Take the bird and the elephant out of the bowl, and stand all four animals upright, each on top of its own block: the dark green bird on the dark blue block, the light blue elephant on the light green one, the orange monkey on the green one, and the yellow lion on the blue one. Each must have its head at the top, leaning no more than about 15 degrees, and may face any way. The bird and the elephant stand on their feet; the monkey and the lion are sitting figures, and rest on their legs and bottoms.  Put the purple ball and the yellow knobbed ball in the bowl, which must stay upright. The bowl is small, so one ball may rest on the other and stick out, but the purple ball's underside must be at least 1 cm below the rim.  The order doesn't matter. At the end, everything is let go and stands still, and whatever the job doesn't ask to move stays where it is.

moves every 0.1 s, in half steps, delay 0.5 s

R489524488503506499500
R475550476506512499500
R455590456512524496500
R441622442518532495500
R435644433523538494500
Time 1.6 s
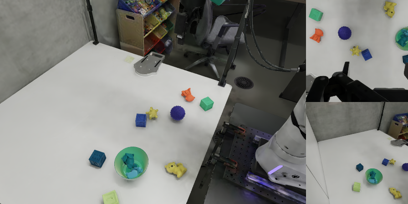C548 R526595397498600497445497417088e628527333

R431654430527542497500
R432654433530544502500
R432652436533544506500
R432650436531540512500
R431650435530538516500
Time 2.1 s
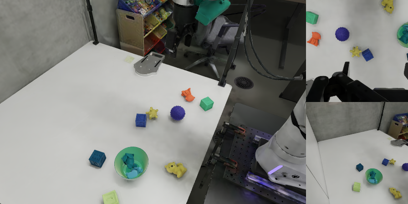C548 R519610389500600503434502425088e624527333

R427652433527534521500
R425652433523530523500
R423656429518526527500
R418656429512524528500
R418660426507520529500
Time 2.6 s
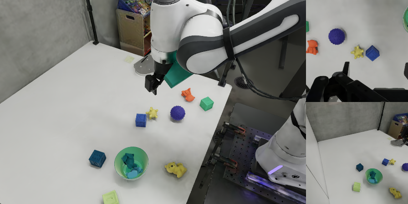C548 R506639375501598522417513446088e611527336

R413658425502516528500
R405658427496512527500
R403660430493512524500
R404652438491510520500
R409646445491508516500
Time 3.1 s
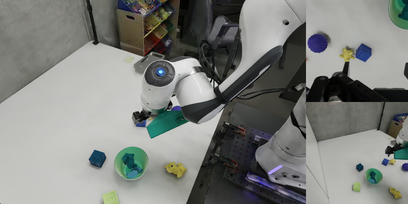C548 R494667362490593536408506461088e591533342

R422624468494504513500
R435606489496502509500
R451568500497502508500
R464536507498502506500
R473512503
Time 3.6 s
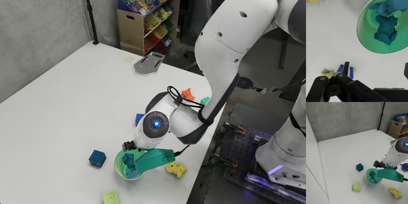C548 R482694348481592535406493467088e568546346

R479498502
R484494499
R488494499
R490496500
R494498501
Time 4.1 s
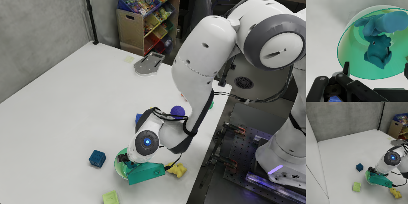C548 R476708347479592534406490468088e557558347

hold
hold
hold
hold
R495516504501500498475
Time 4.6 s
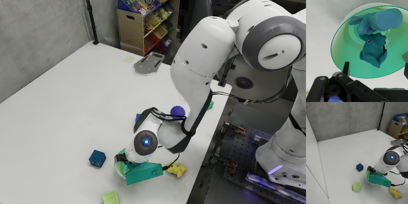C548 R473707347477591533406488468088e556558347

R488532506501502498475
R482548512502504497479
R477560516503504495489
R479562517503504495500
R480558518504504498500
R485548519
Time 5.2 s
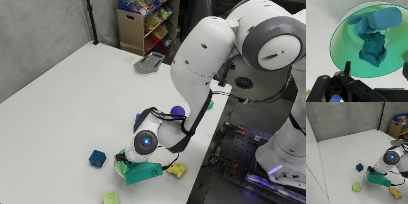C548 R473708347477591534406488468074e555560347

R487540515
R489528512
R489522509
R491514506
R493508503
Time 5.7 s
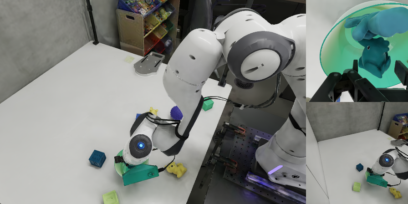C548 R471717350479592535405490470063e551566347

R496504502
hold
hold
hold
hold
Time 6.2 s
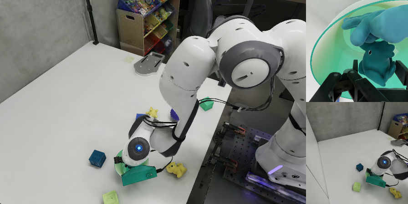C548 R469721352479591535405490470063e549570347

hold
R502500501501500498460
R500500500501500498460
R500498500501500498460
R503498499501500498460
R503500499501500498460
R503500499499500497460
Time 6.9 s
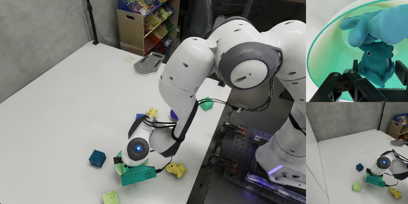C548 R469721352479591535405490470059e548571347

R503486499498500499460
R503474499
R503436499
R503400499
R502364501498506496490
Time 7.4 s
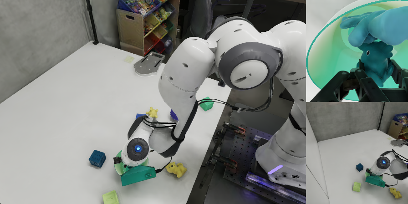C548 R469721352479591536405490470045e549570347

R508340503496512492490
R492364504484530481490
R474396506471546472490
R453440504451554469490
R429474504437558468490
R416500502422556475490
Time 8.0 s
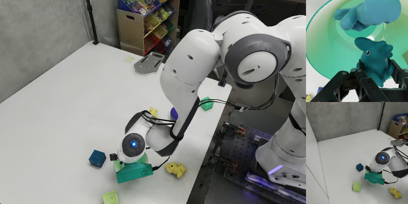C548 R465709352481591536404490473045e552566348

R407516501410554482490
R405524500404548494490
R405522497401546506490
R405520497401544519490
R406514495402542529490
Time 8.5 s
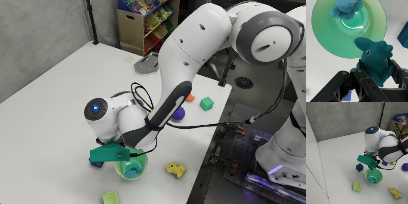C548 R459693353507599514400506508045e555565356

R409516495407542540490
R407520497411544551490
R415528500424546554490
R424534501432546555490
R440542502450536543490
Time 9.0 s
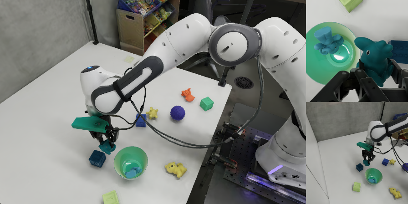C548 R446697353502590456406517529045e553585375

R454546500466528532490
R466528500481518521490
R467508502491512513490
R473490503494508508490
R475482507498508506490
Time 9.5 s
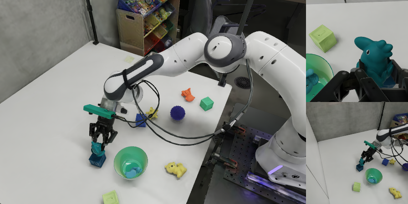C548 R435704353466556424411508546045e559606389

R482484509499506504490e493490495
R485488507501506503490
R491494506
R497500505
hold
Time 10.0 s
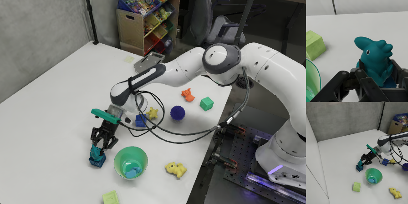C548 R432709352458547422414505550045e561617392

R505502503
R506500502
R504500501
R506498499
R505500496
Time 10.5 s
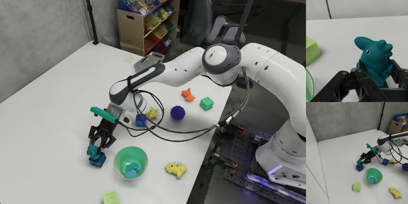C548 R429707353454545423415504553045e561617391

R505500496
R505500496
R505500496
R504500498
hold
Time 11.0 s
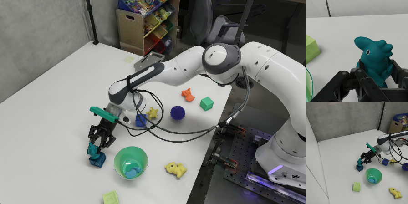C548 R429707353455547424415504553045e560616391

hold
hold
hold
R501510503499500502490
R501520503499500504490
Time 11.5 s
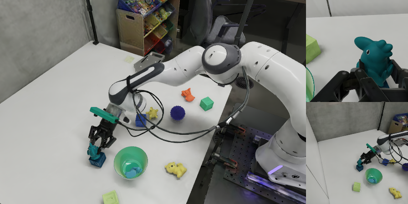C548 R430707353455547424415504552045e560616391

R501528503
R499534502500500507490
R496534499500500507490e488522482
R491532499498500506490e485522480
R488526499
R487516498
R483508496
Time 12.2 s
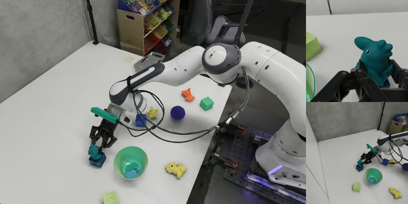C548 R431709354456547424415504552045e560616391

R485506497
R487506498
R487506498
R488506499
R490506500
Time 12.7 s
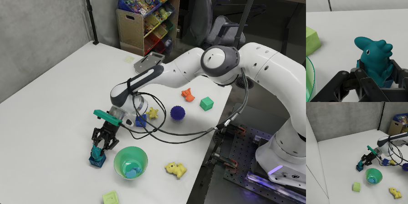C548 R432713354455546424415503553045e559617390

R492506502
R496504502
hold
hold
hold
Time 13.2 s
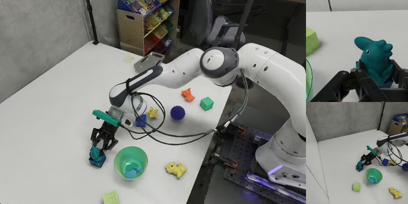C548 R431713353455546424414502552045e559617389

hold
hold
hold
R500498500500502500540
R500498500500502500540
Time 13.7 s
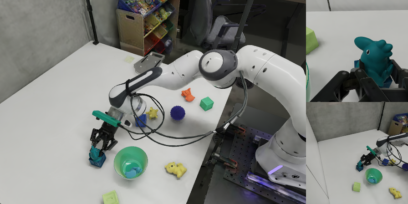C548 R430714353455546423414502552045e558619388

R502498501500502500540
R502498501500502500540
R508494510500502500532
R513490516500500500523e503474507
R528478537500500500514e512458521
R542468551501498498505
R563438553505486493500
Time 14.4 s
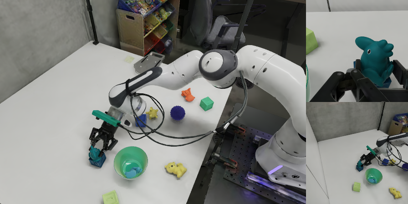C548 R430713354454545423415502552064e558619388

R579410547505474489500
R592388518506458480500
R604380490511448471500
R629410458513440463500
R647440439517438458500
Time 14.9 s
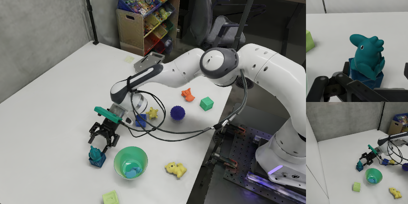C548 R431710360452543424416501554087e560615390

R660492431517444458500
R664530431516450460500
R644568444513460463500e482466473
R626592456510468468500e475496473
R591588461512478476500
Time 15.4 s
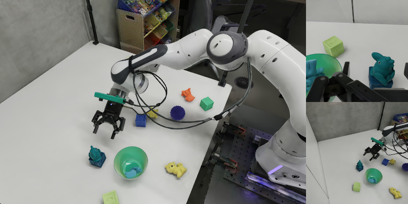C548 R446690358479545413404509528087e562603393

R565574460510484485500
R539544471507488493500
R522526489508492496500
R514514505508494498500
R511510512508496498500
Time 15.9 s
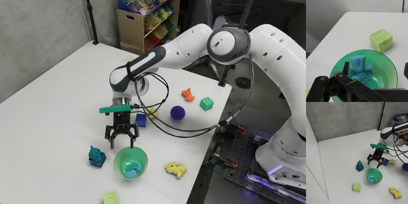C548 R468699346508549413404526506087e560597390

R511510512508496498500
R511508512508496498500
R509508511508496498500
R507504507506496499500
R505500503
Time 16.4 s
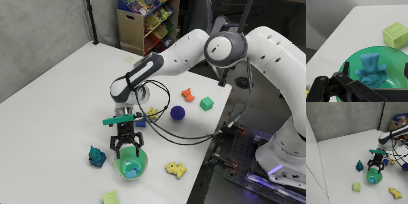C548 R471704340512548413404529503087e558598388

R503496502
R503496499
R503496499
hold
R504500498
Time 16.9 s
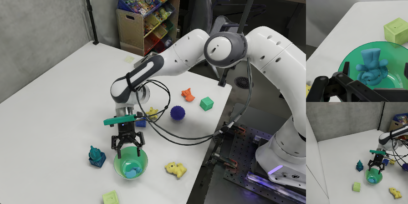C548 R473705342513550415404529502087e558598388

R504500498
R504500498
hold
hold
hold
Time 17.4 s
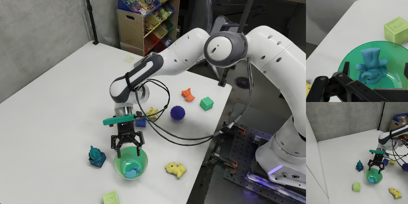C548 R472705342514552416404529502087e558597388

hold
R503506485498502499472
R505514472499504497472
R506524456499506497476
R503530446501508498486
R498530443500508500495
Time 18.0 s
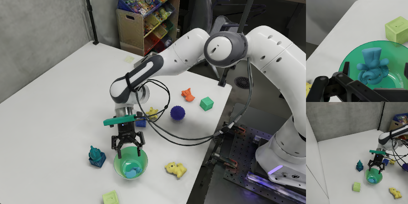C548 R473705342514552416404529502087e558597388

R495524443500508500500
R490518452499508502500
R487514459497508501500
R486510468497508501500
R485508473497508501500
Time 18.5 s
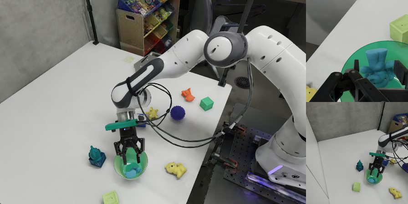C548 R476710336515552416405531502060e557597387

R482506480497508501500
R481504485496508502500
R480502486496508502500
R480502486496508502500
R480502486496508502500
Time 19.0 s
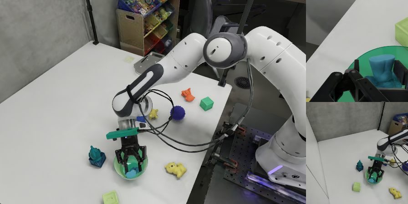C548 R477713330515552416405531502059e556597386

R479502488496508502500
R484502489496506502500
R488502492
R492504494
R494502498
R496502502
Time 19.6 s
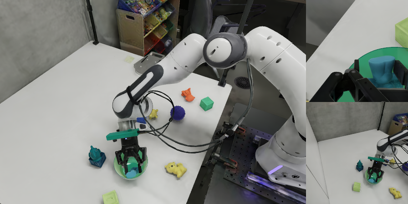C548 R477713329514552416405531503059e556597386

R495500504
R497498505
R497498505
hold
hold
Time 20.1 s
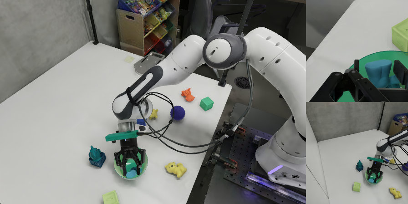C548 R476713328512551415405530505059e556598386

hold
hold
hold
R503498499500498500460
R503498499500498500460
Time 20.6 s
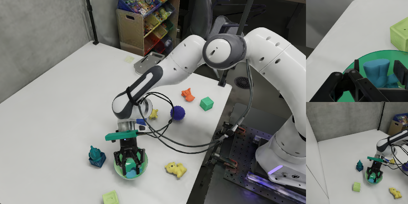C548 R475713329512551415405530505059e556598386

R503498499500498500460
R502498501500500500460
R502498501501500498463
R502498501501500498463
R502486501501500498463
R502472501
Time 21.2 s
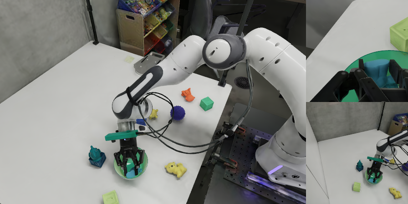C548 R475713328512551415405530505037e556599386

R502436501
R503404502
R508370506
R515350506505500496490
R537376523512494508490
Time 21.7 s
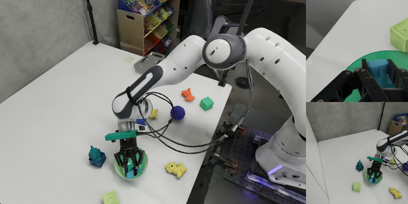C548 R475712328512551415405530505037e557597386

R558412540515486520490
R586460569521474539490
R606496593527464555490e573386507
R614514606533456564490e579388506
R616516607537450569490
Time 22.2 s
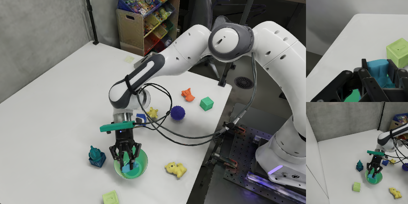C548 R471693329511550414404527503037e560588388

R614512606541442570490
R609506602541438570490
R605508597543434568490
R602514595544430567490
R600534591544428562490
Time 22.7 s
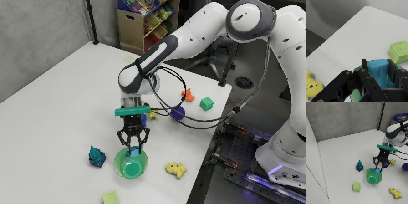C548 R484689345509562422401494485037e571573390

R593550587545424558490
R582576574543422554490e525466485
R572594565542422551490
R560606554541426543490
R550610547540430537490
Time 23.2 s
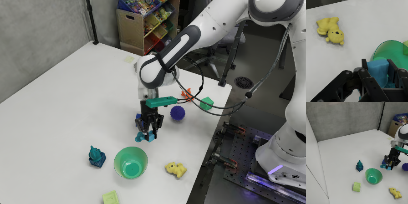C548 R499693364505580440426462444037e583562392

R530600531529448528490
R516590519520462521490
R503560509511478512490
R497534508508488510490
R490512510507492507490
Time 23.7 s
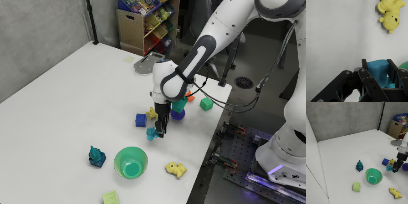C548 R512710377502592462471464411037e586561393

R488502511507494507490
R488500511507496505490
R490500510507496505490
R494500508505498503490
R497500505
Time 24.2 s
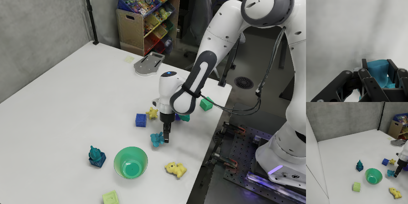C548 R515721377501594467487467406036e582566395

hold
hold
hold
R502498501
R503498499
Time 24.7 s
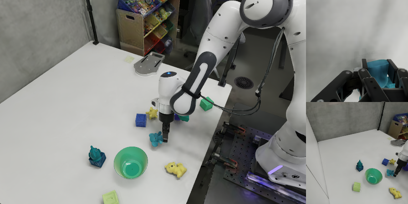C548 R514722379499595469489469405036e581566394

R503496499
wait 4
R504508501496500499490
R506520499491500499490
R507528497488500499490
R507536497487500501490
R502538497487500501490
R496536495490500500490
R492530497492498502490
R491522496493498503490
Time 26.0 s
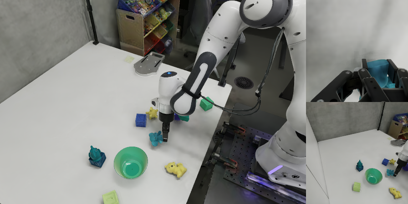C548 R514722379500595469489469405036e581567395

R490518498494498501490
R491516499
R491516499
R492516497
R493514495
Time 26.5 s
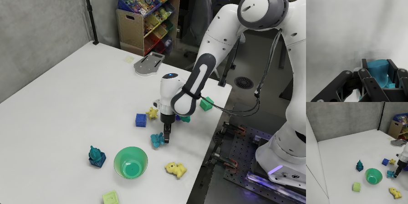C548 R516725379500594467489467406036e582569397

R495512497
R497506498
hold
R500496500
R501494498
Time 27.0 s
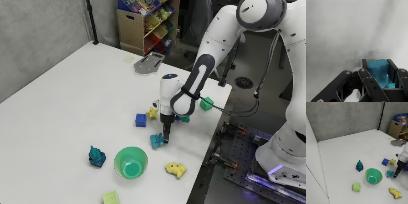C548 R515727379499594466489466407036e581571398

R501494498
R501494498
R502494497
R502494497
R502496497
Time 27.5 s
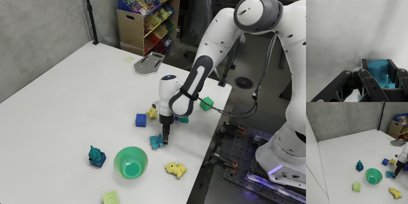C548 R514728379500594465489465407036e581573399

R504496498
R504496498
R504496498
R503496499500500500540
R503496499500500500540
R504496501500500500540
R504496501500500500540
R504484505500500500534
R500474510500500500524
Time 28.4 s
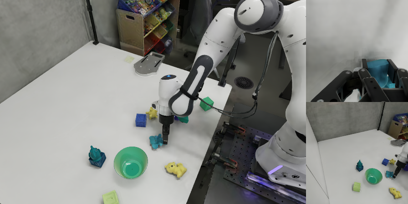C548 R514728379499593464489464407036e581573399

R493456514501500498515
R486442520502498497507
R474448513514490473500
R463456508524480451500
R446470504533474431500
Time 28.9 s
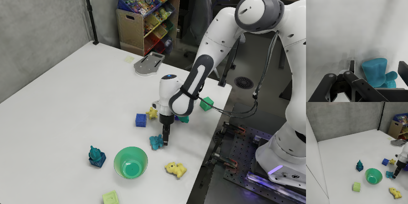C548 R514727379499593464489464407081e581571398

R429480504540470421500
R425494509542470422500
R430512517540472425500
R439534526533480438500
R446550533528486446500
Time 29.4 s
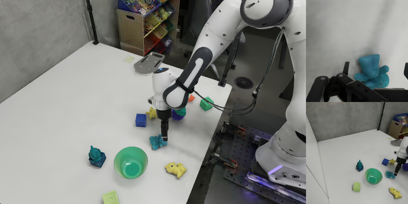C548 R514717380519593468491469405087e576568391

R459558538521494466500
R471556538515500481500
R479548537513502492500
R487534537512502496500
R487526532512500496500
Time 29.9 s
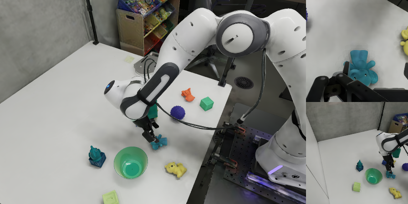C548 R504708375562578492502489401087e555577373

R491524528511500498500
R492524519510500500500
R492520512509500501500
R492512504507500500500
R492502502
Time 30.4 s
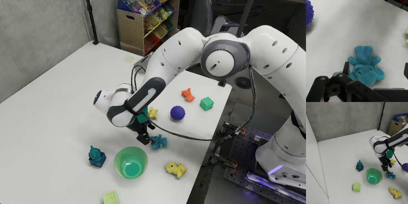C548 R502712378568573494501491400087e548589370

R494496501
R499494502
R503494502
R506496502
R506496499
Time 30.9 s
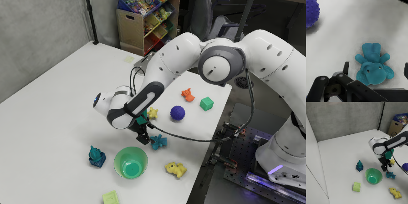C548 R501716380569573498501496400087e547593370

R506496499
R504496498
R504496498
R504496498
R504496498
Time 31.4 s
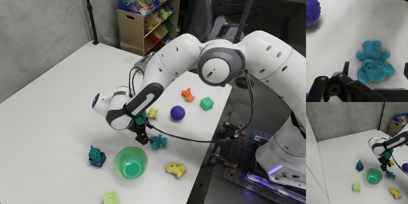C548 R500716380569573499501497400087e547593369

R515510496497498501500
R523524494497496501500
R535536492497494501500
R536548493496492502500
R537548496498492503500
R534546500498492503500
R529540501499494504500
R523534502
R516528501
R510522502
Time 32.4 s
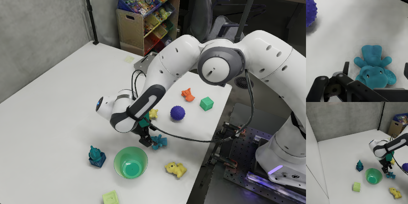C548 R506721379570571499503495400087e548593370

R505516503
R501512503
R498508503
R496508502
R498506503
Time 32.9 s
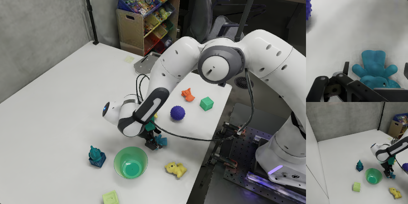C548 R511726379570571500505494400087e548593371

hold
hold
hold
hold
hold
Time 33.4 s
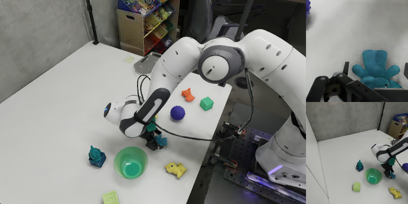C548 R511727379569572500506494400087e548593372

hold
hold
hold
hold
R500500500500500500460
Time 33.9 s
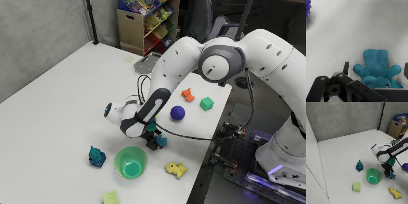C548 R511727379568573501506495400087e548593372

R500500500500500500460
R500500500500500500460
R500498500500500500460
R501500498498500499460
R501500498498500499460
R501488498498500499460
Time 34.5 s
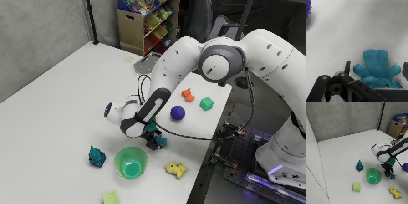C548 R511727379569573501506495400074e548593372

R501476498
R498446496
R494416491499500502490
R478384465489498516490
R463360441481496531490
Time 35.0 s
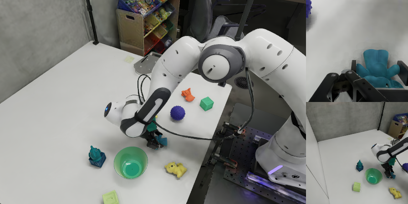C548 R511727379568573501506495400068e549591372

R448360413473492547490
R443366397467488558490
R439394385466484564490
R437422376466482567490
R434450374467480569490
R428468372468480570490e548440494
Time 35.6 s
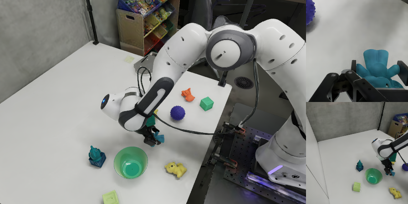C548 R503712374558581498509491401068e554579372

R424480374471480573490e529464496
R417484377473480574490
R413486376476480576490
R407488377479480576490
R400496377483480573490
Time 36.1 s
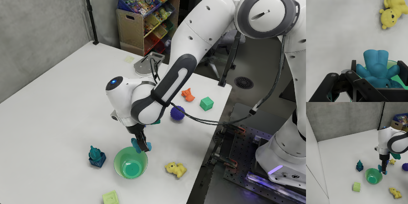C548 R487698352519597485526481405068e565560373

R391508373484480572490
R392528379488484562490
R395542388493486556490
R409558420497490539490
R422568448499492529490
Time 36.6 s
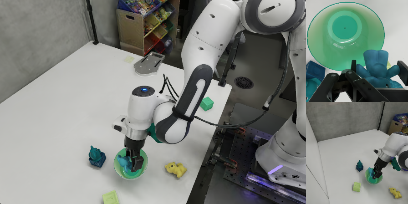C548 R472696328474592471545485412068e564560370

R436556480502496518490
R447540502502498511490
R456526511504500508490
R460514511504500505490
R465510508504500505490
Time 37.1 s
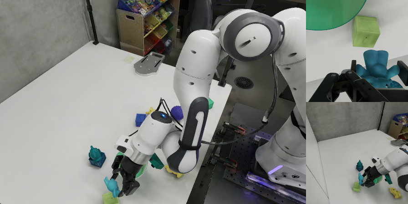C548 R461700307450578462555495416068e553569362

R468510504
R473512503
R481514499
R491512499
R496506499
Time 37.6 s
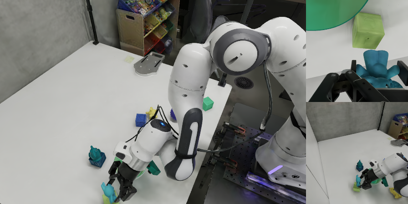C548 R458704307448576462555497417068e549576359

hold
R502498504
R503496502
R505496503
R506496502
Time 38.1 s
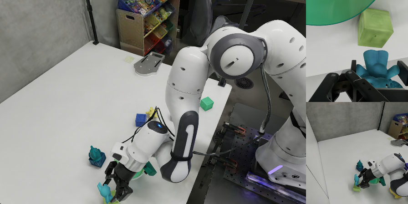C548 R454706307446576463555498417068e548578359

R506496502
R506496502
R506496502
R504496501
R506508502503500499490
R509520501506500499490
R509530501506498499490
R507534497
R503530495
R501530496
R498524496
R495518494
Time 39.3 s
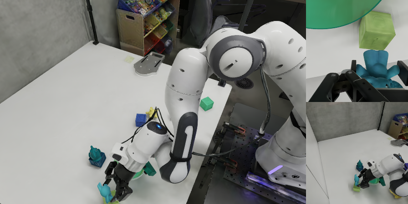C548 R455708308447577464555499416068e547579358

R490514493
R490510493
R490510493
R490510493
R490510493
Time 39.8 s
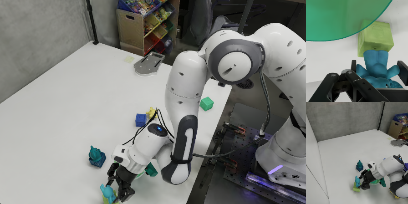C548 R457711309448578465556500417068e547580357

R491508496
R492504497
R496502499
hold
hold
R502496501
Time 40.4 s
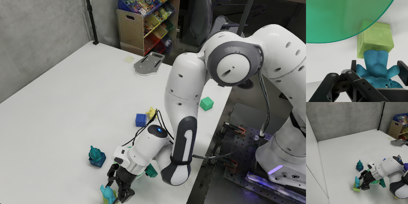C548 R456712308448578465556500417068e546581357

R502496501
R502496501
R502496501
R502496501
R502496501
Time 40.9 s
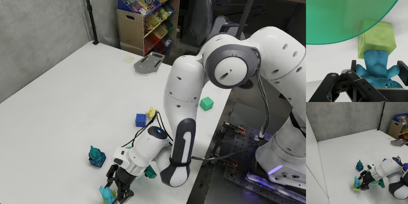C548 R455713308447577464556500417068e545583356

R502496501
R502496501503500499520e500492493
R502496501503500499520e500492493
R504496501503500499520
R506496499500500500513
R512488504
R520482509
R535462520
R550444530
R563438563503504495500
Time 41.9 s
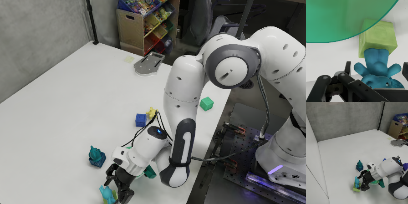C548 R455712308446577465556501417088e546582356

R574436590507508490500
R579452625513514482500
R582470652515520474500
R581488668518526466500
R576494672518530464500
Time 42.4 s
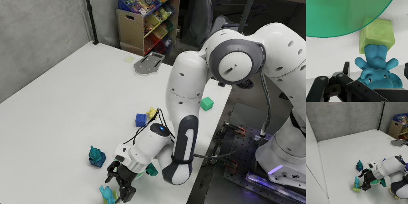C548 R458707311446577466555502417088e549576358

R571498668517534461500
R567500663515538461500
R566500660512540462500
R565502659510542461500
R562504660505542462500
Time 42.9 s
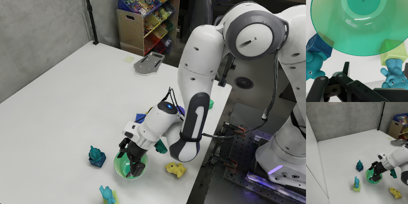C548 R468702339453586481545505411088e558563362

R555506662503544463500
R549506665500542466500
R546510668497542469500
R542512668493540471500
R539516668492540473500
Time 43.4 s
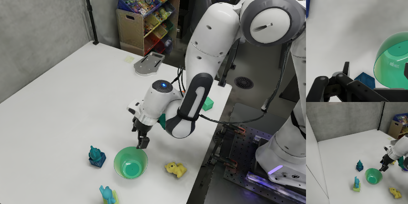C548 R480703371472596499524506403088e565555364

R532526654490532479500
R527538640490526483500
R514560600491516489500
R503576566493510493500
R494568530495504497500
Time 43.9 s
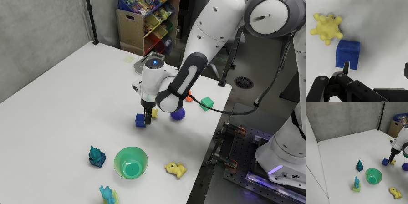C548 R491701403492600503499503400088e570554371

R489554509
R487536505
R487522505
R488518506
R491516503
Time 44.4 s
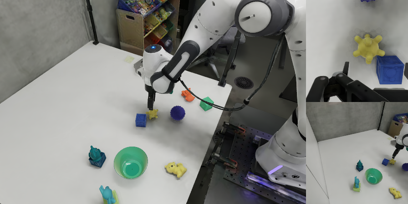C548 R497706422499600501487501401088e570559378

R494514501
R497510501
R500504500
hold
R504496501
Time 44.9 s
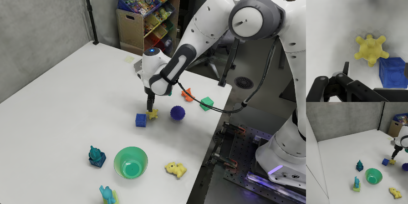C548 R496709422499600501487500401088e568563380

R504496501
R504496501
R504496501
R504496498
R502496497
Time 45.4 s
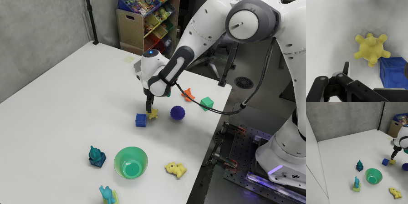C548 R495711422499600500487500401088e568565381

R502496497
R504496498
R503496499
R503496499
R504514501
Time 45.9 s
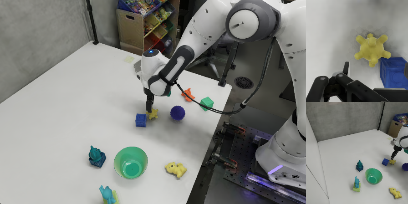C548 R495711422499600499487499401088e568565381

R506530499
R506550499
R504566501
R501574503
R494574508
R488564514
R486556517
R484546516
R484538516506500502500
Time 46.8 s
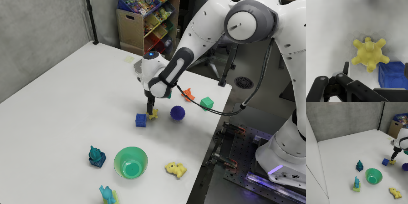C548 R497716420501600498487498401088e567567382

R484530516506500502500
R485524514506500502500
R487520515506500502500
R488518514506500502500
R489518512506500502500
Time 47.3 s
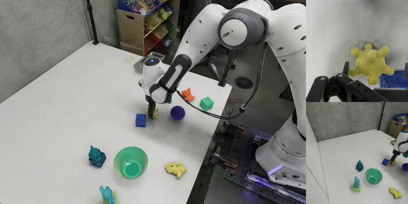C548 R497723420501600497486497401088e565572384

R489518512506500502500
R490518510
R493514507
R495508504
hold
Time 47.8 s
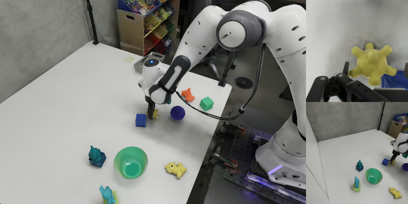C548 R497724421501600497487497401088e564573384

hold
R502494501
R503496499
R504496498
R504496498
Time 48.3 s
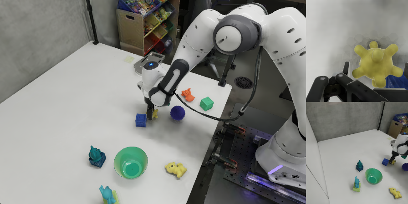C548 R495727422500600500487500401087e563575384

R504496498
R504496498
R504496498
R504496498
R504496498498500499460
R504496498498500499460
R504496498498500499460
R504496498498500499460
R504496498498500499460
R505496496498500499460
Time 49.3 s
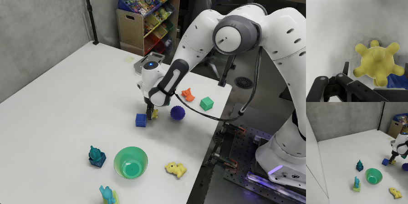C548 R495727422500600500486500401084e563576384

R505486496498500499460
R505474496
R503444495
R500418493
R494384469
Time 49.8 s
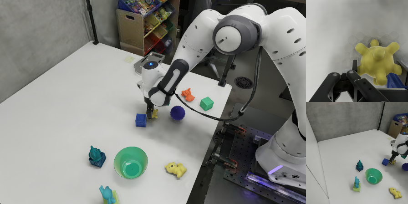C548 R495726423500600500486500401065e563575384

R490360444
R481358404500502500490
R477364372
R473396342498506499490
R468424325498508499490
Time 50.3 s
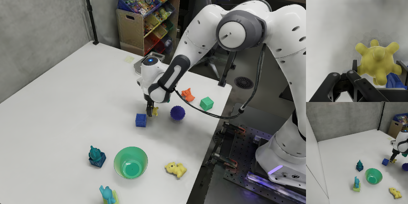C548 R495718423500600500486500401065e565569381

R466456318497510501490
R461478317497510501490
R459492321497510501490
R457498324497510501490
R453504326498510503490
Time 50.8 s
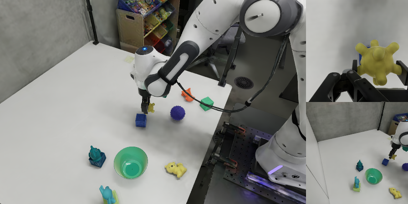C548 R489696403501600501486501401065e569555370

R450510329498508503490
R453520346498508503490
R455534362498508503490
R461552402498506503490
R461568437498506503490
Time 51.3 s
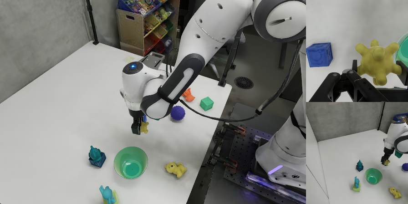C548 R481694369501600500482501402065e567550357

R462558474
R465546495
R465530505
R466518503
R467512499
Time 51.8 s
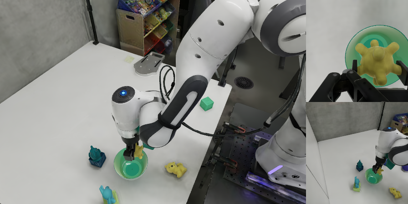C548 R478697344502600500480500402065e563551348

R468512497
R475512497
R482512497
R491510499
R497504501
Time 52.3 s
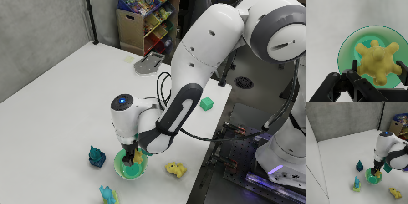C548 R477701343502600499478500402065e559555348

hold
R502496501
R502494501
R504496501
R504496501
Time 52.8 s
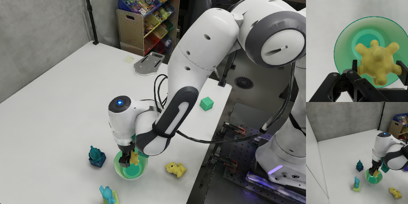C548 R473703343500600499478499402065e558557348

R504496501
R504496501
R504496501
R504496501
R502516501
R497538501
R494560501
R490582500
R487588498
R484586499
R482574497
R481562499
R483548500
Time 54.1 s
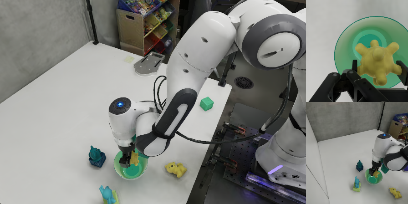C548 R474707344500600500478500402065e556560348

R484540499
R486528500
R488522499
R488516499
R488514499
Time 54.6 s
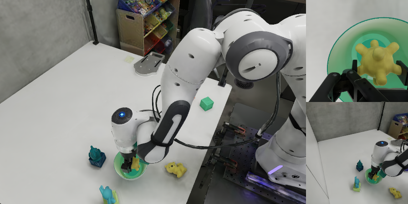C548 R474718343501600499478500402065e551567348

R490514500
R491514499
R493514500
R494510498
R496506499
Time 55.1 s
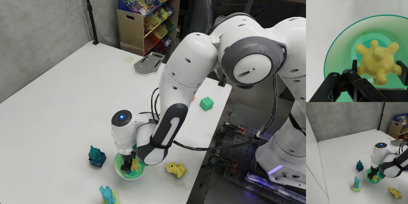C548 R473720344501600499478500402065e550569348

hold
hold
hold
R502496501
R503498499
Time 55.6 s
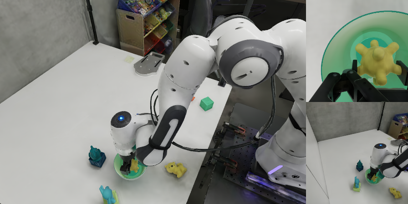C548 R472722343500600499478500402065e549570348

R503498499
R503498499
R503498499
R503498499
R503498499
R503496499500498500523
R503496499500498500523
R503496499500498500523
R503496499500500500516
R503486499500500500507
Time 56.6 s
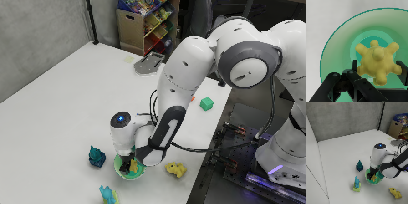C548 R472722343500600499478499402065e549571348

R503474499
R503448499
R506424499
R520402499497500493500
R534388500495502487500
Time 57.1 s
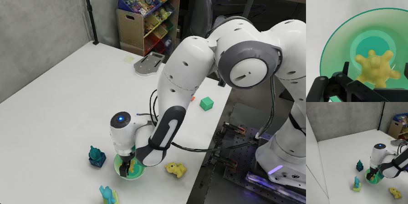C548 R472722343500600500478500402087e549570348

R571408506485506473500
R604432511479508461500
R634462517468510444500
R647480519462512435500
R645502515459514430500
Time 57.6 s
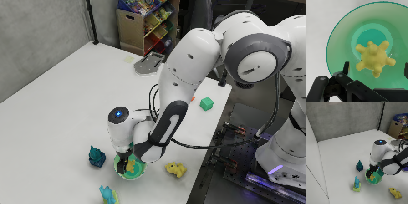C548 R470712344500600501478501402087e552565349

R631516511459514430500
R602546500460512435500
R577576490462512442500
R552586478470510459500
R538588470477508474500
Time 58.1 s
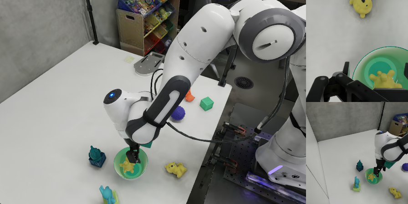C548 R494703350533594488470498405087e557561355

R518560471482506487500
R503528475485504494500
R489504480488504499500
R484492484490502500500
R484492484490502500500
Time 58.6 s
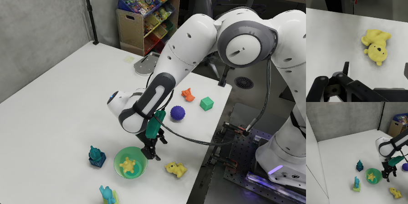C548 R513713352560575473463496407087e553571362

R488492482488502499500
R491494484491502499500
R495500489493502500500
R497504493
R501506496
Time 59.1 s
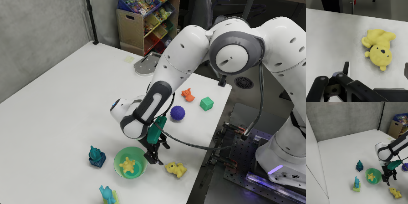C548 R514717351562573471462495407087e550577364

R501506498
hold
hold
hold
hold
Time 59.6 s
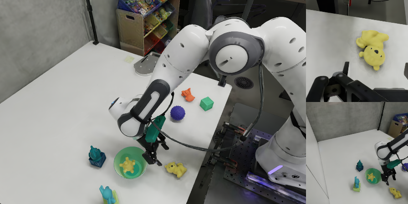C548 R513716349562572468462491408087e550577364

hold
hold
hold
hold
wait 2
R512510494503498499486
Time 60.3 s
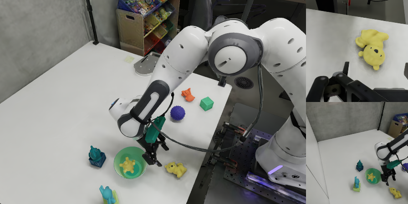C548 R513716349562572467461491408087e550578364

R522522489503498499486
R533534484503498499489
R543546481
R541550482
R539548483
R531542487505498503500
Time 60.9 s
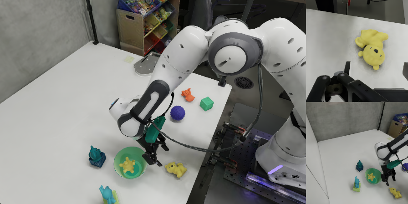C548 R513716349562571467461491408074e550578364

R526534491505498503500
R521526495505498503500
R517522497505498503500
R510518500505498503500
R507514500505498503500
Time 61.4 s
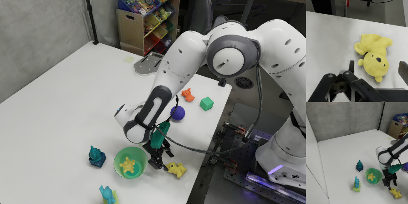C548 R520723345563570466461490408073e549580365

R506512502505498503500
R505510503505498503500
R505510503505498503500
R505510503505498503500
R505508503506498502500
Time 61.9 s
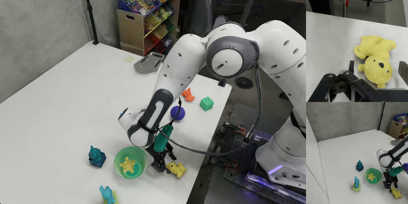C548 R522726344563570466461490408073e549580365

R505504503506498502500
R504502505
R503498507
R503496507
R501494506
R499492504
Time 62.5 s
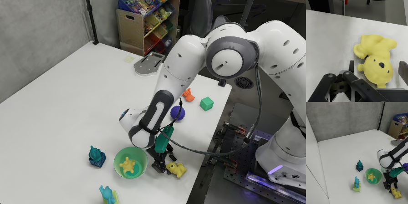C548 R522727343561571467461490408073e549580364

R501492503
R502494501
hold
hold
hold
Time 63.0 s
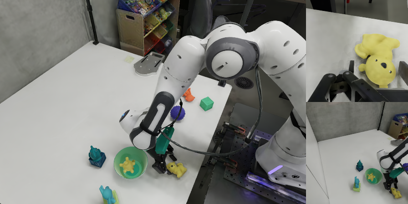C548 R523728344562572468462492408073e549580364

hold
hold
hold
R498502499498500499460
R498500499498500499460
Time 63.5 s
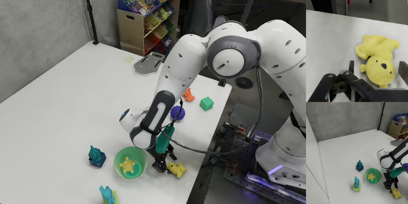C548 R523727344562572469462492408073e549579364

R497500501498500499460
R497500501498500499460
R497500501498500499460
R497500501498500499460
R497486501498500499460
R497474501
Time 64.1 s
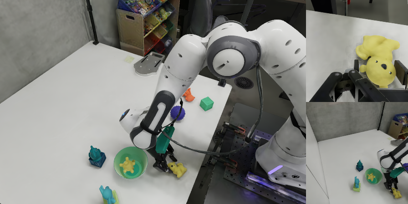C548 R523727344562572469462492408053e549579364

R493446510503500499490
R486420517506502499490
R466410549530510499490
R451410578556516500490
R443424599577522502490
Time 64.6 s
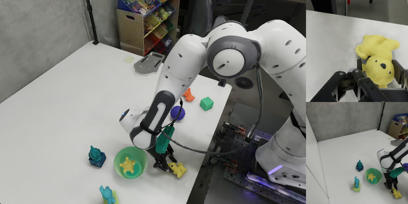C548 R523726344562572469462492408052e549578363

R439438602587526504490
R438450596592528508490
R436462592594530512490
R435470591594532519490
R433474593593532523490
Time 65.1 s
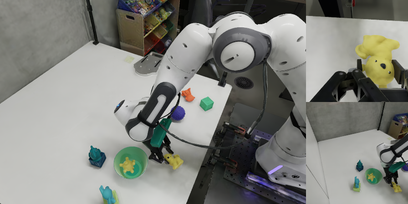C548 R516715355560578480456511411051e551571359

R433474593593532528490
R432474594592530532490
R429476595591530537490
R428482596589528540490
R423486600587524543490
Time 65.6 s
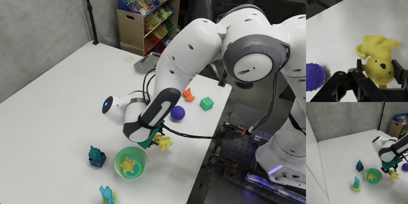C548 R505706373554582518439553442051e551566346

R420488605586522545490
R417492606577518544490
R415494604571514542490
R427516584552508531490
R441536564536502522490
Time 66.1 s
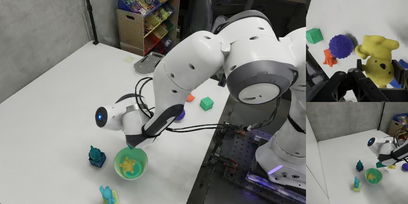C548 R494698391544571554419558490051e549569334

R458540539519498511490
R471534521511496505490
R477522508506496502490
R481516504
R484512501
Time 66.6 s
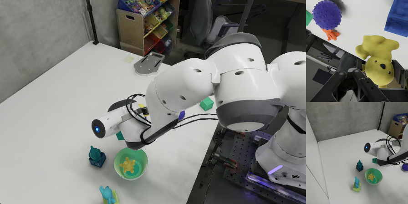C548 R483695408537554575408535519051e545579327

R487512501
R492512502
R494510501
R496508502
R499504502
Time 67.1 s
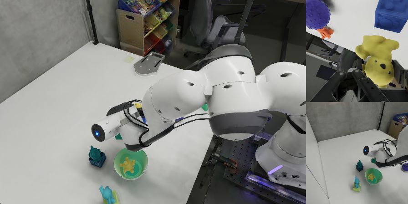C548 R481697410535552578408532521051e543585327

hold
hold
hold
hold
hold
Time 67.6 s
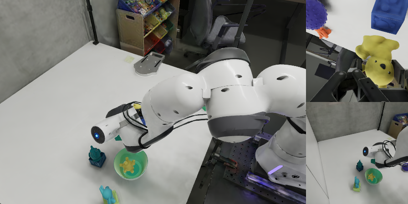C548 R480699410535551579407532520051e542587327

hold
R502510494500506500490
R503522492503512499490
R504532491503514499490
R505540489504516498490
R505542489501514498490
R504538491498512499490
R504528491498510499490
R506518492497510501490
R507512490497508501490
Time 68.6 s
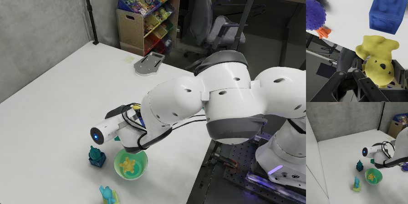C548 R479701410536549579408532522051e541590327

R507510490496508499490
R508510488496508499490
R510510490496508499490
R508508491497508498490
R506506495
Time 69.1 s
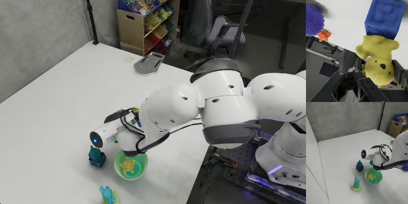C548 R479704411537548579408532524051e540594327

R501504498
hold
hold
hold
hold
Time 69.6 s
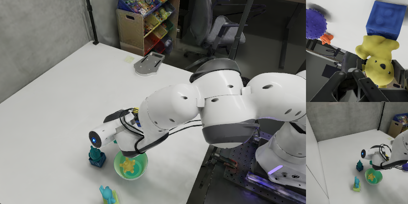C548 R480705409540549577409532527051e540595328

hold
hold
R500498500500498500536
R500498500501498503536
R500498500501498503536
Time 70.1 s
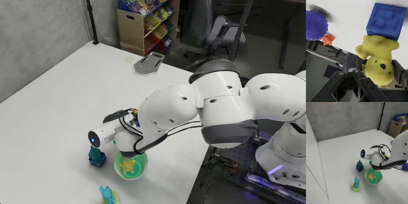C548 R480706409541549577410533527051e540596328

R499498497501498503528
R495492489501498503519
R490486479501500503510
R478470455
R468454434
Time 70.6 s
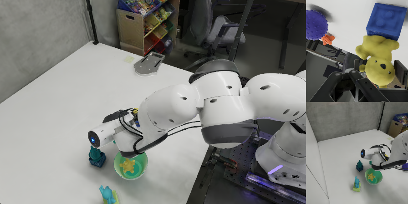C548 R480706409541549577410533527068e540596328

R481434433497502501500
R496420439494500498500
R541406480479500495500
R583396517466498493500
R633404553450496495500
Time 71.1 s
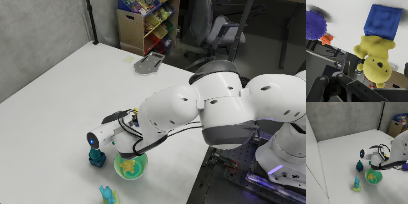C548 R477704406539549578409532526088e541594327

R663416574440492499500
R687438581435490506500
R698456576434486510500
R701474569439480518500
R696484561443478526500
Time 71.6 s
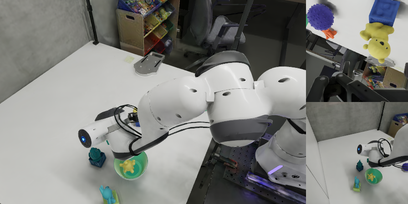C548 R478690403539555574409536521088e545581327

R693496556453476533500
R687504554461476536500
R680524552471478538500
R670542550480480540500
R651576546491482538500
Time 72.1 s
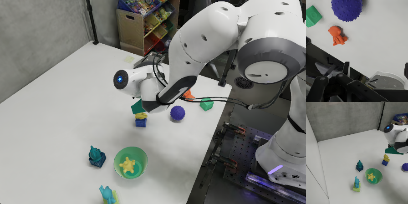C548 R507683425531580551406535502088e561553343

R632606541499484536500
R607628535505486528500
R588646534511488520500
R555640533510490510500
R531626536509492504500
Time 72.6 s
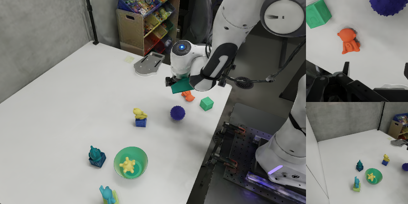C548 R539688442505592539401511486088e574546359

R509586533507494500500
R496548527504496501500e476562525
R491520516e496526517
R492504509
R497498505
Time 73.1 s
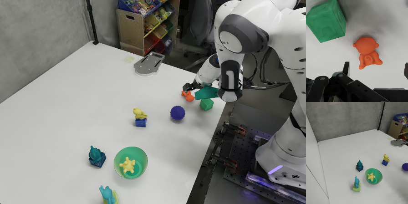C548 R556709447489590542402497482088e562562370

hold
hold
hold
hold
R498498496
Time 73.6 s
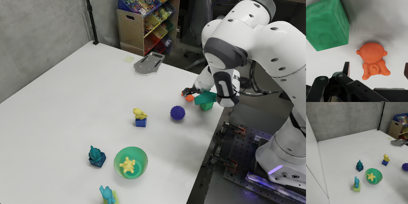C548 R556715451489589543402498480088e556573373

R498498496
hold
hold
hold
hold
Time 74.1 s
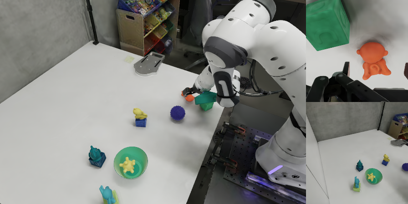C548 R556715451488589543402497480088e557573374

R501512506500500500492
R501528513500498500492
R498544520500498500495
R497560529e502552546
R496566534e503558548
R497570532
R499562529
R499556526
R498548520
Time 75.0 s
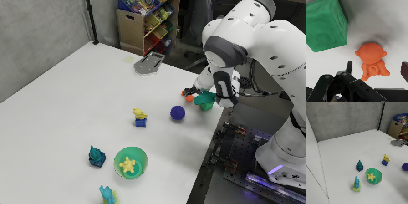C548 R555717452487589543402496479079e557575376

R497542518e501538523
R501536513e502530518
R503530509
R505526506
R505522506
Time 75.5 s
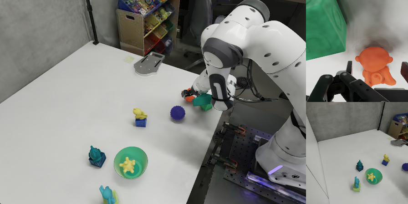C548 R554724456487589543402495479079e559580381

R507522505
R505520503
R503516502
R502510501
hold
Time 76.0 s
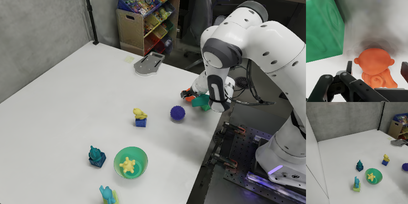C548 R553726457486589543402495479079e559582383

hold
R499496502
R500496500
R500496500
R501496498
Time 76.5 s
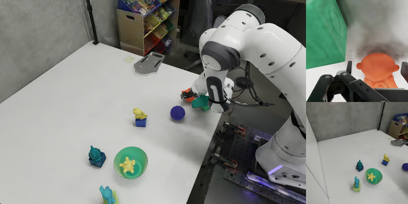C548 R554729457488589543402497478079e558584384

R501496498
R501496498
R501496498
R501496498
R501496498499500502460
R501496498499500502460
R501494498499498502460
R499494497499498502460
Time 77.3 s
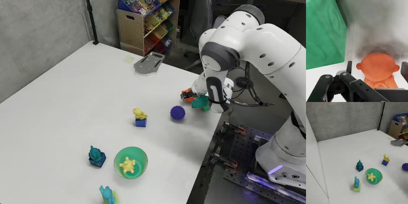C548 R554729457488589543402497479079e558584384

R498496496499498502460
R498496496500498500460
R496484495500498500460
R496472495e521462505
R500444493498498499490e531432497
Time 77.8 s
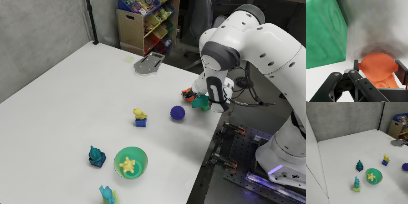C548 R554729458488589543402496479061e559584384

R507422493498498496490
R521412488490488469490
R528412481484478443490
R532414476478468424490
R530412474473464416490
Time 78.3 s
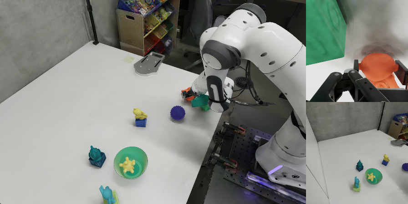C548 R553727458486589543403495478061e560580383

R528420473468462412490
R525430478464462414490
R526442484459464415490
R528452488456466416490
R528462488450470417490
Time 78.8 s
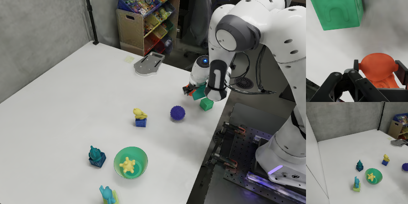C548 R558714456511593534409523466061e567564380

R525468485447474419490
R523480482441480420490
R523490482438486421490
R527502475434494423490
R529510472432498423490
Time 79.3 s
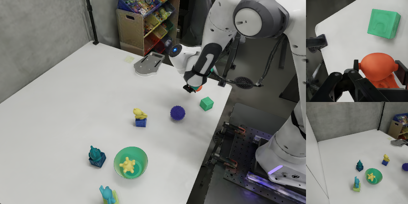C548 R565698451555581520443554438061e571556375

R532524468436506431490
R531534466438510438490
R522556472453512455490
R512572476467512470490
R499564484481510485490
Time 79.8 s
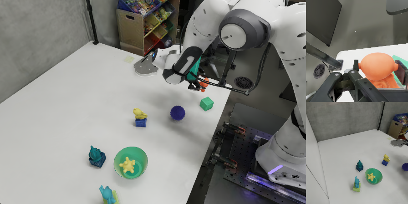C548 R574688447588548502477545414061e563569378

R489546488490508493490
R481530489495506497490
R479520488
R480518486
R484520484
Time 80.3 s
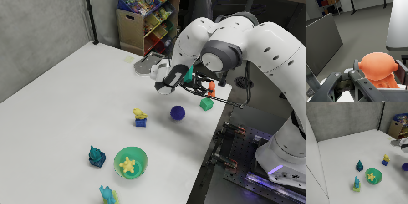C548 R582693443597520490485525404061e557588384

R489520488
R494516491
R498510496
hold
R499496502
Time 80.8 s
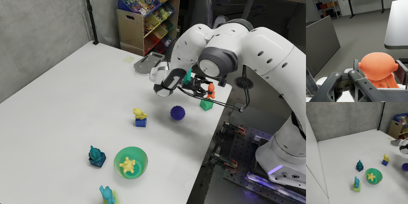C548 R580694443597519487483524404061e556594385

R499492502
R499492502
R502494501
R503494499
R503496499
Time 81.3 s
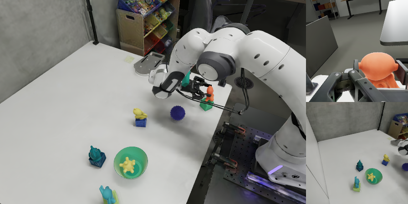C548 R580697442597518486482523404061e556597385

R504496498
R502496497
R502498497
R502510497498500499490
R503522495499500494490
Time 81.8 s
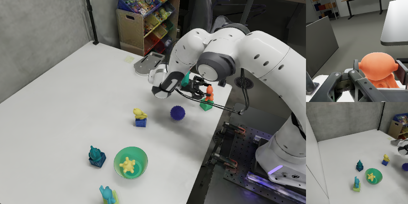C548 R579697442597518487483524404061e556597385

R503530495497500493490
R502540497498498492490
R500540500499498494490
R497538505
R495528507
R494520508
R493514507
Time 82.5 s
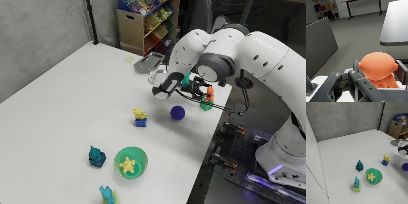C548 R580698441598516486483523404061e555598385

R495510507
R497510505
R498510503
R501510503
R501508503
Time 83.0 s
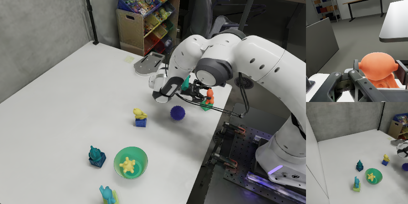C548 R580702441598515487484523404061e555602385

R501504503
hold
hold
hold
hold
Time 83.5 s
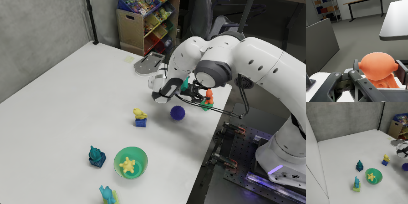C548 R580703441598514487484523404061e555604385

R499498497500500500527
R499498497500500500527
R499498497500500500527
R499498497500500500519
R488496499500500500511
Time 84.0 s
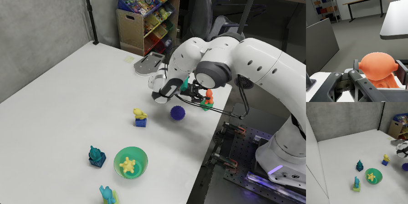C548 R580703442598515487484524404061e555605385

R476494500
R448494498499500504500
R425494496500498510500
R403500482503496534500
R388504469507494556500
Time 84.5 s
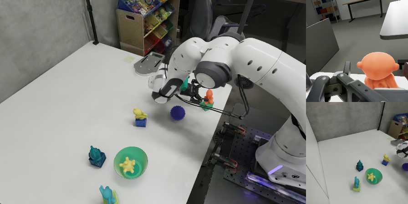C548 R580703442598514487484524404087e555605385

R387504456512496577500
R393492443517498587500
R409480432518504593500
R421478421520508594500
R429480412520512594500
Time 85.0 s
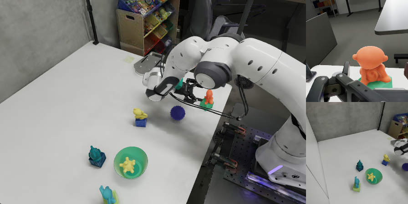C548 R566704440596527488482522404087e555600383

R433484407522514595500
R436490407520514587500
R437492408520514577500
R463508421512512552500
R483526437508508535500
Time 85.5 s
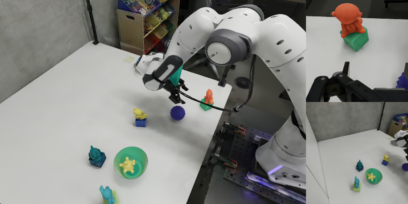C548 R542706435566575494470519406087e560574379

R498524457503504517500
R504518473502502511500
R504508483501502506500
R504504488
R502502490
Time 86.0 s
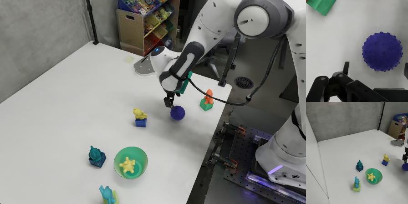C548 R529707424528596500457513411087e570556374

R502502490
R502500490
R504500491
R503496495
R502494497
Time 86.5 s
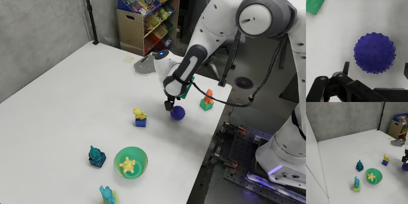C548 R529709422525597500456512411087e571555374

R500492500
R500494500
hold
hold
hold
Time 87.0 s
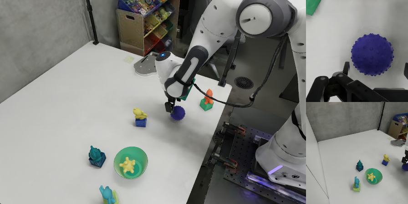C548 R530710420524597500455511411087e571555374

hold
hold
hold
R503518502
R508534503
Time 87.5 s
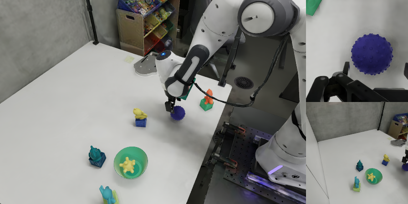C548 R530709420524597500455511411087e571555374

R512554504
R514570505
R513574506
R510572510
R506562512
R503552517
R501542520
R500542514
R496538512
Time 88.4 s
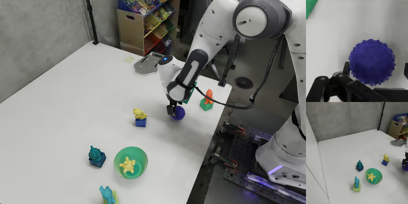C548 R533717418524597499454510412087e570558376

R495534511
R493530510
R493528510
R493528510
R494526508
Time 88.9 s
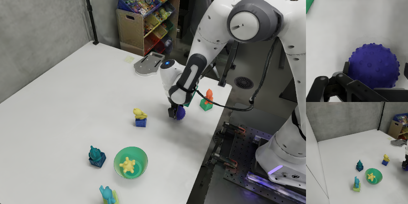C548 R534721419523597499454510412087e568561378

R494520505
R495508507
R495496507
R497488508
R501486506
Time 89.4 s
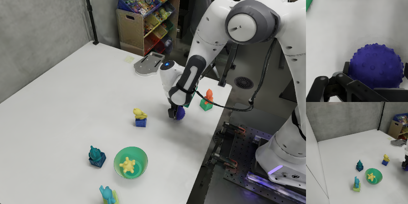C548 R534724420524597500455511412087e567563378

R506486502
R508488498
R507488497
R506490495
R506490495
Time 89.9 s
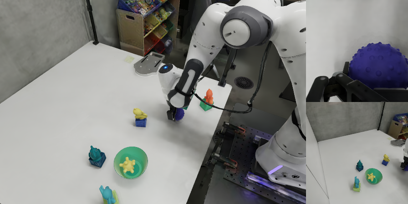C548 R533726421524597500455511411087e565566379

R507492493
R507494493
R506496495
R503500495
hold
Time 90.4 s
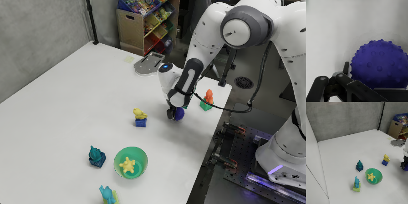C548 R533725421523597501455512411087e566565379

hold
hold
hold
hold
R499500502500500500460
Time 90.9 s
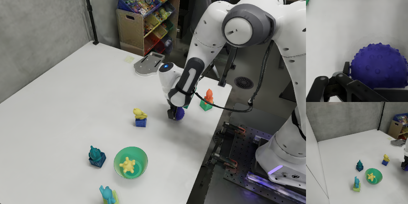C548 R534725420524597500455512411087e566564379

R499500502500500500460
R499500502500500500460
R499506502499500502460
R502506501499500502460
R501506503499500502460
R499494502
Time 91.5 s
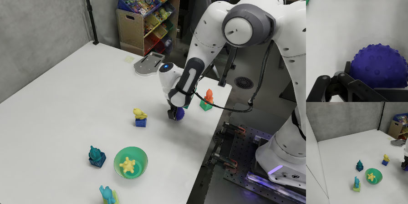C548 R534724420524597501455512411075e566564378

R499480502
R493446495
R486414488
R462378457501504506490
R439356423500506507490
R412364385500510510490
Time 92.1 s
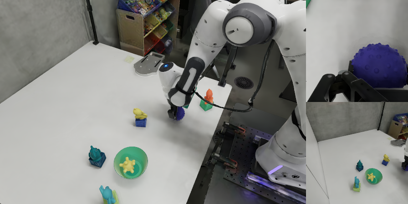C548 R534724420524597500455512411075e567562378

R397382358499514512490
R388416342500516514490
R385444340500518514490
R385468343497520515490
R382482347497520515490
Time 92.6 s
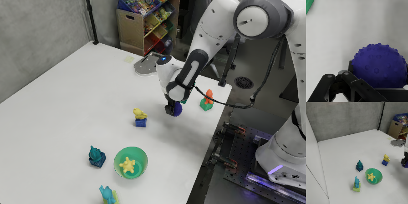C548 R525708416521598502453512412075e570555372

R375488355497520518490
R366490360497520518490
R358496360497520518490
R354504360496520517490
R360510369495516514490
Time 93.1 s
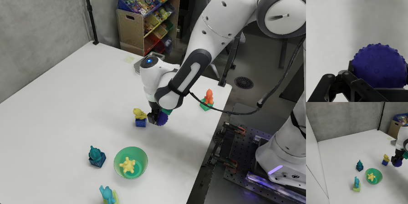C548 R504698387513599501445508417075e570548359

R369516377496514512490
R396532411496512509490
R423548439497510505490
R450544470496506502490
R466532489496504502490
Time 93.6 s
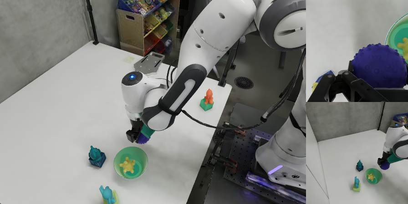C548 R482695360503600502436503423075e565550350

R472518498
R477506498
R479502495
R482500495
R485502494
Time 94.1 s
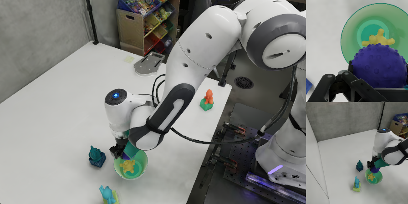C548 R471701349501600501433501425075e558556346

R490504493
R495506494
R498504496
hold
hold
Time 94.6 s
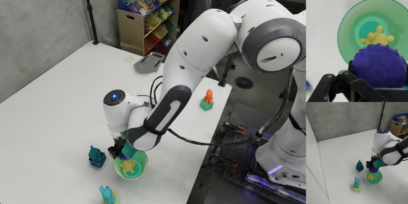C548 R469701349500600501432500426075e556558346

hold
hold
hold
hold
hold
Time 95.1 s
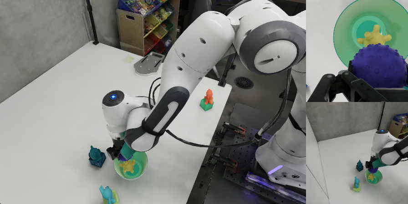C548 R468702348499600500432499426075e556559346

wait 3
R515476489
R528456478
R547446460
R568442445
R580484441
R582526442
R568564457
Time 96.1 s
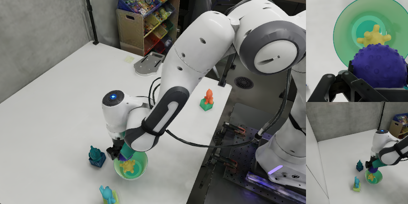C548 R467701348499600500433499426075e557558345

R553586473
R532578488
R516566499
R505548503
R501534503
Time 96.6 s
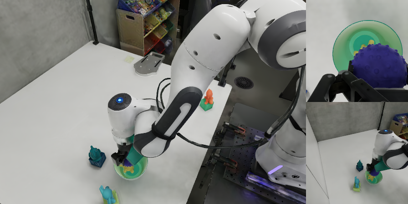C548 R476700338499600499434499425075e559554342

R496522502
R494514501
R496510499
R496508499
R496508499
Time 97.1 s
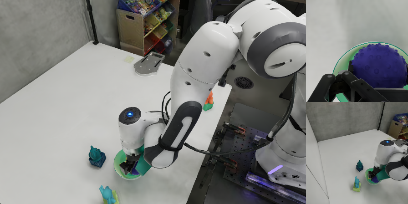C548 R481711337500600498433499426075e556558341

R496508499
R497508501
R499506502
hold
hold
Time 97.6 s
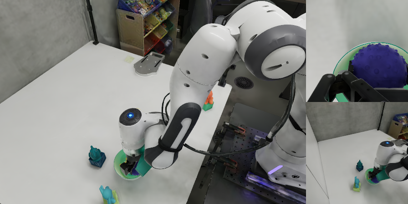C548 R481712337500600499433499426075e555559341

hold
R500500500500500500514
R500498500500500500513
R500498500500500500512
R500498500500500500506
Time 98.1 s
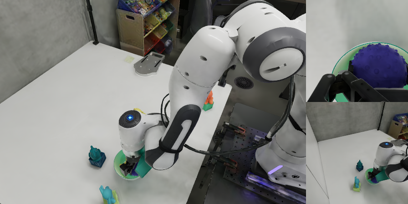C548 R480713337499600500432500426075e555559341

R500484500
R500472500
R502440501
R506408499
R510372500
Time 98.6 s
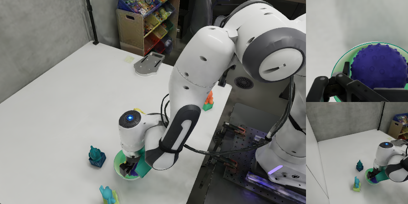C548 R480713337499600500432499426087e555559341

R518348498
R527354497
R535370495496502495500
R541414494496502495500
R542450492495502494500
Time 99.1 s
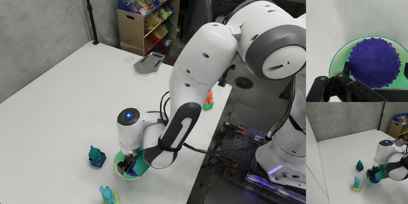C548 R477706337497600501433499426087e558556341

R540476491495500494500
R537490492495500494500
R533490491495500494500
R530488492493500495500
R525486493495500497500
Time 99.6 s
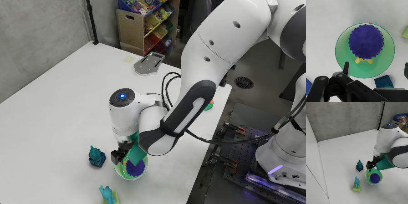C548 R476686338497600502433500426087e567547340

R518484495
R511488498
R506494499
hold
R497504501
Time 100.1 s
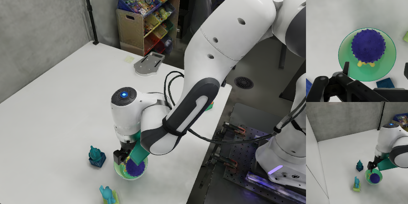C548 R479687337499600501432500427087e568545340

R497506501
R494504501
R494504501
R494504501
R494504501
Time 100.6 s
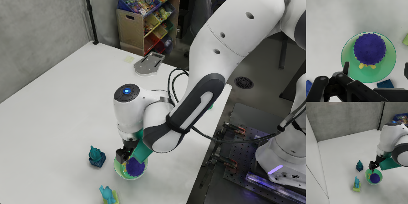C548 R481684337500600500432500426087e571543341

R494504501
R494504501
R494504501
R494504501
R494504501
R494504501
R493502500
R493502500
R496500499
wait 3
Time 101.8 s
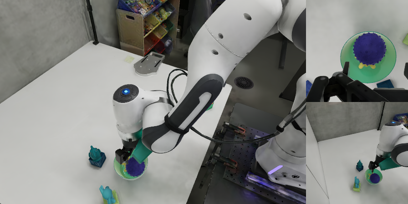C548 R480685337500600500432500426087e570544341

done
